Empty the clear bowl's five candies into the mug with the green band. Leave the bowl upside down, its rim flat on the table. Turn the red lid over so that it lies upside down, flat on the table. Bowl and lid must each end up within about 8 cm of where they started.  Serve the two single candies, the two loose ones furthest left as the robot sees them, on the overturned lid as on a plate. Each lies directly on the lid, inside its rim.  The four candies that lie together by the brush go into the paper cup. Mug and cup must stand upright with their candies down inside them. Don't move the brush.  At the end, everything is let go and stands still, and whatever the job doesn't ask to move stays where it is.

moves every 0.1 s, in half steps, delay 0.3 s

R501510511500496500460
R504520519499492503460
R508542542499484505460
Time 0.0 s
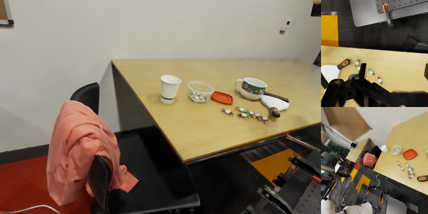C531 R597498371529596497415525454088e647429276

R514560561497476506462
R524586586496466509471
R527602604496458509480
R531618618494452510489
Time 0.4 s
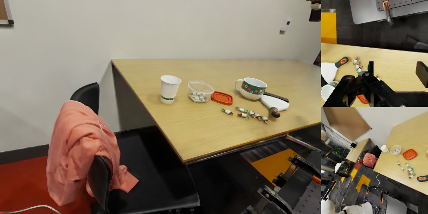C531 R597502375527596498417522449059e646429278

R530626625494448510500
R530630628494446510500
R529632631494444510500
R527632632494444510500
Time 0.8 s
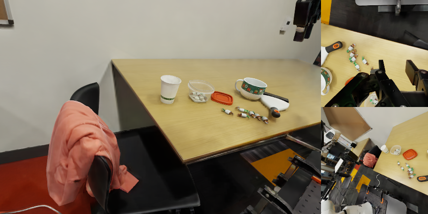C531 R600516389521598500426516435039e644427286

R526630635495444512500
R523628637494444513500
R519626641494444513500
R518620640494448513500
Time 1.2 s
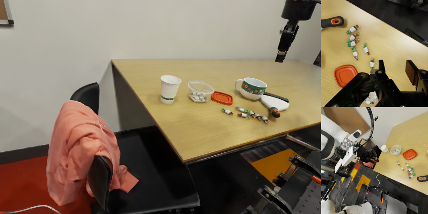C531 R606538409513599502449509415039e636426304

R517618638495450512500
R516602625496456509500
R516588613498462508500
R511564588499472505500
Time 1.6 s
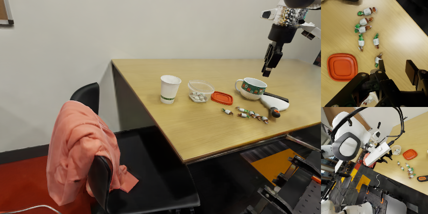C531 R608554424506600501469503405039e628429322

R505544569499478505500
R497522548500486504500
R495506531500492504500
R492496518502496503500
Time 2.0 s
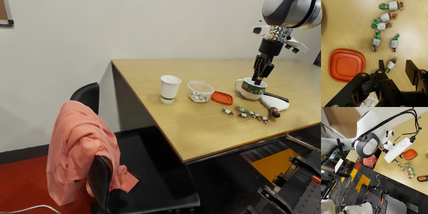C531 R612568437503600499487500401039e620436338

R493492511
R495492507
R495494507
R497494506
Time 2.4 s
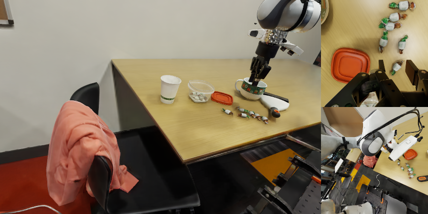C531 R612570441502600499491500400039e619439342

R499496503
hold
hold
hold
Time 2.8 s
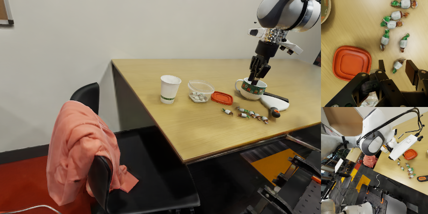C531 R611570442501600500491500400039e619439343

hold
R501512497498504501500
R503524498498508501500
R508554498500516500500
R512580498500522500500
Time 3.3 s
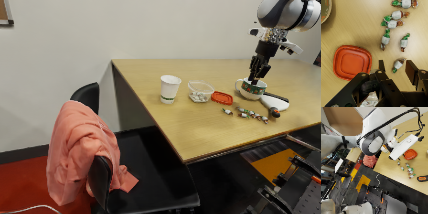C531 R611570442501600500491500400039e619440343

R515610498502530499500
R517628497501536497500
R515626498502534496500
R513616499502528496500
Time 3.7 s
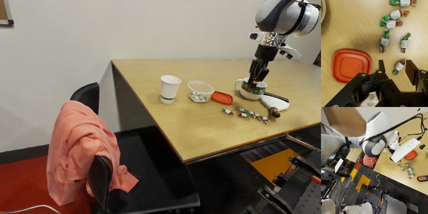C531 R612575442499600499485499401039e618442346

R509600504502520496500
R506588506503516498500
R504570511503510498500
R501556513503508498500
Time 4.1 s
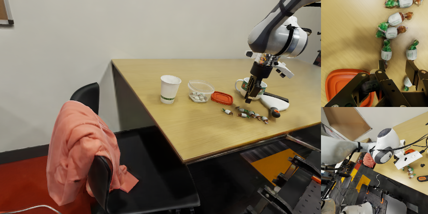C531 R614593440499600498471498404039e616449354

R501538513503506498500
R501524513
R500514512
R501510511
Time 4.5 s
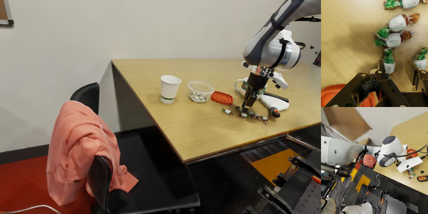C531 R614603440500600498468498405039e615454359

R501508509
R502508508
R502508508502504499462
R502508508502504499462
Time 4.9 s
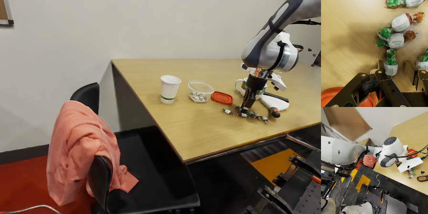C531 R614605440500600499467499405039e614456360

R501508506502502499464
R500506504502502499473
R501504502501502497482
R500504500499500498482
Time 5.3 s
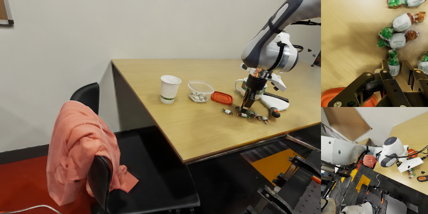C531 R614605441500600499467499406023e614456360

R500504500499500498482
R501504497
R501504497
R501504497
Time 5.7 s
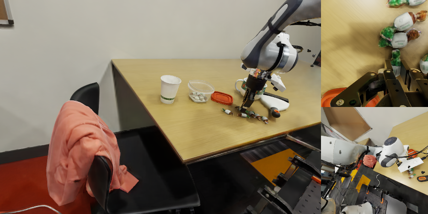C531 R614605441500600500465500406019e614456360

R501504497
R501504497
R501488497
R501472497
R494436497
R486404496
R455382494
R426374487
R387382484
R361394483
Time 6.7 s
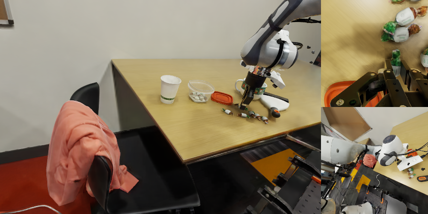C531 R613601443500600501465501406019e614455359

R348408484
R342416487
R343426491
R342434494
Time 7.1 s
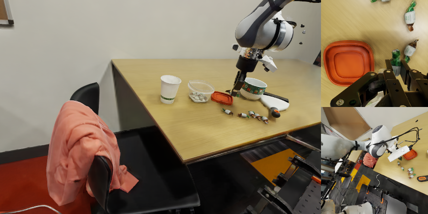C531 R594586444499600501465501406019e610449351

R342446498
R340460502
R341476508
R340488511499498494490
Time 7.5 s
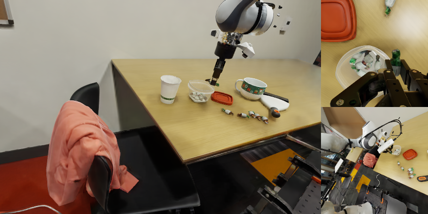C531 R567577442498600501466500406019e603448348

R360498513499498494490
R377502515499498494490
R414502515499500494490
R442498515499500494490
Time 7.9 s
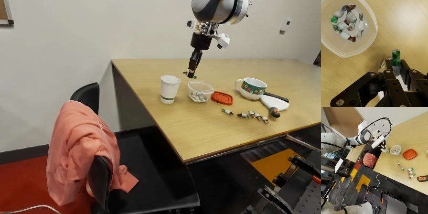C531 R541573442498600500466499406019e595454348

R473494513499500494490
R492488509499500494490
R503486505499498494490
R508484502499498494490
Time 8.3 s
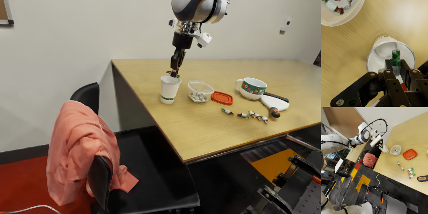C531 R526575443498600500466499406019e589461350

R510484501499498494490
R511484499499498494490
R509486499
R509490499
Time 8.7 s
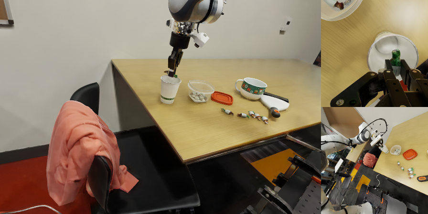C531 R524575444498600500465500406019e588464351

R506492499
R506496499
R503496498
R502496496
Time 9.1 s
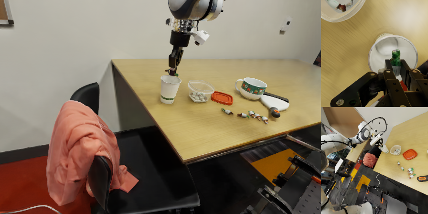C531 R525574444500600500466500406019e588464351

R500496496
R500496496
R500498496
R500498496
R500500496
R501500495
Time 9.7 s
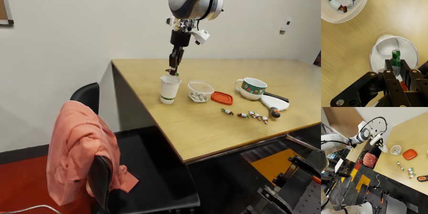C531 R525573444501600500466500406019e588463351

R501502495
R501502495
R501502497
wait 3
R498516501
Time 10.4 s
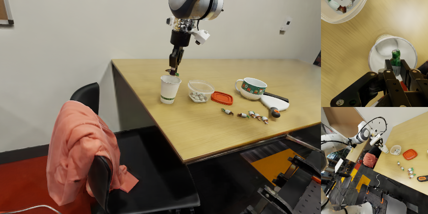C531 R525574444501600500466500406019e588463351

R497532502
R492560502
R487582505
R483586510
R482582513
R483556514
R482532517
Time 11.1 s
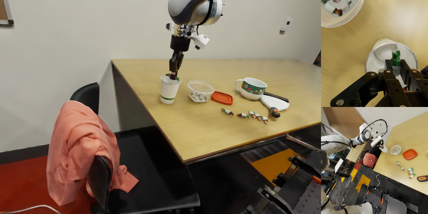C531 R526579442502600499466499406019e587465352

R483516519
R481508520
R483508519503502505514
R483510519503502505509
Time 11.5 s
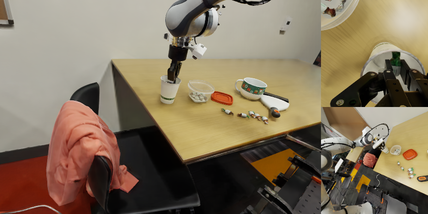C531 R526587441502600498467499406019e585468353

R487510517502502503509
R489512513
R493492508
R496470505
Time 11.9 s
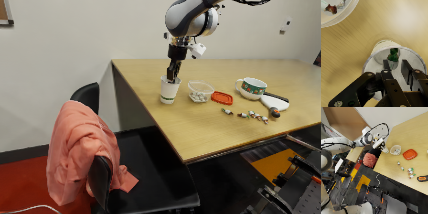C531 R525587442502600500466500406026e585469353

R498430501
R502398496
R522392485495504499509
R539398480495508499509
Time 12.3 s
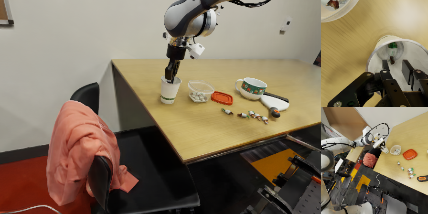C531 R523586445500600501466501406027e586469354

R578432471495516496507
R612464461495524496500
R656490450494536494500
R684500443496546498500
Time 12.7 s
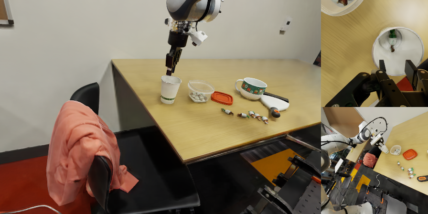C531 R523573447498600502463501407037e588465352

R703502437497552499500
R711498430497556502500
R712496423497558502500
R708494420498560504500
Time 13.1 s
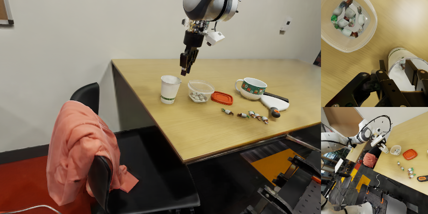C531 R542573446501600501447501415037e594457350

R702494419499560505500
R698496419499560505500
R694498421497560506500
R693498422499560505500
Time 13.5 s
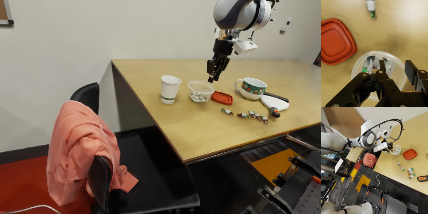C531 R573575443503600501425503434037e604447346

R684498427500558507500
R676500429500556507500
R648498436500550507500
R626498442500544507500
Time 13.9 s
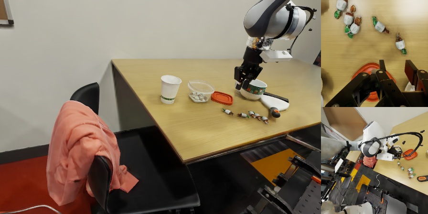C531 R604577437503600500409503459037e613441343

R585496451501532506500
R557494458501524506500
R524492465501516506500
R505492469501510506500
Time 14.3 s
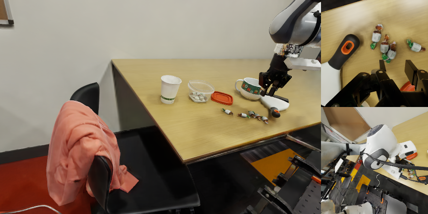C531 R629578432503600499402503482037e620438341

R496490472501506506500
R495492471501504506500
R495490471500504507500
R495490471499504505500
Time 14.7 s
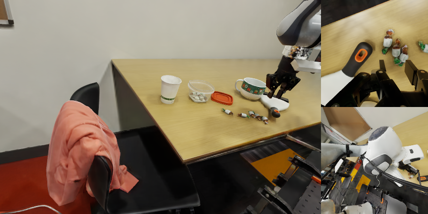C531 R635579431503600500401502489037e622438341

R495490475
R497492483
R497494490
R498498497
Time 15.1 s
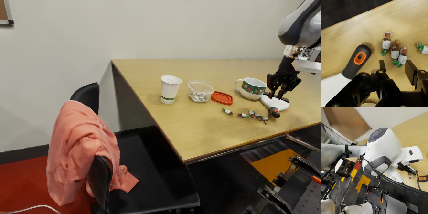C531 R635578429501600499400501491037e623437340

hold
R501504502
R502504503
R502504503
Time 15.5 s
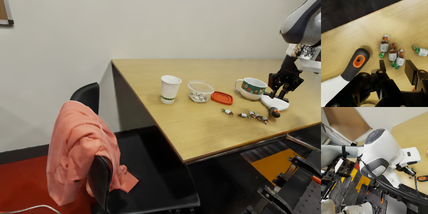C531 R634577427500600500400500492037e624436338

R502504503
R502504503
R502504503
R502504503
R502504503
R502502503
R500500504
R500500504
hold
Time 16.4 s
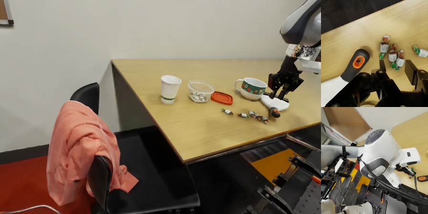C531 R634577427500600499400500492037e623436338

hold
hold
hold
hold
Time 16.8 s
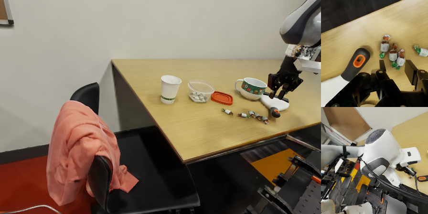C531 R634578427500600499400500492037e623436339

R500514493
R501528486
R504558470
R504584459
R504600459
R507606464
R508600477
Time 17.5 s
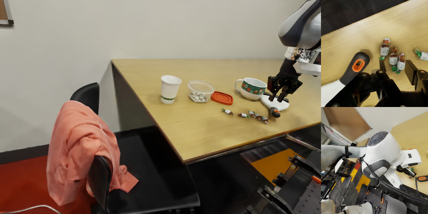C531 R634583425499600498400499492037e622438341

R507592492
R505574501
R503558510
R502536515507500500500
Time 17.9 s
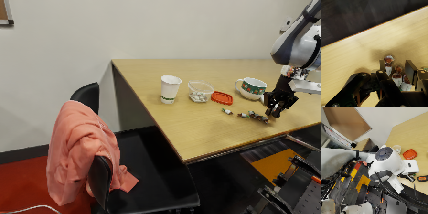C531 R635596420500600497400500491037e620443348

R501520513507500500500
R500510512
R501504509
R500502507
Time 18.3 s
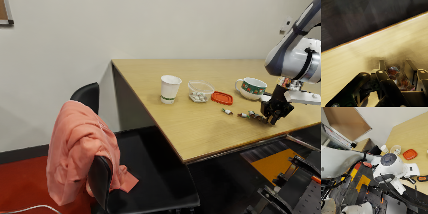C531 R635605420500600497400500491037e619448354

R500502507
R501502506
R501502506
R502502503503500501464
R500502500503500501464
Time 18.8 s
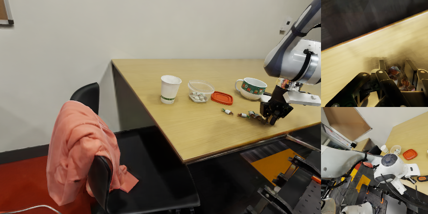C531 R635606420500600498400500491037e619449355

R499500498500500500466
R499500498500500500476
R498500497500500500484
R500500496500500500493
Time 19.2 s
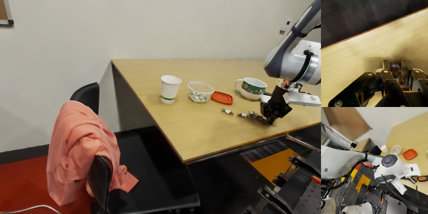C531 R635606421500600500400500491020e620449355

hold
hold
hold
hold
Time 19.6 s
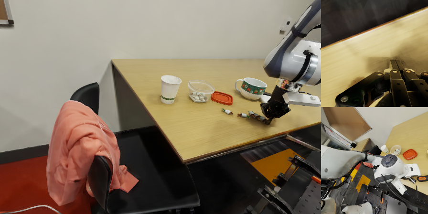C531 R635606421500600500400500491003e620449355

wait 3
R501482497
R501466497
R493430500498502501497
R485396502496502500497
R449380504489510504497
R417378504483518507497
R377386511475528509497
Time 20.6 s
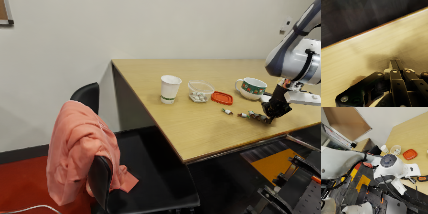C531 R635603421500600500400500492003e620447353

R356396518469536511497
R343404528464540509497
R343410535463542507497
R338414540461544508497
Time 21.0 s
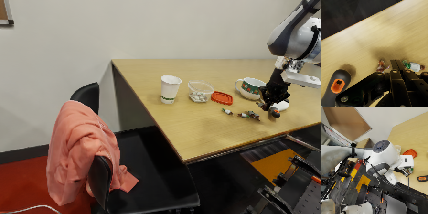C531 R622588422493600493400494501003e619440344

R333420543461546508497
R328432546459546509497
R323444546458544508497
R319458546458544508497
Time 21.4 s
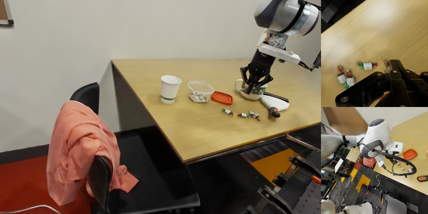C531 R597574424483596478403488522003e616440342

R317466547458542508497
R315478548460542507497
R314486549460540507497
R317496547460538507497
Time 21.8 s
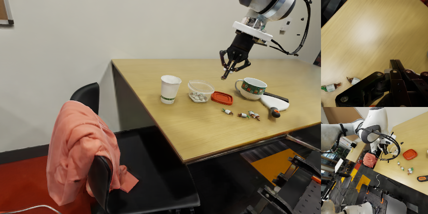C531 R571563429468589466412486545003e611445348

R322502544460536507497
R345508540465530504497
R369510536470526504497
R403508528475518501497
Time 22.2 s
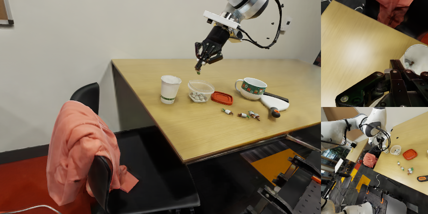C531 R542560434454579460425489565003e605456356

R429504520479514500497
R458500515486508499497
R477496508489504497497
R488494502491500496497
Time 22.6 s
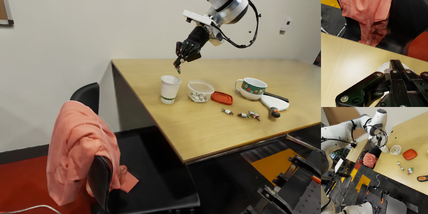C531 R523562438446573458434495575003e600467362

R492492498491500496497
R493494495491500496497
R493496492491500496497
R494498494494498497497
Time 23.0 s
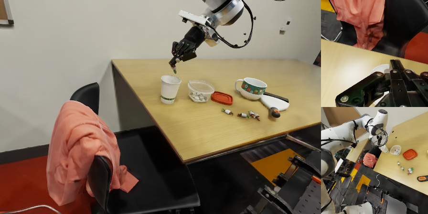C531 R520562440444571458436496577003e599472364

R496502498
hold
hold
hold
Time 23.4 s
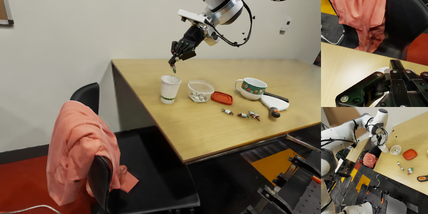C531 R519562439445570455436499577003e599473365

R504500500
R504498500
R505500497
R505500497
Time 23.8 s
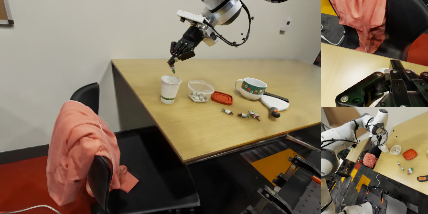C531 R519562440445570454436500577003e599474365

R503500498
R502500496
hold
hold
hold
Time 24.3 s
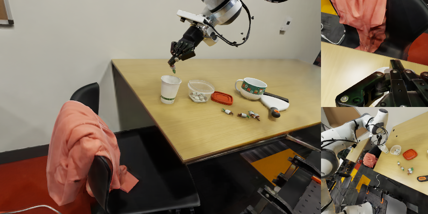C531 R519562440445570454436500577003e599475366

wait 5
R501516497
R501534497
R501562497
R498586501
R497606506
R496614509
R495600512
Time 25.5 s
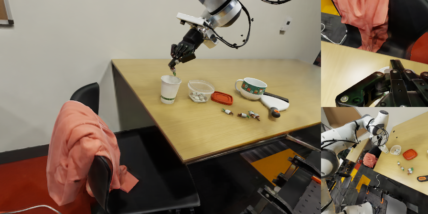C531 R520567438446570453436502576003e598476366

R495582515505502504497
R492550518505502504497
R490528522506502506497
R491512524506502506497
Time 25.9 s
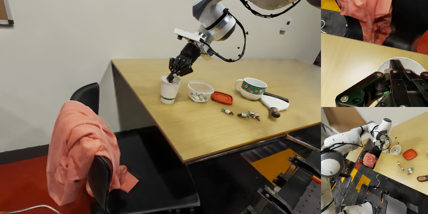C531 R521581436447571453435503576003e597481367

R489508525506502506497
R490508522504502507514
R490508522504502507511
R490510519503502505510
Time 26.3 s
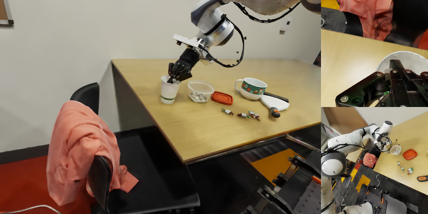C531 R521584436447571453435503576003e597483368

R492510514
R493490508
R495470503
R497434499
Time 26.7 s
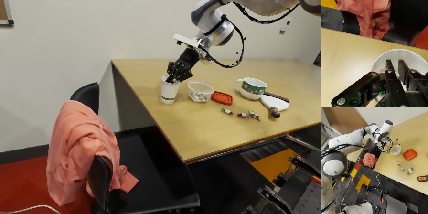C531 R520584438446571454436501577015e597484368

R501404497
R521402488501494497515
R540410482502490496515
R582442474508480491513
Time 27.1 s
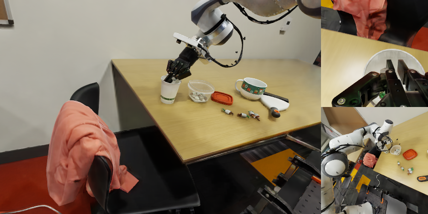C531 R519582441445571456436498577014e598484369

R616474466514472488500
R656494459522460485500
R682502451527452482500
R700500447531446482500
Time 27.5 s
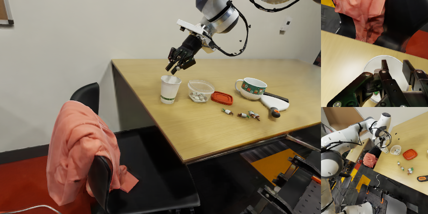C531 R522571443446573457432493573029e599478367

R709496447536444482500
R711494446538444483500
R713494441539442484500
R711494437539442484500
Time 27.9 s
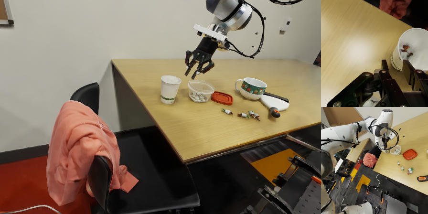C531 R546574442462582458417489554029e603469364

R710494433539442484500
R708494432538442485500
R706494433538440485500
R695492434537442488500
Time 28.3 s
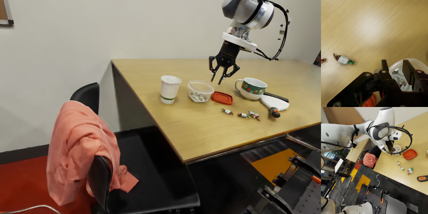C531 R575576441479593469404487526029e608456358

R685492436535446489500
R658490437531454489500
R632488441526460492500
R594486446519468494500
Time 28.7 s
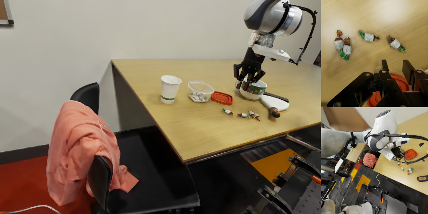C531 R605578439493599484400492495029e615446350

R565486453513476495500
R537486460508484498500
R520486466503490498500
R513486470503494498500
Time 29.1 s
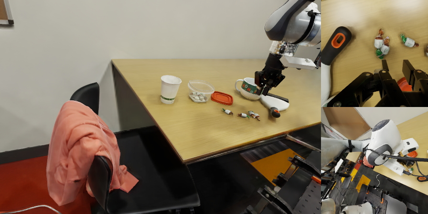C531 R624579436499600497403498476029e621440345

R510486473
R510486473
R508486474
R507486475
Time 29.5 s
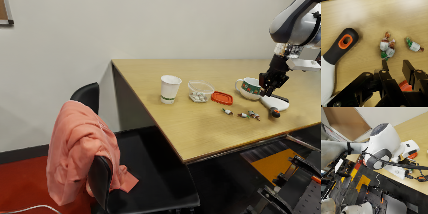C531 R627579434499600499404499472029e622439343

R506488483
R503494489
R501498497
hold
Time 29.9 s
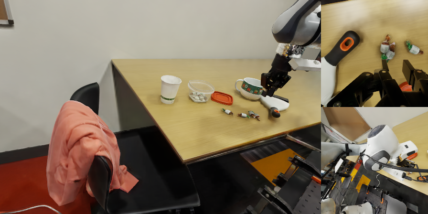C531 R628578432500600500404500471029e623438341

R499504505
R500506504
R500506504
R503506505
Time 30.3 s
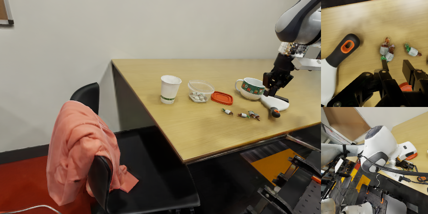C531 R628577430500600500404500471029e624436339

R503506505
R500506504
R500504504
R500502504
R499500505
R499500505
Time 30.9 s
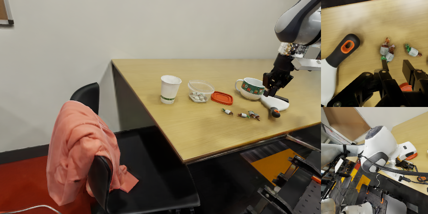C531 R628577430500600500404500471029e624437340

R499500505
hold
hold
hold
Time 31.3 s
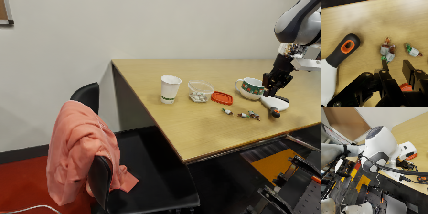C531 R628577431500600500404500471029e624437340

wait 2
R499512491
R501526486
R505558472
R505584460
R504602459
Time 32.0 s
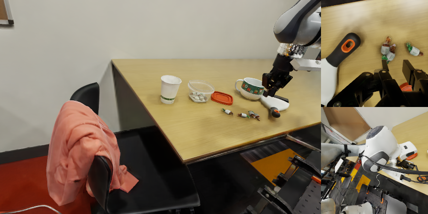C531 R628578431500600500404500471029e623438341

R503606461
R504598475
R502588487
R501570497
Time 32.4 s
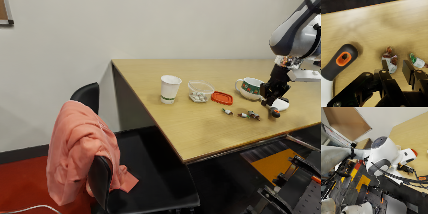C531 R629591426501600499404501472029e621441346

R499556505
R499534510
R500520512
R501508509
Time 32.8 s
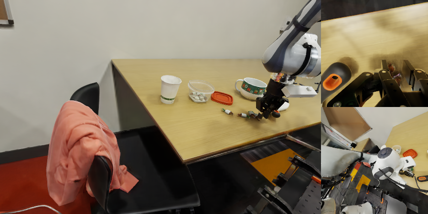C531 R629602424502600499404501472029e620447353

R501504506
R500502504
hold
hold
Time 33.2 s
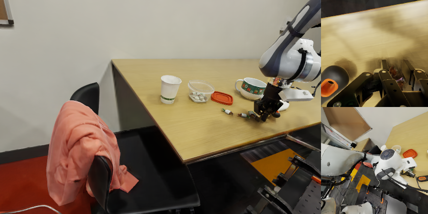C531 R629606425502600499404501472029e620450356

hold
R500502500500498504471
R502502499499498503471
R500502500500498500473
R498500501500500500483
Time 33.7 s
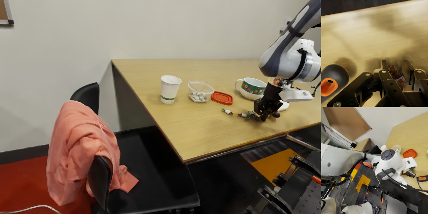C531 R629606425500600499404500471027e621450356

R497500499500500500491
hold
hold
hold
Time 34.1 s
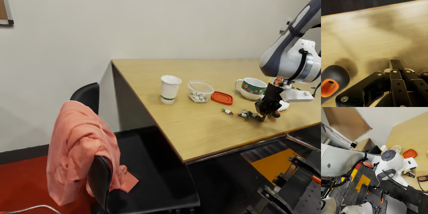C531 R629606425500600499404500471003e621450356

hold
hold
R500484500
R500468500
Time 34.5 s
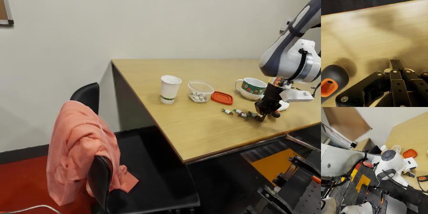C531 R629606425500600499404500471003e621449355

R494434501498502501497
R487400498496504500497
R460384495489512501497
R434378494483520503497
R399386496473532506497
R375398500467542507497
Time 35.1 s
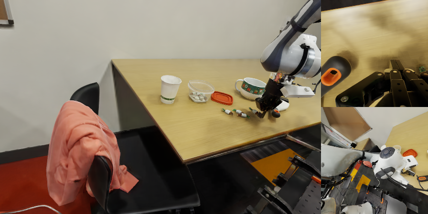C531 R627598427499600499404499472003e621446352

R361404506462548506497
R354410510459552505497
R347414514457554506497
R342420519457556506497
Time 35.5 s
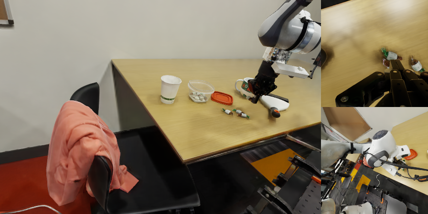C531 R609582428492599487401490490003e618442346

R340432522457556506497
R338442526456556504497
R333456526455554505497
R330464528455554505497
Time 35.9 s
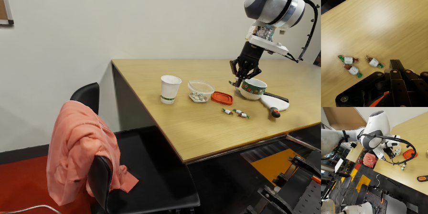C531 R587570429481595473402485515003e615443346

R328476529456552504497
R326484530456552504497
R332494529458548503497
R340502527458544503497
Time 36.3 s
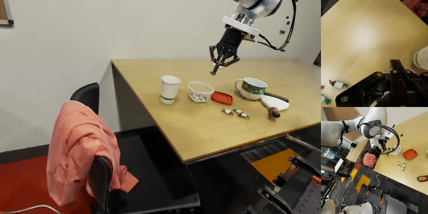C531 R557561433464585462413485547003e609452354

R363508523463538500497
R383510521468532500497
R417508515476524498497
R441502510480518498497
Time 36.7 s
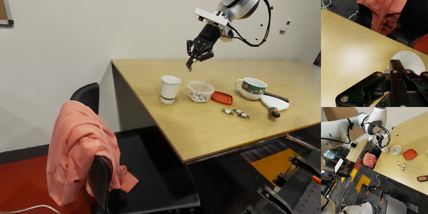C531 R531560437450575457427491568003e604462361

R468498504485510497497
R486494499488506495497
R495494496490502494497
R500494493493502495497
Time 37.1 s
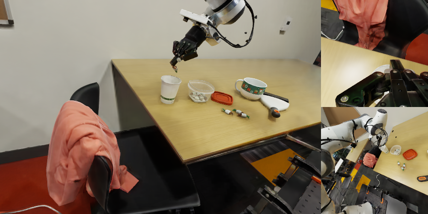C531 R520562439445571457435495576003e601470364

R502496492493500495497
R504496491493500495497
R504498491493500495497
R504500495
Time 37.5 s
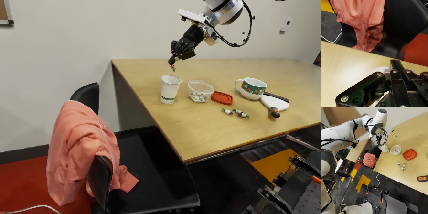C531 R519561440444571457436496576003e600472365

R506502499
R507504500
R507504500
R505502501
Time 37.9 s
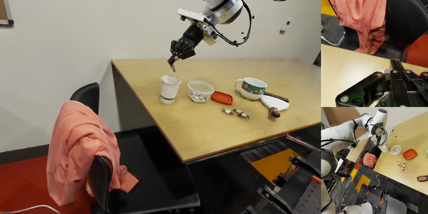C531 R518561439444570455436499577003e600473365

R504502500
hold
hold
hold
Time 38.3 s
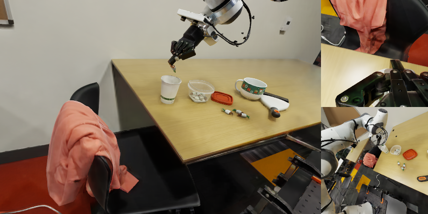C531 R519561439445570454436500577003e600473365

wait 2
R499512498
R499524498
R499548498
R498566501
R498580504
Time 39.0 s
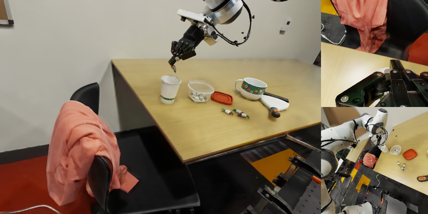C531 R520562439446570454436500577003e600474366

R495586507
R492586509506500503497
R489582509507500505497
R487566510506500506497
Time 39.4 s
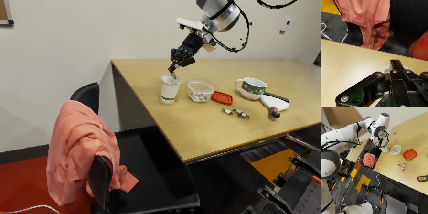C531 R521570438447570453436503577003e599477367

R485552511506500506497
R486530512506502506497
R486514512506502506497
R486504512506502506497
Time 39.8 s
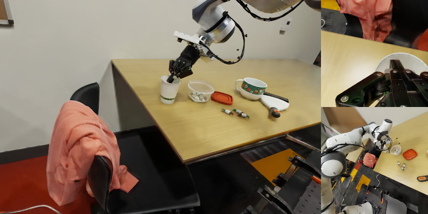C531 R521582437448571453435503576003e598482368

R488500511504502507497
R488500511504502507514
R489502509504502507511
R491502508504500507511
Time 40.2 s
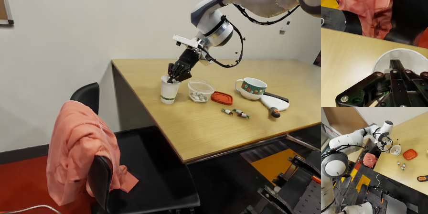C531 R521584438448571453435503576003e598485369

R493502504
R495484503
R497466502
R498434501
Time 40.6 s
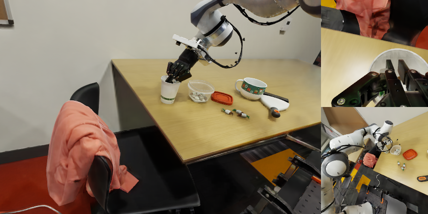C531 R520585438447571454435501576015e598485369

R501404497
R518402492502494499521
R535410485502488496521
R571444480509474492518
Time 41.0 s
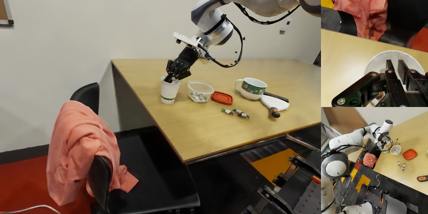C531 R519582440445571456435498576015e599484369

R602478476517462490510
R637500474528446489500
R661508472534434487500
R687506472541422488500
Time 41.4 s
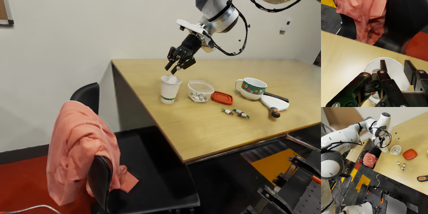C531 R521570442447572456431493572035e600478368

R700502471546414488500
R710500472550410487500
R711500469553408488500
R710498465553408488500
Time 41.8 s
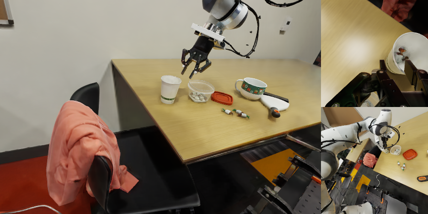C531 R542574443464583457411484543035e603472366

R709498459553408488500
R694496456547416489500
R679494450542422490500
R650490451534434492500
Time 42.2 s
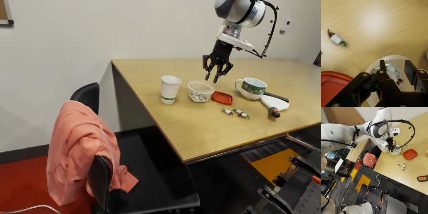C531 R571577446486595472402484495035e608460360

R626490455531444494500
R592486459522458494500
R570486465518468495500
R542484469510480497500
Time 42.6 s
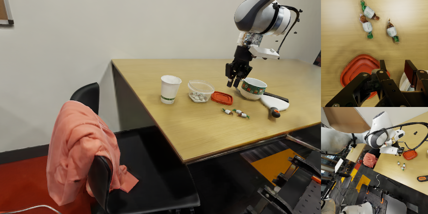C531 R596579445497599490410493456035e614449353

R526484473505488497500
R519484477502492496500
R517484481502496496500
R516484484
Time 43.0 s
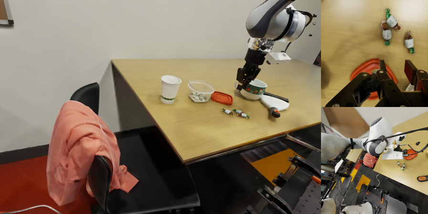C531 R604580443499600498418498443035e617444349

R516486484
R514486485
R511488487
R505494493
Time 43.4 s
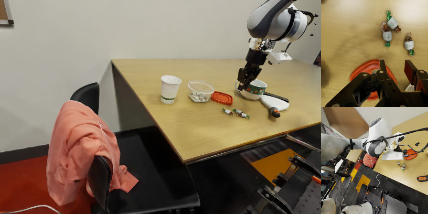C531 R605579442499600499419499442035e618443348

hold
hold
R498504504
R498504504
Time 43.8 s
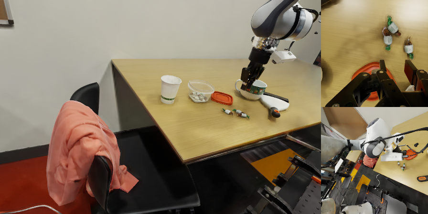C531 R607577440500600499419499441035e619442346

R499504505
R500504504
R500504504
R500504504
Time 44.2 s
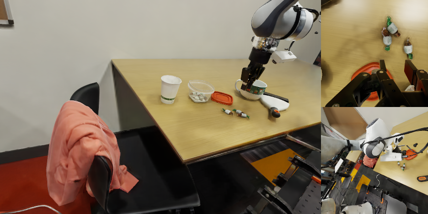C531 R606577440500600499419500441035e619441346

R500504504
R499504505
R499504505
R499502505
R499500505
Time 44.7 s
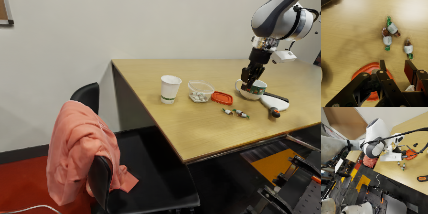C531 R606577440500600499419500441035e619441346

R499500505
hold
hold
hold
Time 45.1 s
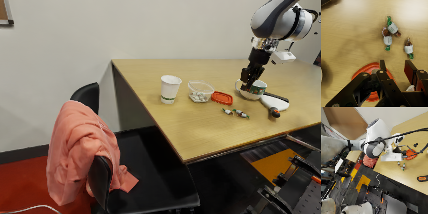C531 R606578441500600499419500441035e619442346

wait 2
R501512495
R504526491
R504554484
R507578480
R506586478
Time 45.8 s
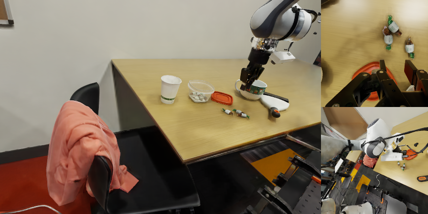C531 R606578441501600499419500441035e618443347

R503584477
R500574484
R496564489501500506500
R496558493501500506500
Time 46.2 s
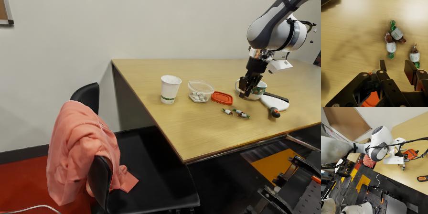C531 R608590439503600499419502441035e617446351

R495556496501500506500
R496552498501498506500
R496546500501498506500
R495532503502498508500
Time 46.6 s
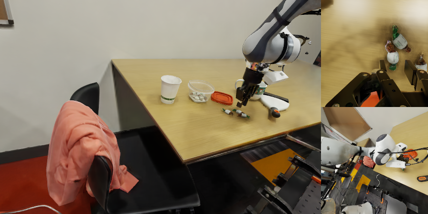C531 R608599437503600499419502442035e615451356

R493518504502500508500
R493508504500500507500
R493502504500498507500
R492502502500498507500
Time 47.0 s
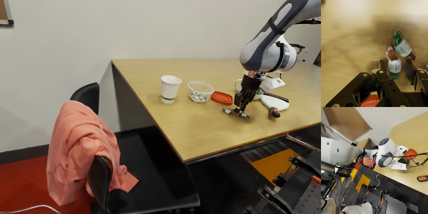C531 R609605437503600499419502441035e615454358

R493502500500498507500
R495502499500498507500
R495502499500500507500
R495502499500500507465
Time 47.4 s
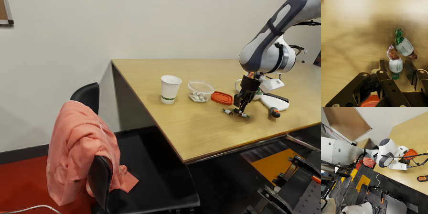C531 R608605437503600499419502441035e615455359

R497502499500500504465
R498500501501498502467
R498500501501498502477
R498500501501500502481
R500500500500500500481
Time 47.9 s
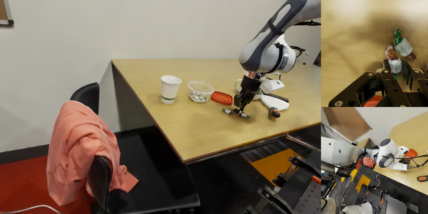C531 R608606437501600499419500441022e615455359

R502500499500500500481
hold
hold
R500484500
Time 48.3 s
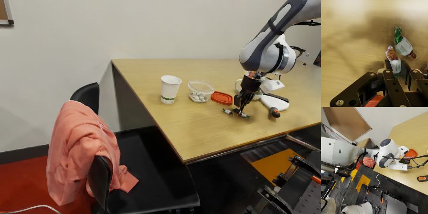C531 R608606437500600499419499441020e616455359

R500468500
R495434499500502500490
R489402497500506500490
R464388493497518499490
R440386488496528498490
R404398486495544496490
R378412489495556496490
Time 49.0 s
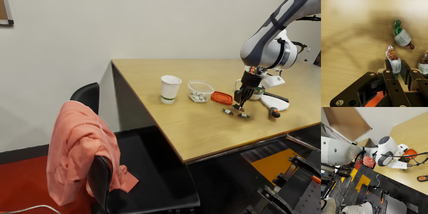C531 R606600440498600501419499442020e616452357

R358420494494566494490
R350426500494572494490
R345432508496576493490
R343440512496578493490
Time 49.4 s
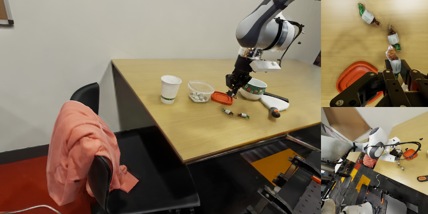C531 R587584440496600501407497464020e611446349

R341456517495578491490
R339472521495576491490
R345490524497572490490
R352502527497568490490
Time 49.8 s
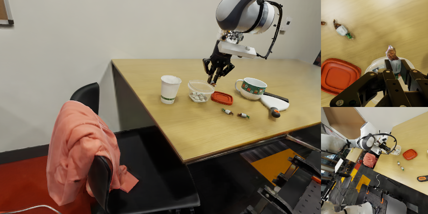C531 R564575440495600501400495496020e604447346

R372510525497558490490
R389514524498550492490
R421512522498538492490
R445508517498530492490
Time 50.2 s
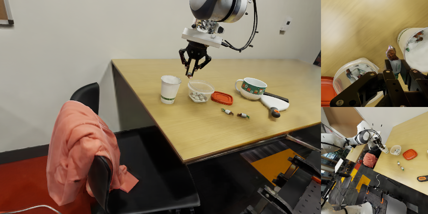C531 R539572442496600500405496530020e594453346

R471502514499520494490
R489498509497514495490
R499496503497510495490
R503494498497508495490
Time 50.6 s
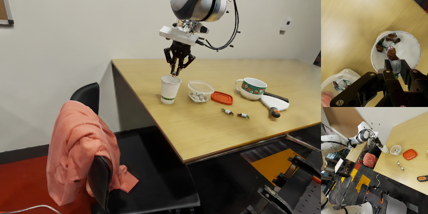C531 R526574444497600501411497546020e586462349

R502494496497506495490
R503496494497506495490
R501496495499504494490
hold
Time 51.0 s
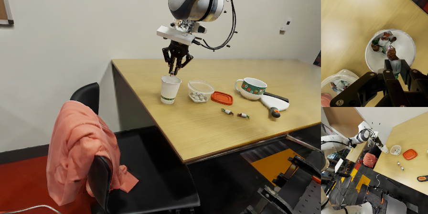C531 R525574445497600500412497548020e585464349

hold
hold
R504502502
R504500502
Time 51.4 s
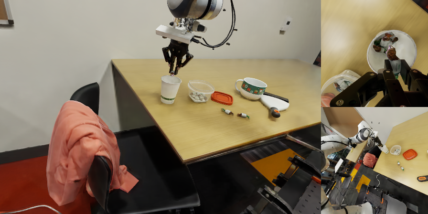C531 R525573444499600500413500550020e585464349

R504500502
hold
hold
hold
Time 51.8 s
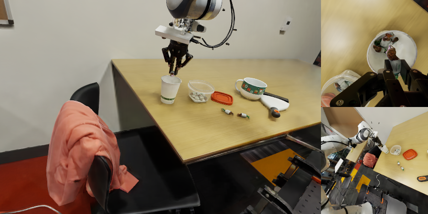C531 R525573445500600500414500550020e584464349

R500516500
R500532500
R500558500
R498580504
R494580506
R491570508
R488544507501500506490
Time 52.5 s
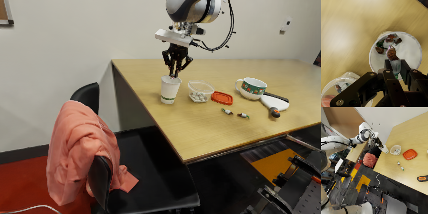C531 R526578444501600499414502550020e583466350

R486520508501500506490
R486504508502500508490
R486498508502500508490
R487498505502500508514
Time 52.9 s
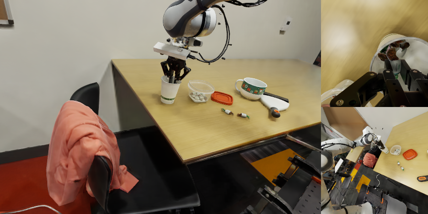C531 R527588444503600499413503550020e582471351

R488500502500500507509
R491502501500500507509
R496502500
R498484501
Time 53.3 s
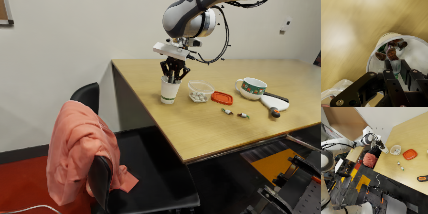C531 R526588445502600500413502550023e582471352

R501468497
R500432496
R501400495
R515390487501500495500
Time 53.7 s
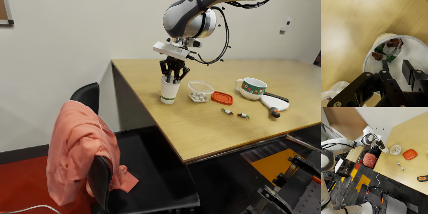C531 R525588445499600500414500550028e582471352

R530394480506500490500
R566422471516504479500
R594450460527510471500
R627470448543514462500
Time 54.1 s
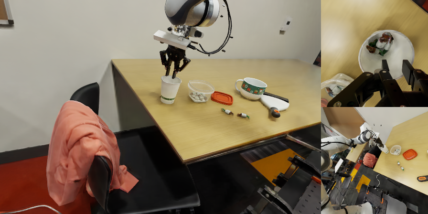C531 R523576447497600502414496550028e584466350

R647478439554516458500
R664492432568508454500
R672504429579500453500
R657522436578490455500
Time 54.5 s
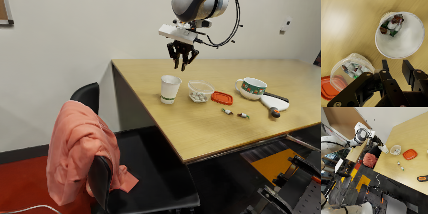C531 R536568447514597521416500554028e584456339

R637536445574482460500
R608538463563480466500
R586530490558480469500
R558512508548484475500
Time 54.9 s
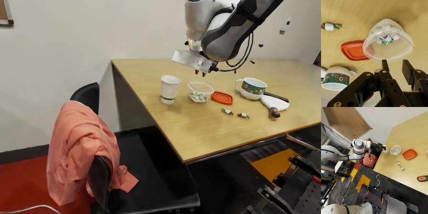C531 R557569441533578553415500553028e578452323

R537498520541486479500
R518484524529488486500
R507476521520492491500
R500470516513494495500
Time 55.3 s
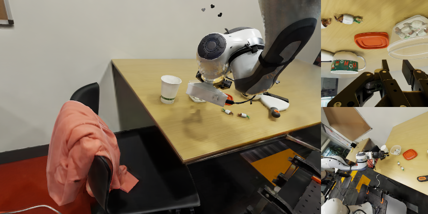C531 R570578435538559572411501546028e562466306

R495468512508496498500
R493470508505496501500
R493472508505496501500
R494478506
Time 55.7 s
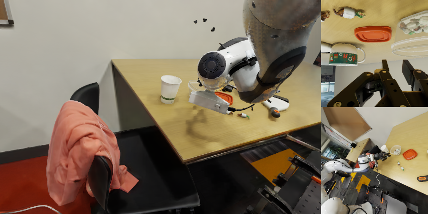C531 R572579437538551577410502544028e556477299

R497488499
R498496497
R502500496
R505502497
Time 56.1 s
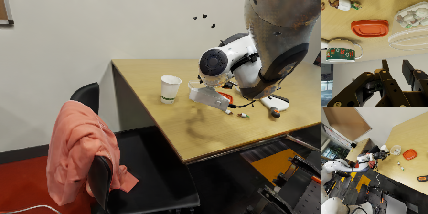C531 R571575439537549579409500542028e556477299

R506502499
hold
hold
hold
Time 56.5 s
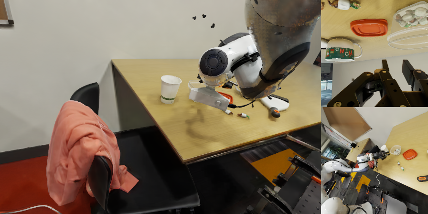C531 R571575438537549579409500542028e556477298

hold
R502504512
R509510525
R518520547
R525530568
R526538582
R524544586
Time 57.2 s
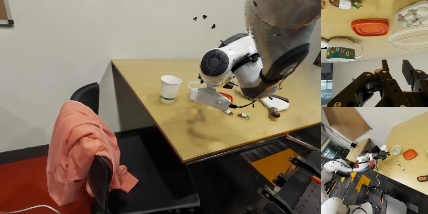C531 R573576439537549579409500542028e556479300

R516552572
R508556558
R498556540
R495554531
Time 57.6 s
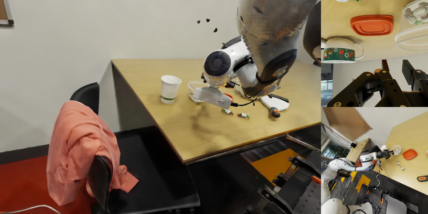C531 R578578448537549579409500542028e554485306

R491540521
R490530515
R491520512
R492516509
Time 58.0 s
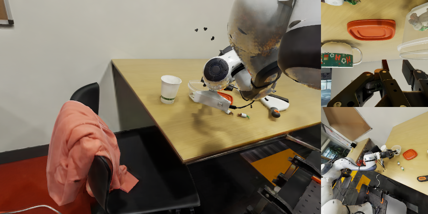C531 R580584453537548579409501542028e553491312

R493514508
R493514508
R495514507
R499510505
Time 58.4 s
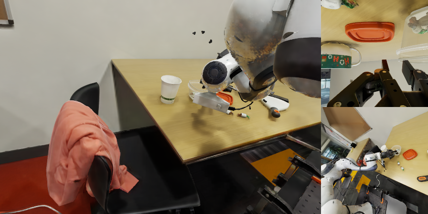C531 R579586454537548580409501541028e553494312

R500506504499500498472
R501502502498500497472
R500500500498500497474
R502498499499500498483
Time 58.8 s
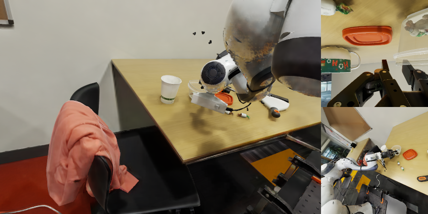C531 R579588454536549579409499542027e553494314

R502496499499500498492
R503496498500502500495
R503496498500502500495
R503496498500502500495
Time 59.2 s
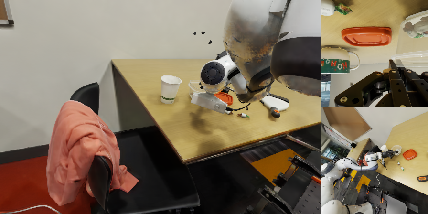C531 R578588455536549579409500542006e553494314

R501496497
R501496497
R498498497
R498498497
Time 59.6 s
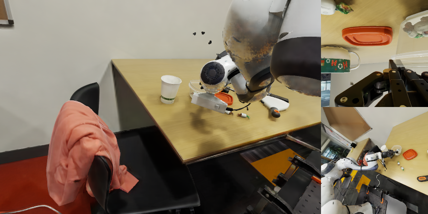C531 R579588455537549579409501542006e553494314

hold
hold
hold
hold
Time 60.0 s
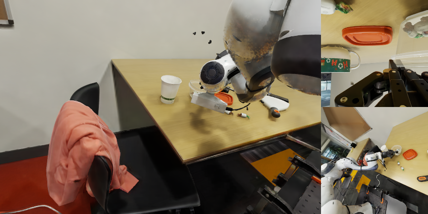C531 R578588455537549579409500542006e553494314

R503502498
R503502498
hold
hold
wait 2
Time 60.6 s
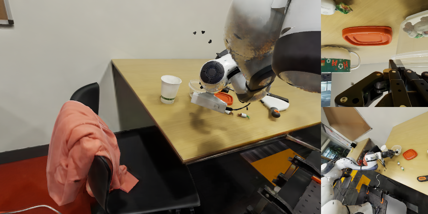C531 R578588455537549579409500542006e554493314

hold
R500482500
R500466500
R511434503
R521406504501500497495
R553384509497500495495
R578376508494502494495
R609382509491502492495
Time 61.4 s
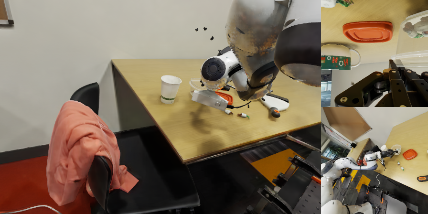C531 R579584455537549579410501543006e554490314

R626392511487502489495
R639414517483504487495
R647430524480504486495
R650448529478504482495
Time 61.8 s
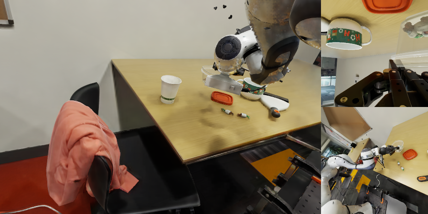C531 R592566458542548577411506545006e558479316

R652456533477504481495
R654464536478506478495
R655464541480506477495
R650466545479506475495
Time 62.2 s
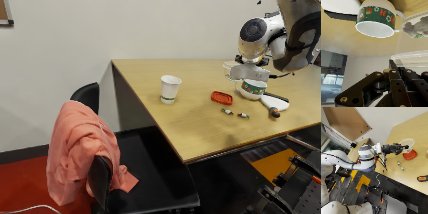C531 R617556461551550570415518549006e565469324

R649468551481504474495
R634470557478500469495
R624468563475496464495
R583472568470488455495
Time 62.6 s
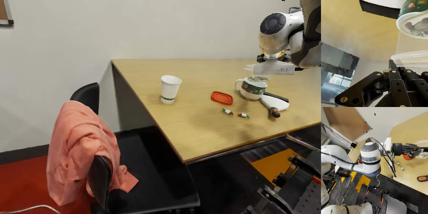C531 R647553465562552559422536551006e577462338

R549474573466480448495
R508480574463472443495
R480484574462468441495
R460490571461468437495
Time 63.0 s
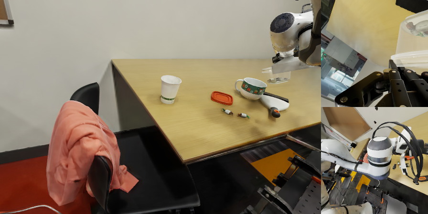C531 R664550470570549552429555544006e585461346

R455494570462468434495
R447500569463470431495
R445504569465472428495
R438508568467474427495
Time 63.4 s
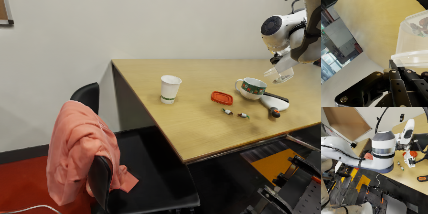C531 R663548477575541552442579521006e587463350

R433512568468476424495
R429516566469480426495
R426518563471482425495
R426522561473484428495
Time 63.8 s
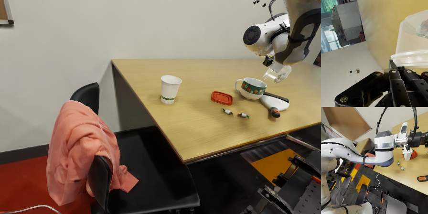C531 R656548483580527554469595498006e583469352

R428526560474486430495
R430530559475490432495
R432532558476492433495
R433536557478492437495
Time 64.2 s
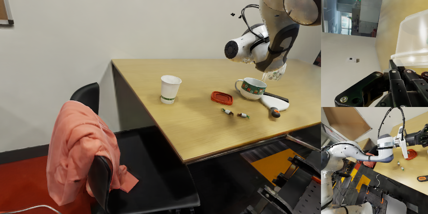C531 R647549488583510555502598480006e579479353

R435540556479494438495
R444540548485494449495
R453538543489492460495
R466534533495492475495
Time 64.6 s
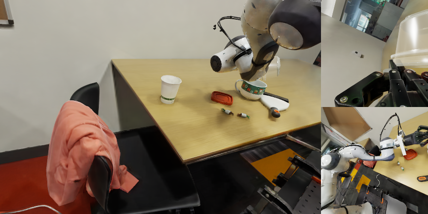C531 R638551493583493556531589465006e577491356

R475528526498492485495
R480524521501492490495
R482522517501492495495
R483522514501492495495
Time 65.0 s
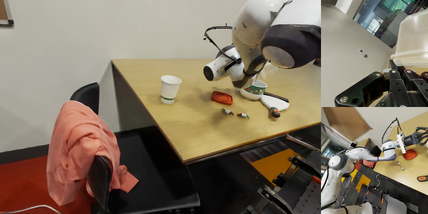C531 R634553496581483556545579459006e577500358

R483524514501492495495
R485522513501492495495
R490518510502494496495
R495508507
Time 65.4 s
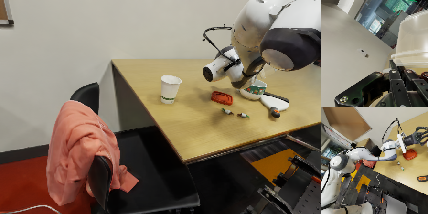C531 R633553497580482557547578459006e577501358

R498500504
R499494503
R500492500
R502492499
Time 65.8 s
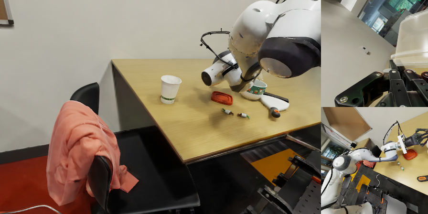C531 R631557498578480559550577460006e577505359

R501494497
R501496497
R501496497
R501496497
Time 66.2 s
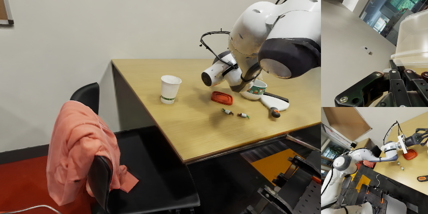C531 R631557499578479559550578462006e578505359

R501498497
R502498496
R502500496
R502502496
R502502496
R502502496
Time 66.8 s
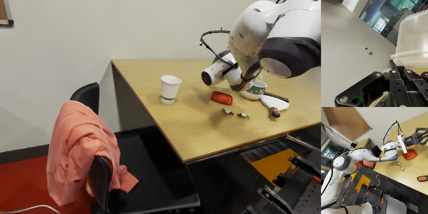C531 R631556499578479559550578462006e578505359

R501502497
hold
hold
hold
R496502498
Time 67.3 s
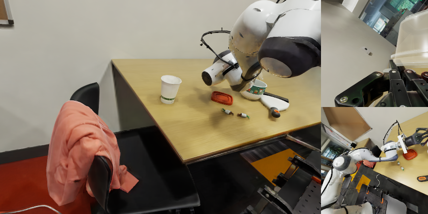C531 R632556499578479559550578462006e578505359

R486496492497496499495
R476488486495494499495
R451476471493486495495
R431466459490480494495
R403470440484470488495
R386476425480462486495
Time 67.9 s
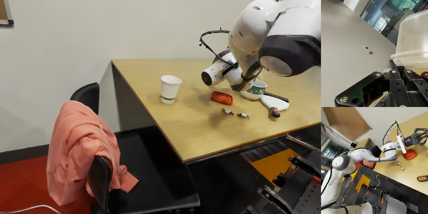C531 R629555498577479560552576461006e576503357

R375496410474454483495
R372512405472448479495
R375522403471446477495
R377522407470446476495
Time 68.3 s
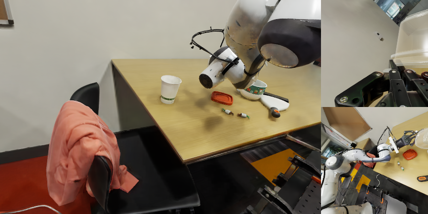C531 R609553490561480577566567465006e566495344

R378520411470446476495
R373516416471446477495
R372512421471446477495
R371508424474446478495
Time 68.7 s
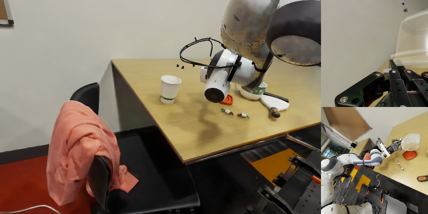C531 R587560475531489594583551478006e558489327

R374508429474448478495
R379510433475450480495
R398526448479460484495
R418542462484468488495
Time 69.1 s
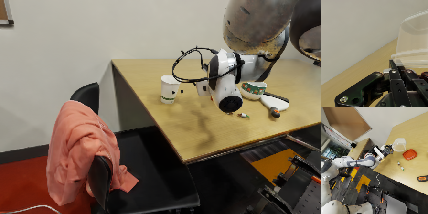C531 R564567460500505600593537499005e556483314

R446558482492480493495
R464568498495486496495
R481574515502492499495
R488578532504496500495
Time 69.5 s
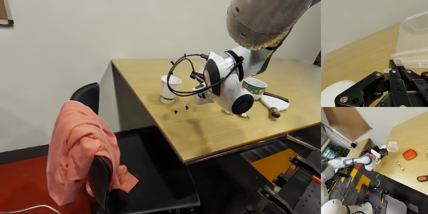C531 R551574450482517597595529513005e557479310

R494566542507498500495
R498554545510500501495
R501528546511502503495
R500508544511502503495
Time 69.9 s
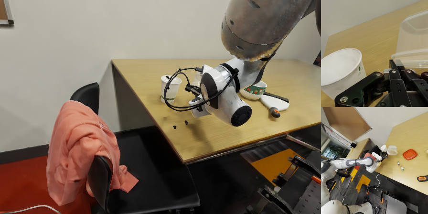C531 R547589445477523594594528516005e556482312

R502494543511504503495
R502490540511504503495
R504490539509504504495
R506490538509504504495
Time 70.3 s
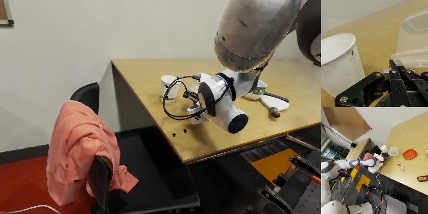C531 R546594446475523594594528518005e555487315

R505492534508504502495
R505494525507502500495
R501496513
R498496504
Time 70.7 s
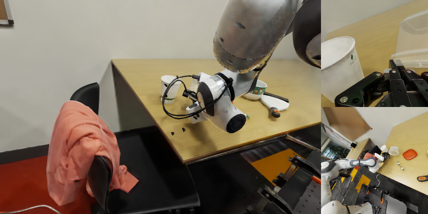C531 R547593449476521595594529517005e555488316

R497494499
R498494497
R500494496
R500496496
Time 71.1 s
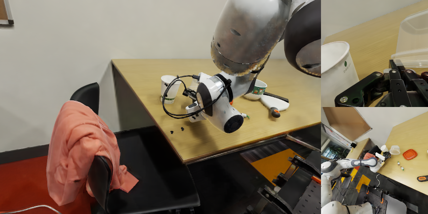C531 R547593452477518596594529517005e555490317

R500496493
R501498495
R504498495
R507498496
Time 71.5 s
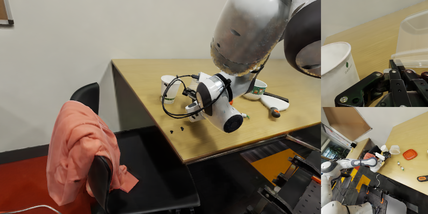C531 R547593452477518596594528518005e555490317

R505498497
R503498498
hold
hold
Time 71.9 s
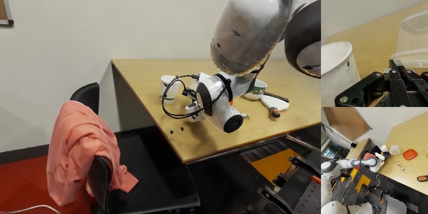C531 R547593451477518596594528518005e555490317

R499504498
R499510498
R499514498
R499520498
R499526498
R500528500
R501526502
R500522504
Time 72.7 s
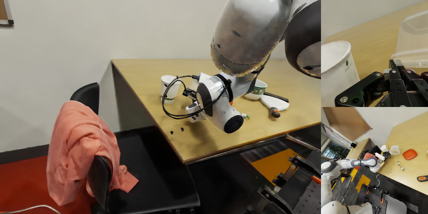C531 R547593451477518596594528517005e555490316

R501520506
R500520504
R500520504
R500520504
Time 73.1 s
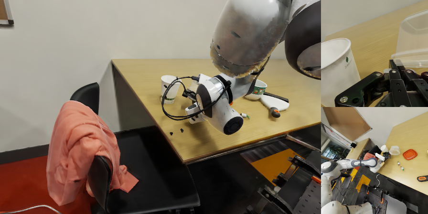C531 R547594450477518596594528517005e554491316

R500520504
R500500500
R500500500500500500495
hold
hold
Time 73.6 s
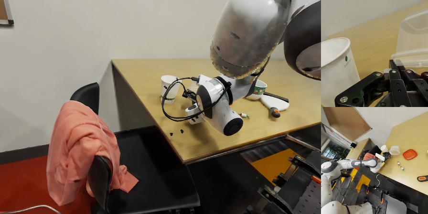C531 R547594451477517596594528518005e555491317

R499498498500500500514
R499498498500500500513
R499498498500500500513
R498496501
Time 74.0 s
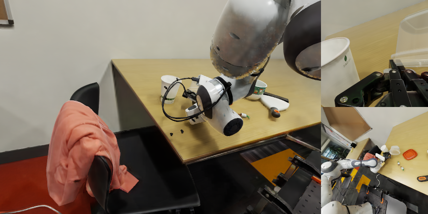C531 R547594451477517596594528518005e555491317

R503496489497500499500
R507498475492500498500
R510500457486500496500
R513500442482500497500
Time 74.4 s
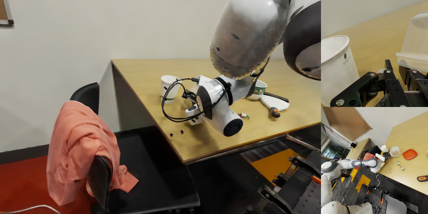C531 R547595450477518596594528518019e555491317

R511502434476498495500
R510502432472498495500
R509510439467500496500
R511514447466500497500
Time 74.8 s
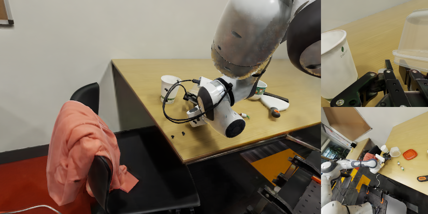C531 R549597447478521595595527516019e555489316

R512516452468500497500
R513518454468500497500
R517510449477502500500
R520502442482502501500
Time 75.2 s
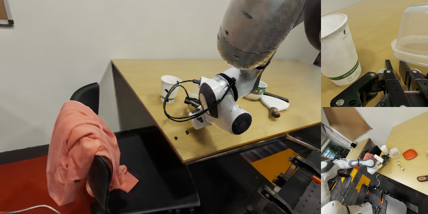C531 R549600440478534591596525514019e556483315

R533480444488506500506
R545462446489510497506
R569428456489520493500
R590400464491528489500
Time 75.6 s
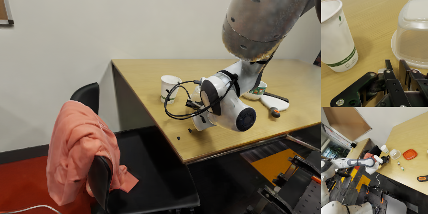C531 R551602434480542588596525510019e558478316

R618388485489540485500
R637392502488548484500e544416484
R648416526486554480500
R653438546486558480500
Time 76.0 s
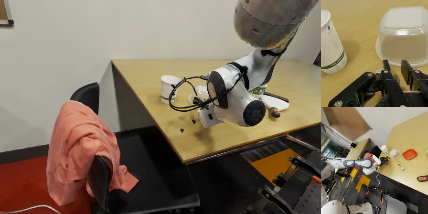C531 R562593431493546588598520498025e561471313

R638458557486554480500e472560511
R615474556489544481500e451604503
R571486552494528485500
R548506544498518488500
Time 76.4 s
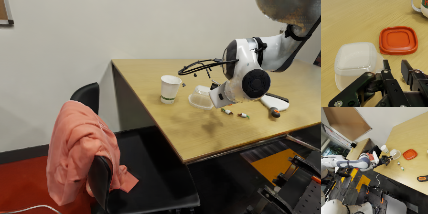C531 R583583435520551584595510471025e563467312

R536520539500514488500
R521532529499508491500
R513538518500504496500
R501524513
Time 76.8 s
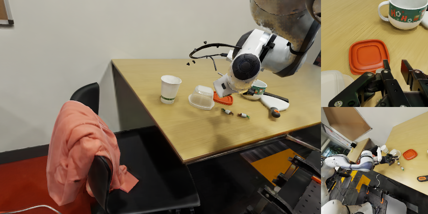C531 R597581442539552576588502453025e559476315

R491508512e501506509
R485498511e502498503
R485494511
R487492510
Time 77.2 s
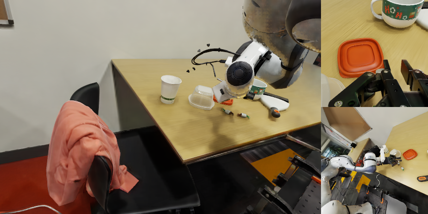C531 R601587443544552573586498450025e557482318

R489492509
R491492505
R495494503
R497496499
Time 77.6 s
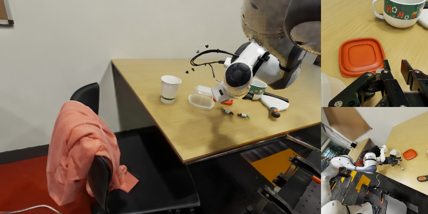C531 R600588444544551574587498450025e557483318

R499496498
hold
hold
hold
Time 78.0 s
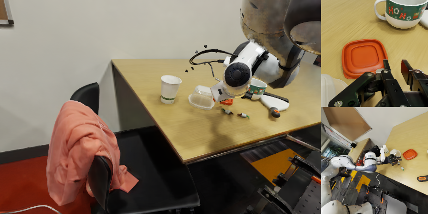C531 R600587445543551575587500450025e557483318

hold
hold
hold
hold
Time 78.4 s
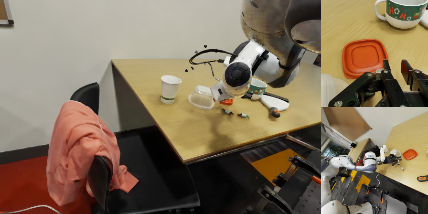C531 R599587445543551575587500450025e557482318

hold
R510508510e497516511
R516514523499496498500e492544518
R527528547499494498500
R530542568498490501500
R533556582498488501500
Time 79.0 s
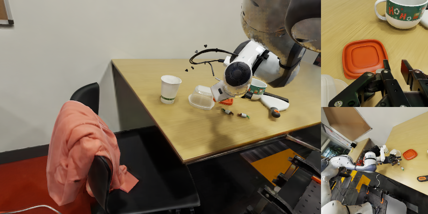C531 R600587445543551575587500450025e557482319

R534570587498488501500
R525576576498490501500
R515576558498494501500
R503568537
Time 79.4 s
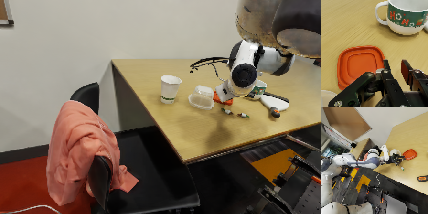C531 R606590454539550577589499455025e560486329

R497564523e515534538
R494554510e507530524
R496546500
R500536496495496496500
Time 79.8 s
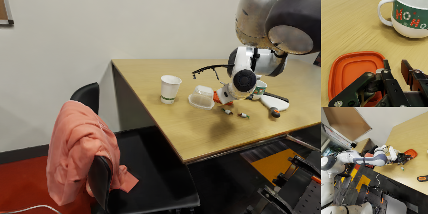C531 R609596462538551578590501456025e564488339

R501530495495496496500
R503530494495498496500
R503528494
R504526495
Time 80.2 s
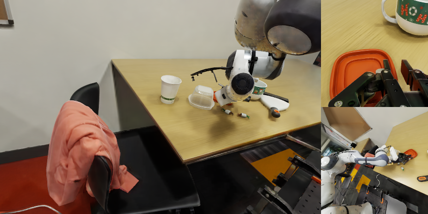C531 R608599463537550578590502457025e565489341

R503520498
R502514499499500498476
R502506499499500498476
R502502499498500501478
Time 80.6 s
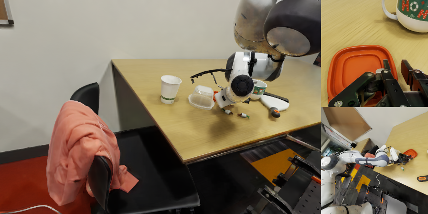C531 R609601463536551578591500458025e565490342

R503502498498502501487
R502502496498502501492e497504499
R502502496498502501492
R502502496498500501492
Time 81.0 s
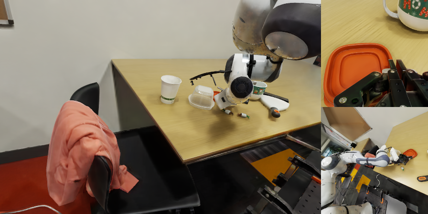C531 R608602463536551578591499458009e565491342

R502502496
R502502496
R502502496
R501502497
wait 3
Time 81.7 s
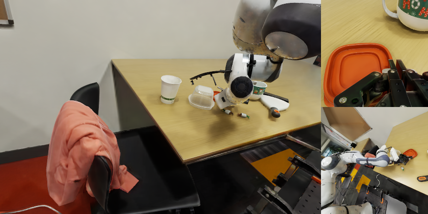C531 R609602463537551578591499458008e565491342

hold
hold
hold
R503486501
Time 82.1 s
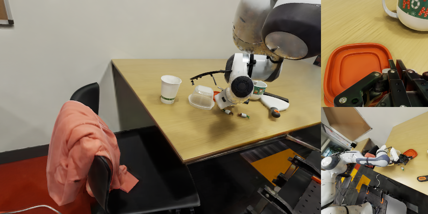C531 R609602463536551578591499458008e565491342

R505468501
R506460503500508500492
R505452504501514502492
R502446508503518501492
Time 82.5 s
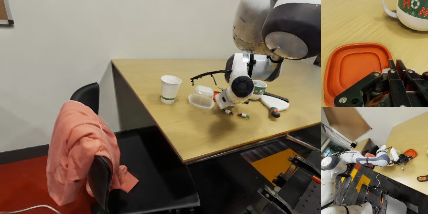C531 R609602463536552577591499458008e565491342

R499446510506518499492
R501448509507520496492e498458480
R508452502504526495492
R518448495501532497492
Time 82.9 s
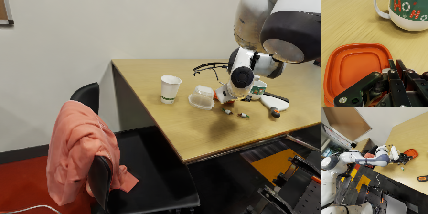C531 R610599462540556572587501451008e565492341

R522444485497538502492
R521432481492550509492
R522424478486560515492
R518426471478560522492
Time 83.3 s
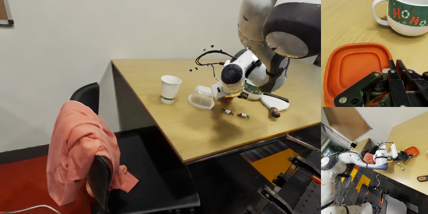C531 R609597465548553570581503442008e566488341

R511428471474556527492
R508434470471548533492
R506442467468542537492
R502452464468536541492
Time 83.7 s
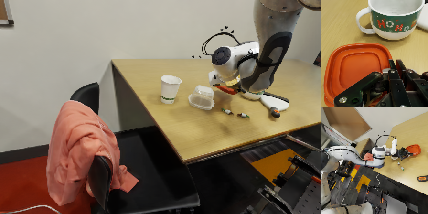C531 R611590465560559554563506423008e577472347

R500460461468532544492
R495466459466528549492
R491472457465526555492
R488476454464522562493
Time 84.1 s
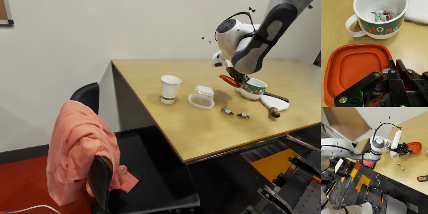C531 R611582465555575535545509411008e592460351

R485480453463520568500
R481486451466518570500
R477490451469518571500
R500500500500500500500
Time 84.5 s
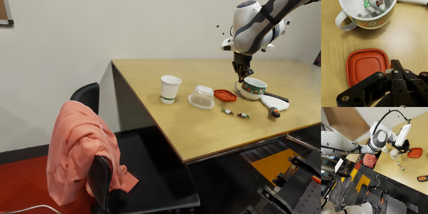C531 R611578464535592519530508405000e605453354

R500500500500500500500
R484506496500496493500
R477510488
R491512484
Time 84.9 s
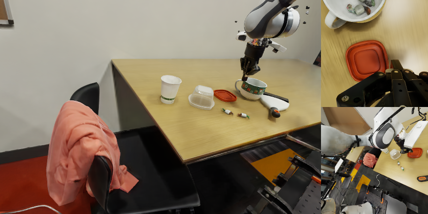C531 R614575464514598511520509402000e616450355

R497514483
R499514482
R497514483
R497512483
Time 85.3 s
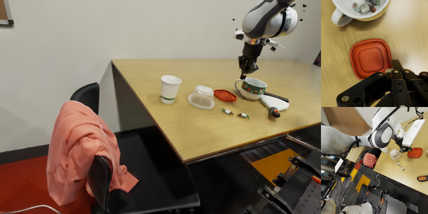C531 R611575465514598513521510403000e615451355

R497508486
R498504488
R499500489
R500498493
R501498495
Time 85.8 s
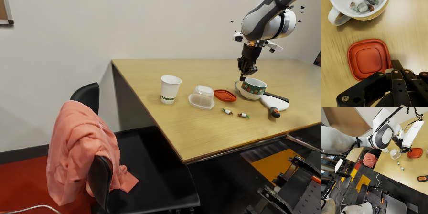C531 R611577464515598512521508403000e614451356

R500496496
R498496497
R496496498
R496496498
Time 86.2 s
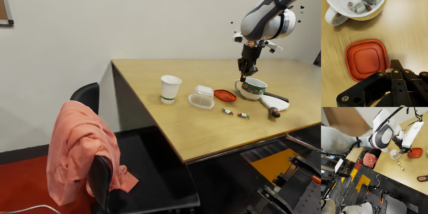C531 R612577463516598510521507402000e614451356

R499496498
R499496498
R498498497501496495524
R499498494504490486524
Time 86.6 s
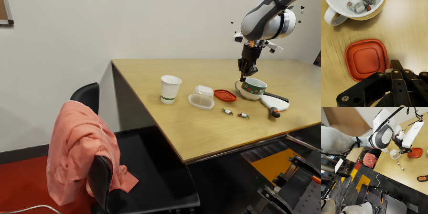C531 R611577463515598510520507402000e614451356

R501502490509480472521
R505504488515472457513
R504508486521466444505
R498512485526460437500
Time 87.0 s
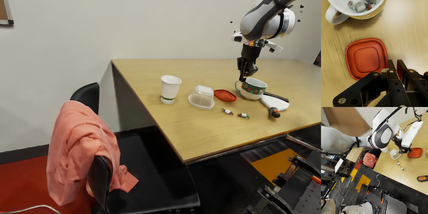C531 R611577462519598511525506403020e612451354

R497520486530456436500
R496528489533452437500
R496538493534448443500
R498544497535444448500
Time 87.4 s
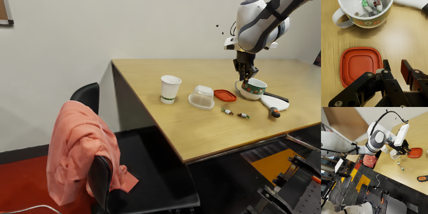C531 R612576460541588523541505409024e603451350

R496546500530440460500
R496544500526438469500e365612453
R495536503518448478500e384614458
R498530504513458486500
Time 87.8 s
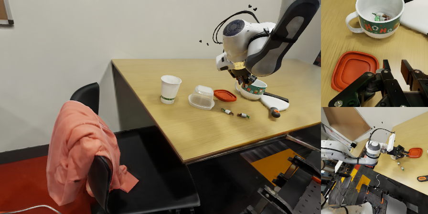C531 R611580457555565552567502426024e585458342

R497526506507464489500
R495524507507466492500e446584487
R492524509505470493500e481542506
R490524510503472494500
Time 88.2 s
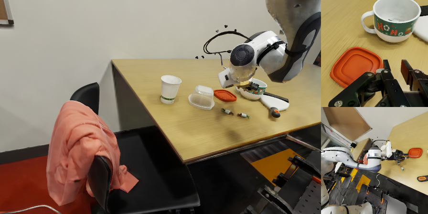C531 R611583456547556568581502442024e572468336

R493520511501482497500
R492516509500488500500
R492512507498494504500
R492510507498496504500
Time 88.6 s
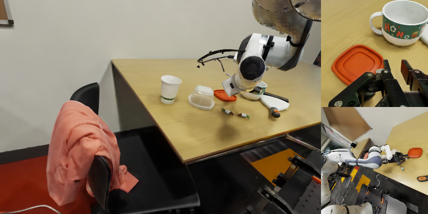C531 R611584456540551576589499454024e566475334

R493510504498496504500
R493510504
R495510503
R498506501
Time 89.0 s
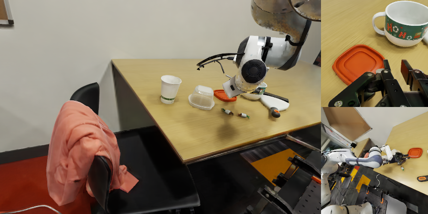C531 R611585457538550578590499457024e567475335

hold
hold
hold
hold
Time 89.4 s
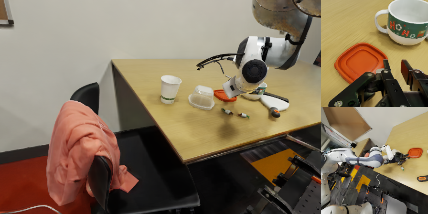C531 R610586457536551578591499458024e568474337

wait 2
R506508510
R513516523
R522530543
R529544562
R534554571
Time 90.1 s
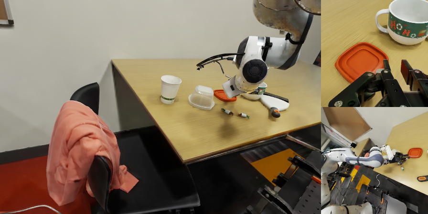C531 R610587458536552578591500458024e569474339

R533564573
R526568561
R516568548
R508564534
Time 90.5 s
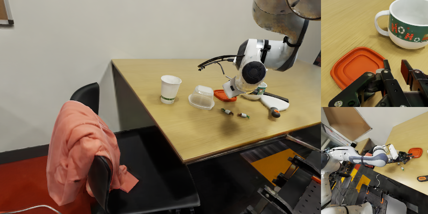C531 R614590464536552578590501457024e572477344

R502560524e507552528
R500546516e504540519
R501534509
R503522505
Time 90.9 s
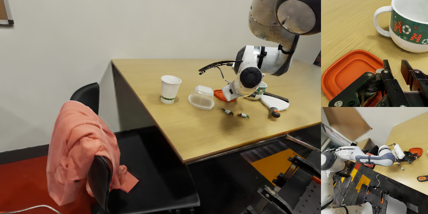C531 R617597471536552578590500457024e575483352

R504518502
R504518500
R504516500
R504514500
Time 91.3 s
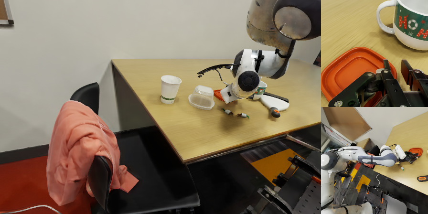C531 R617600473536551578591501458024e576486353

R502510499
R502504499498502501476
R500500500498502501476
R501500497497500499478
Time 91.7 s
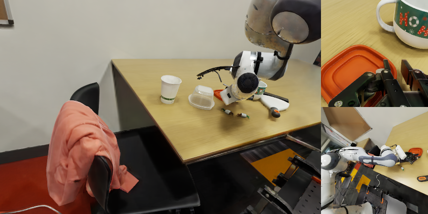C531 R617602473536551578591500458024e576487354

R501500497497500499487
R501500497497500499490
R501500497497500499490
R501500497497500499490
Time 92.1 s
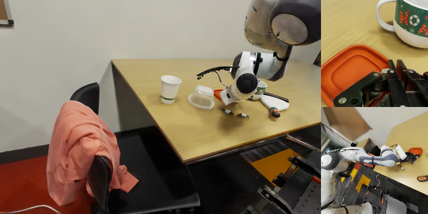C531 R617602473536551578591500458010e576488354

hold
hold
hold
hold
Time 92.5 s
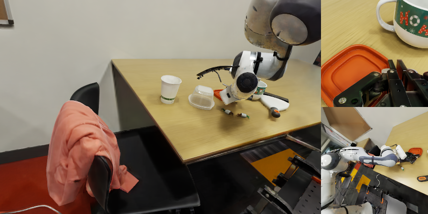C531 R617602473536552577591500458010e576488354

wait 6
R500484496
R497466495
R494456494500506500490
R492446493501514502490
R489442493504518502490
R489442493504518502490e470486460
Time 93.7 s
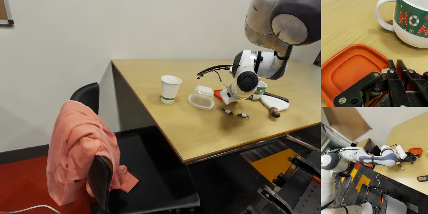C531 R617601472537553576590499457010e575487353

R492454491504518500490e481474467
R500462488502518499490
R505466485500520500490
R509462483501520502490
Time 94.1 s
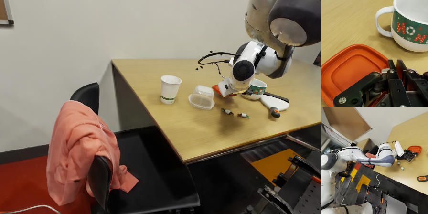C531 R615595472542554573587501450010e572487350

R502454480499526503490
R499450478499532505490
R494438473494546513490
R490426467490558519490
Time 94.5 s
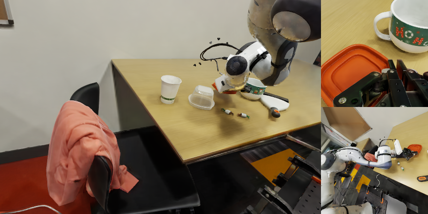C531 R614592473547554570583501444010e573483349

R488424463486562529490
R485422462484562537490
R486430467484558544490
R487438469483554547490
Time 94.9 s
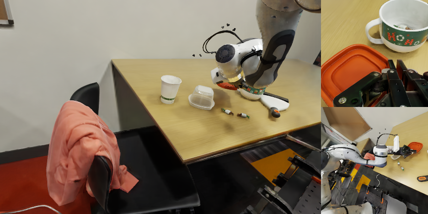C531 R613587471558557558568504427010e579472350

R487450469484552548490
R485458470483550551490
R481466467482550554490
R478470466482548557490
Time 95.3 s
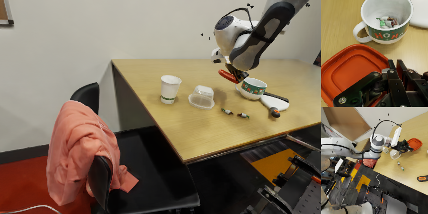C531 R611578468557574536543511410010e591461352

R476474466479548560490
R473476465478548563490
R468478465479548565490
R467480466479546565490
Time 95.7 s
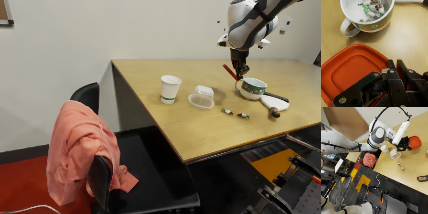C531 R608575466536592516513512402010e604455354

R464484465479548565490
R464488465479548565490
R462492466481550564490
R460494466481550564490
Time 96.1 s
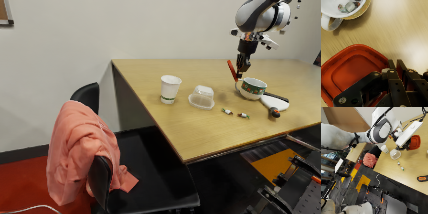C531 R605573464509600504488505401010e613452356

R459498464480552562490
R457500460480552562490
R457504458482552561490
R456506459482552561490
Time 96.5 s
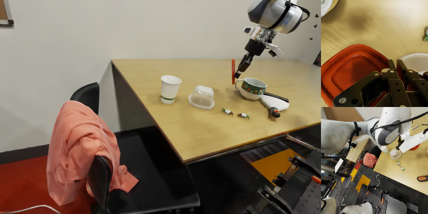C531 R601573463475597501463491408010e621452358

R457510460483550563490
R458512462485550562490
R458520467488546564490
R456528468490542568490
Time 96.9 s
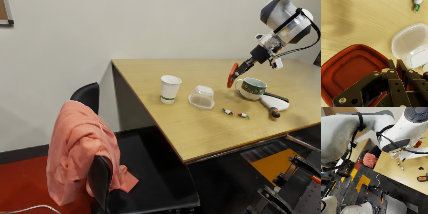C531 R596575461443582508443467425010e630452359

R456532472495532567490e568538526
R457532474498524565490e571550531
R464528481501514550490
R471522486500508537490
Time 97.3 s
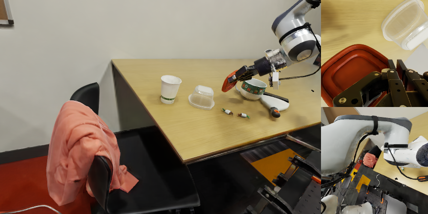C531 R593579459426563521439448440010e636454361

R472508491500502523490
R469492495499498514490
R472488495499496510490
R474488494500496507490
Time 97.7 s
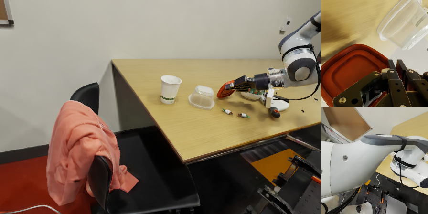C531 R591586456416544530447435445010e644461365

R476490495500496507490
R479490496500496507490
R481492495500496507490
R489494497
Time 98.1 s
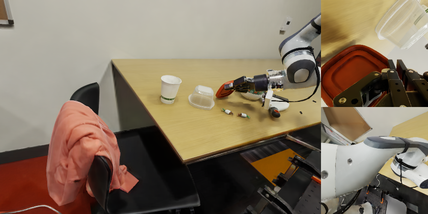C531 R590586457415544530447435445010e645462366

R495496499
hold
hold
hold
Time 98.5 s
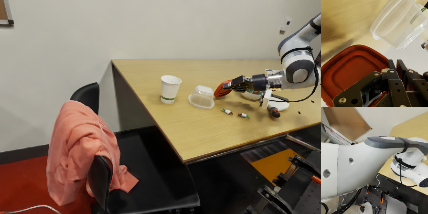C531 R588585456413541529450434444010e645462366

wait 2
R502506499
R502512499
R501516497
R502520499
R500500500
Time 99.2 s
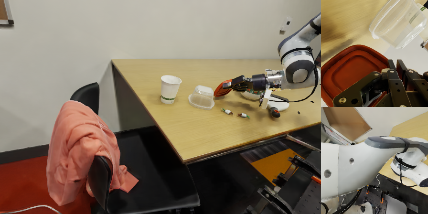C531 R588585456413541529450433444010e645463366

R500500500
hold
hold
hold
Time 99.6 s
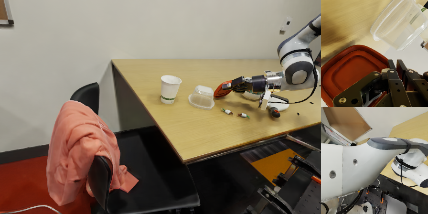C531 R588586456413540529451433445010e645464367

hold
R499500498500500500514
R499500498500500500509
R499500498500500500519
R499502498500500500511
R504508495499500494508
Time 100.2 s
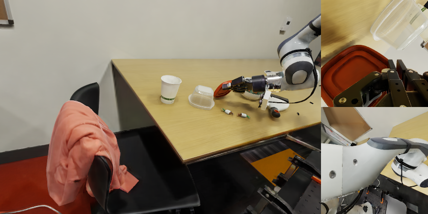C531 R588586456413540529451433445013e645464367

R510516494495500487500
R518524492494500481500
R525530488491500475500
R540526482489498469500
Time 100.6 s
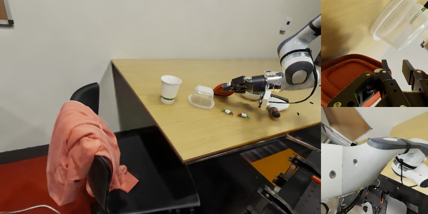C531 R588586456413541529450433445029e645463367

R552520477486498464500
R547496478488494459500
R538476478489490453500
R523448480490482441500
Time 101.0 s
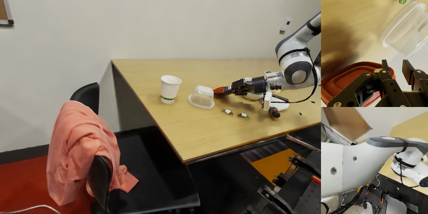C531 R591590456418549528444437447029e644463366

R513430479490478430500
R501420474493470419508
R492418470495464411508
R488426463498460411507
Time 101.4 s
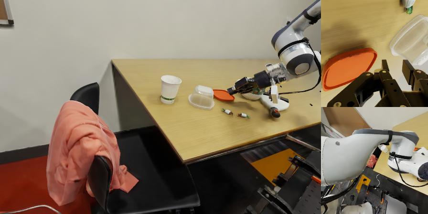C531 R597589455429568519435448445029e638457363

R484436461499458413500
R491450464500462424500
R496460468500468436500
R504470475500476452500
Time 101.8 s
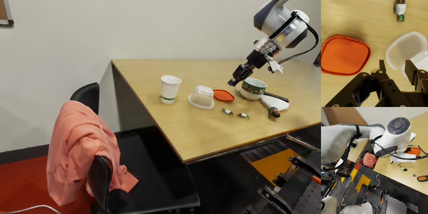C531 R594579452462593504432475431037e624448355

R511474482498484464500
R514480492499492478500
R515484498500498488500
R512486500500500493500
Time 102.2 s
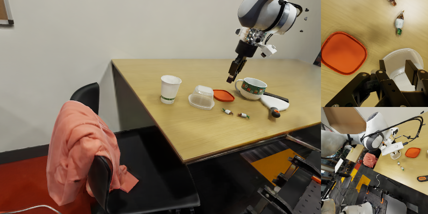C531 R590574447493600500441496419037e614445349

R510486501
R506486499
R503486498
R502488499
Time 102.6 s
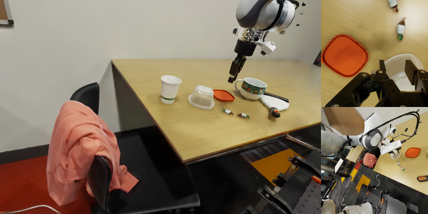C531 R591573447499600500443499418037e613444348

R500490500
R500494500
hold
hold
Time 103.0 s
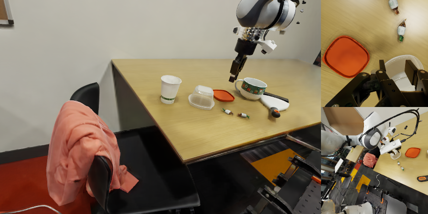C531 R592572447501600500443500418037e613444347

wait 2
R500514493
R501528486
R503554468500496500500
R505578456
R504606447503494501500
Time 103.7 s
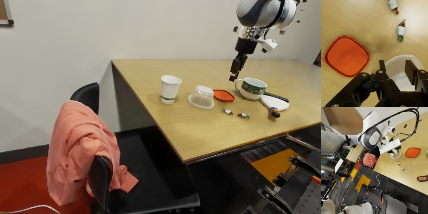C531 R592571446501600499443500418037e613444347

R503622441504492502500
R501620449504490502500
R499610459503492505500
R498596476504494507500
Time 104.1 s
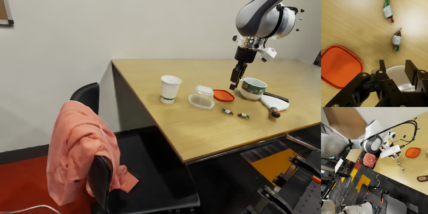C531 R593583439503600498444500417037e611446348

R498586488504496507500
R496572498504498507500
R497562502504498507500
R496544505504498507500
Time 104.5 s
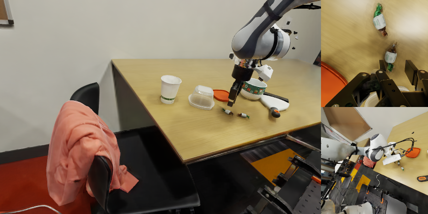C531 R594596433504600498446500416037e609449352

R496530509504498507500
R494520510504500507500
R494514513504500507500
R493512511504500507500
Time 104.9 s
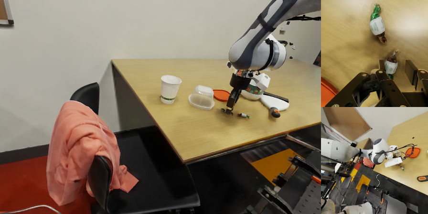C531 R594604431504600498447500415037e608453355

R493514511504500507500
R493514511504500507463
R494514510504500507463
R496512509503500505466
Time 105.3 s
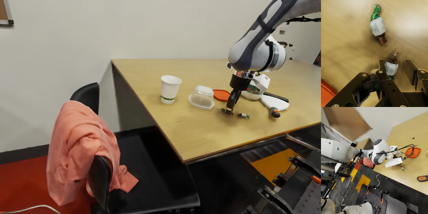C531 R594604432503600498447500415037e608454355

R499510505501498502475
R500508504501498502481
R499508503500500500481
R500506500500500500481
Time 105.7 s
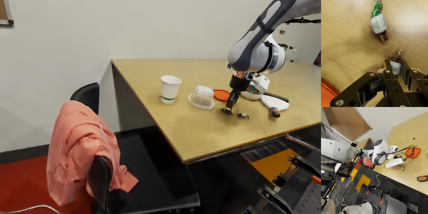C531 R594605433501600500447500415020e608454356

R500506500
R499506498
R499506498
R499506498
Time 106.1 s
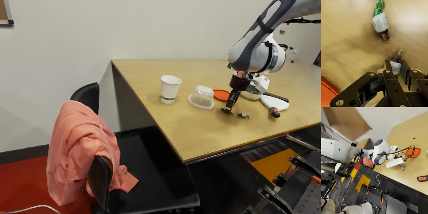C531 R593605433500600500447500415020e608454356

R499506498
R499492498
R499476498
R500446504
R503416510
R509406532
R516404548
R525428580
R531452607495498496490
R537474629494498494490
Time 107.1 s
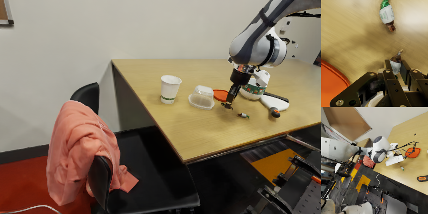C531 R593598438499600502447501415020e609452355

R539492644494498494490
R536504643494498494490
R531512639496498493490
R522524612496498493490
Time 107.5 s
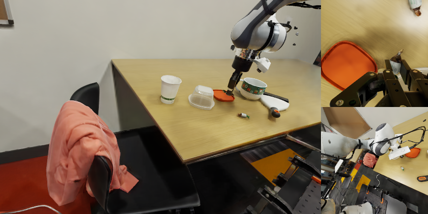C531 R597590456498600502446500416020e612456359

R513532587496498493490e508594555
R507542556497498495490e506580543
R503546537495498496490
R505542520496498493490
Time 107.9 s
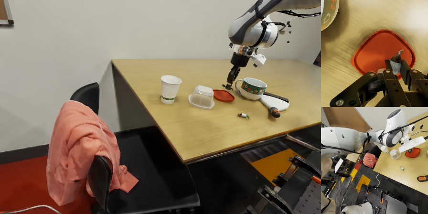C531 R601592472498600501446500416020e613467367

R503534510496498493490
R502516503496498493490
R501500502497498495490
R503490501497498495490
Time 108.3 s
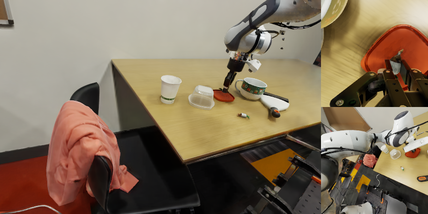C531 R602601477498600501446500416020e614477372

R503490498497500495490
R502490496496498493490
R504490495496498493490
R502490496497500495490
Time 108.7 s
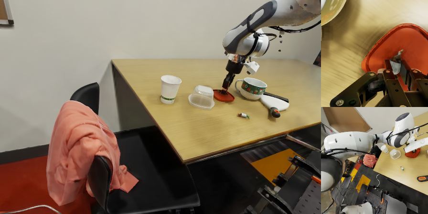C531 R601603478498600501447500415020e614479373

R502492496
R501494497
R501496497
R499496498
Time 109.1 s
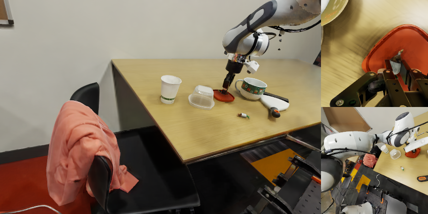C531 R602602478499600500448500415020e614480373

R499496498
hold
hold
hold
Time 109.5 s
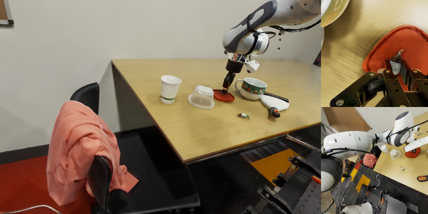C531 R602602478500600500447500415020e614480373

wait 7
R502500496
R502500496
R502502496
R502502496499500498514
R502502496499500498509
R501500497500500500509
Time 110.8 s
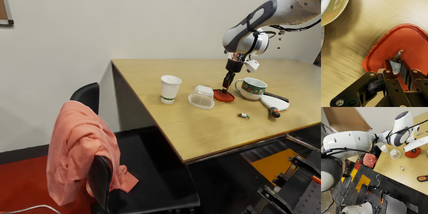C531 R602602478500600500447500415020e614479373

hold
hold
hold
hold
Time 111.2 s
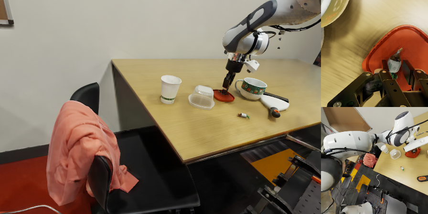C531 R602602478500600499447500415028e614479373

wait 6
R499486503
R499468503
R500440493500498500507
R501418481500496500507
R507418443497490499506
R512426408496482498500
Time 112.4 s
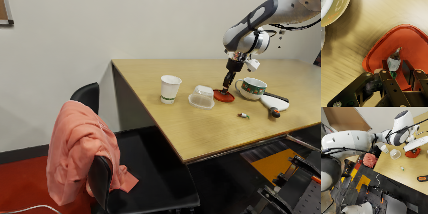C531 R602600478500600500447500415029e614477372

R520440362496474498500
R524448332497468499500
R526452312499466498500
R527450305500464500500
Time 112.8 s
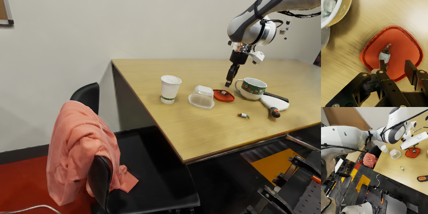C531 R602588471500600500451500413036e615465365

R523450323501468502500
R519452344501470502500
R515460385503476501500
R510468421503482501500
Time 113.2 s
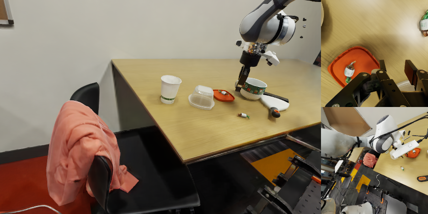C531 R605584449501600499463499407036e617450354

R505478460503488501500
R502486487504492500500
R501490506504494500500
R501494513504494500500
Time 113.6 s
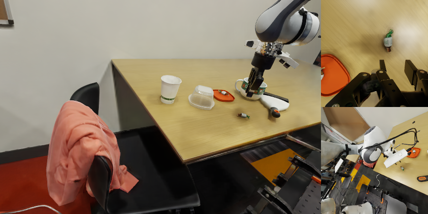C531 R607579430501600498472498404036e620439342

R501494518504494500500
R501494518503494501500
R500494516
R501496513
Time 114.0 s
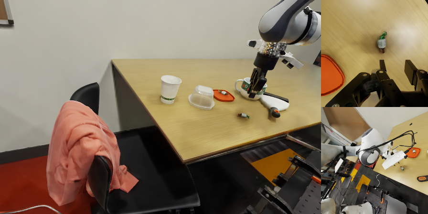C531 R607578428501600499474499403036e621437339

R501496513
R501498511
R501500506
hold
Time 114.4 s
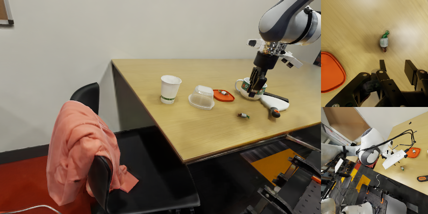C531 R607578429501600500476500403036e621437339

R497504499
R497506499
R499506498
R500504500
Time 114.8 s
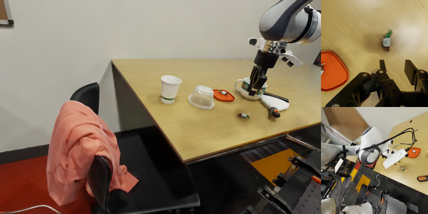C531 R607577430501600500476500403036e622437340

R500504500
hold
hold
hold
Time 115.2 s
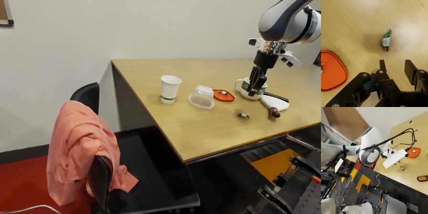C531 R607577430501600500476500403036e621437340

hold
hold
hold
R503514498500502500500
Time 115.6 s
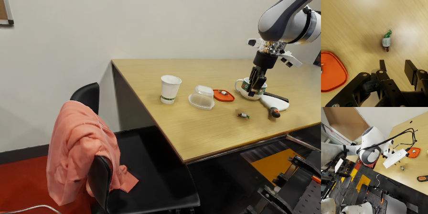C531 R607578430501600499477499403036e621438341

R507528496500504500500
R513560495502506499500
R518586495503510501500
R516600496504510502500
R513606495504510502500
R508598498504506502500
R504590500505504501500
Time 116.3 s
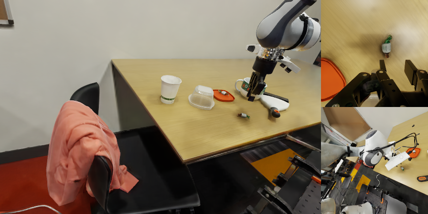C531 R609585429502600498475499403036e620440344

R501570506505502501500
R499556510
R498536513
R498520513505502504500
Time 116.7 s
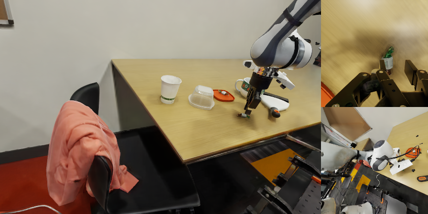C531 R611600427502600498471498404036e619447352

R498510513505502504500
R499504510506500503500
R499502510
R500502507
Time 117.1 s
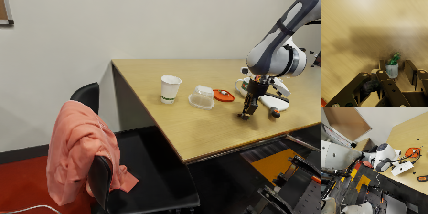C531 R611605427502600497471498404036e618451356

R499502505505500501464
R500502504504500502464
R499502503503500501467
R500502500503500501476
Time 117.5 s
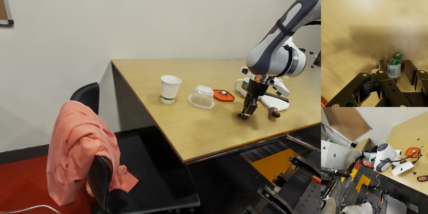C531 R611606428501600498471499404035e618451356

R499500498502500499483
R500500496500500500483
R501500495500500500483
R501500495
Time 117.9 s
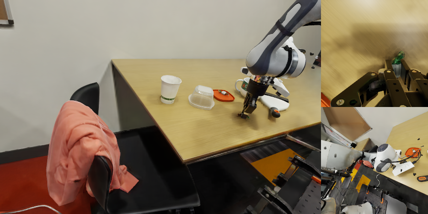C531 R611606429501600500471500404018e618451357

R501500495
R501500495
R501500495
R501500495
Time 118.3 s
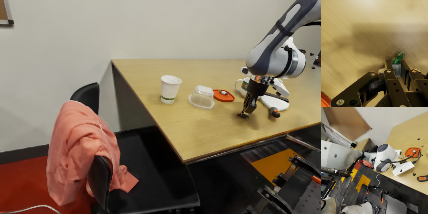C531 R611606429500600500471500404018e618451356

R501482495
R501464495
R498432504500502500490
R494402513499504498490
R484402541497510499490
R475412569496516498490
R463442609496524498490
R458468639495528496490
R455492655495530496490
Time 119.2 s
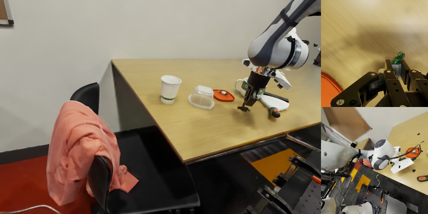C531 R609597433499600501469501405018e618448353

R454508665494530494490
R462528644494528494490
R468542622494524494490
R479556588497518495490
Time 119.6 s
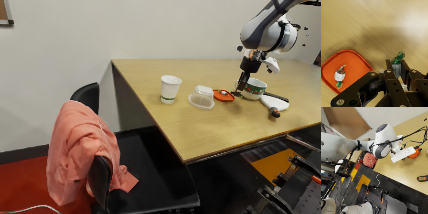C531 R602589450498600502458501409018e616452356

R487562563497512495490
R494558538497508495490
R499550526497506495490
R502528520497506495490
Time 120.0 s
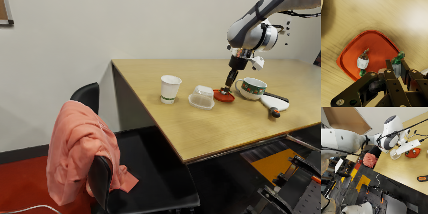C531 R597596466499600501449500414018e612465366

R503510517498506497490
R503498517498506497490
R503492514
R503492510
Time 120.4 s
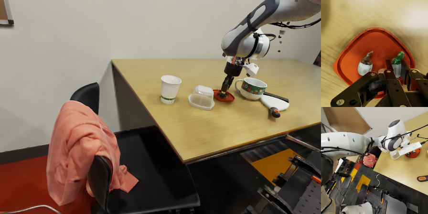C531 R597604468499600500449500414018e611472369

R504492507
R505494504
R502496503
hold
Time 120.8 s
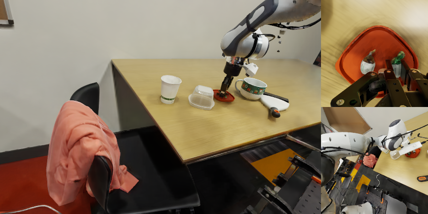C531 R597603469499600500448500415018e611473370

hold
hold
hold
R503500498
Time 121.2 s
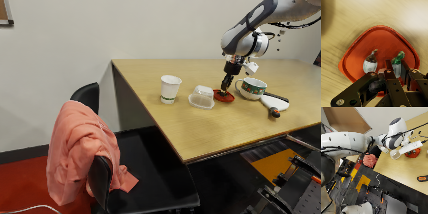C531 R597602469500600499446499416018e611473370

R504498500
R504498500
hold
hold
R502500499500498500514
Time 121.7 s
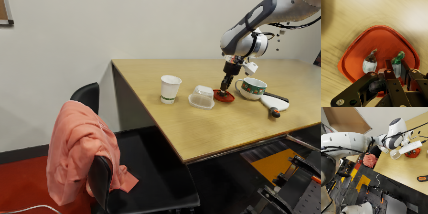C531 R597603469500600499446500416018e610474370

R502500499500498500509
R499500498500500500509
R499500498
hold
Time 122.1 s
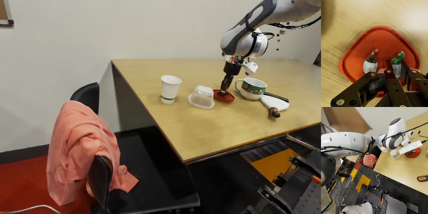C531 R597603469501600499447500415021e610474370

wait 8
R499486498
R499472498
R500442500
R500416500
R498386504500500500534
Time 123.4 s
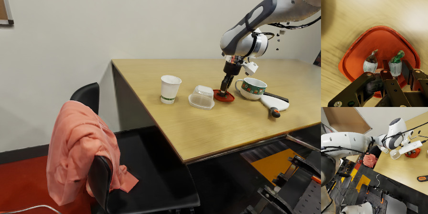C531 R597602470501600499447500415026e611473370

R498368508500500500534
R496356514500500500532
R493350520499500498523
R492366523499500498515
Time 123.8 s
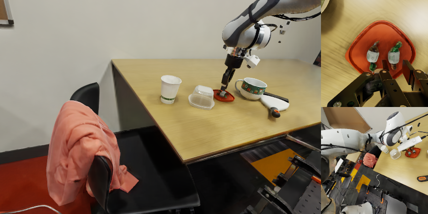C531 R596592471501600500447500415033e611469368

R491384524499500498506
R493418520
R496444516
R499472510
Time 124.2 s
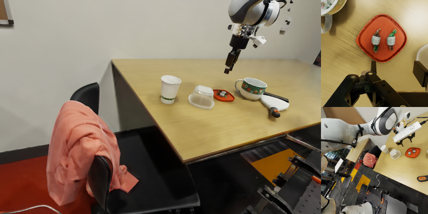C531 R595571474500600500447500415060e613461364

R500488507
R500494504
R500496504
R500496504
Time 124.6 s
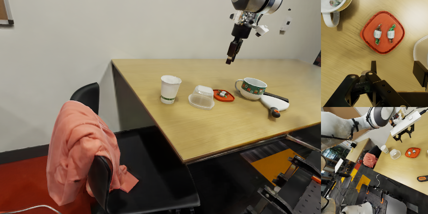C531 R594562476500600500447500415060e614460363

R499496505
R499498505
R498500504
R498504504
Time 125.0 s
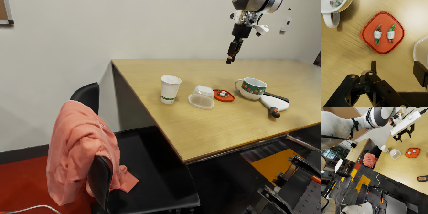C531 R595561476500600500446500416060e613460363

R498506504
R499504503
hold
hold
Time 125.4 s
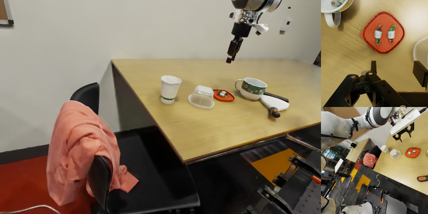C531 R594561476501600500447500415060e613460363

hold
hold
hold
hold
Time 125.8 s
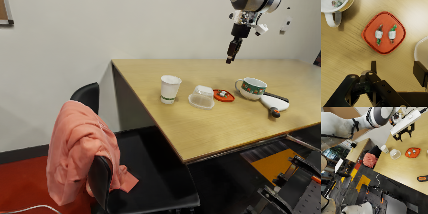C531 R594562477501600500447500415060e613461363

hold
hold
hold
hold
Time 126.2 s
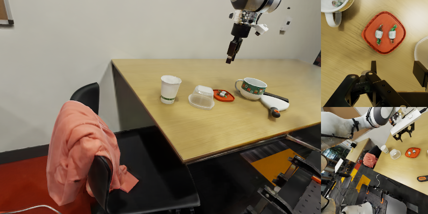C531 R594562477501600500447500415060e613461363

hold
hold
hold
hold
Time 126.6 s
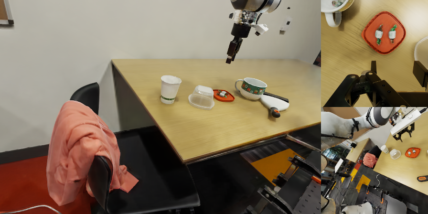C531 R594562477501600500447500415060e613461363

hold
hold
hold
hold
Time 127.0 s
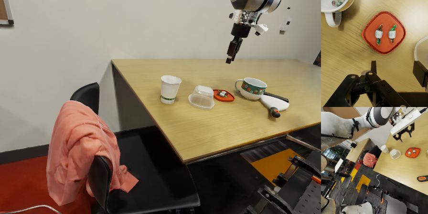C531 R594562477501600500447500415060e613461363

done
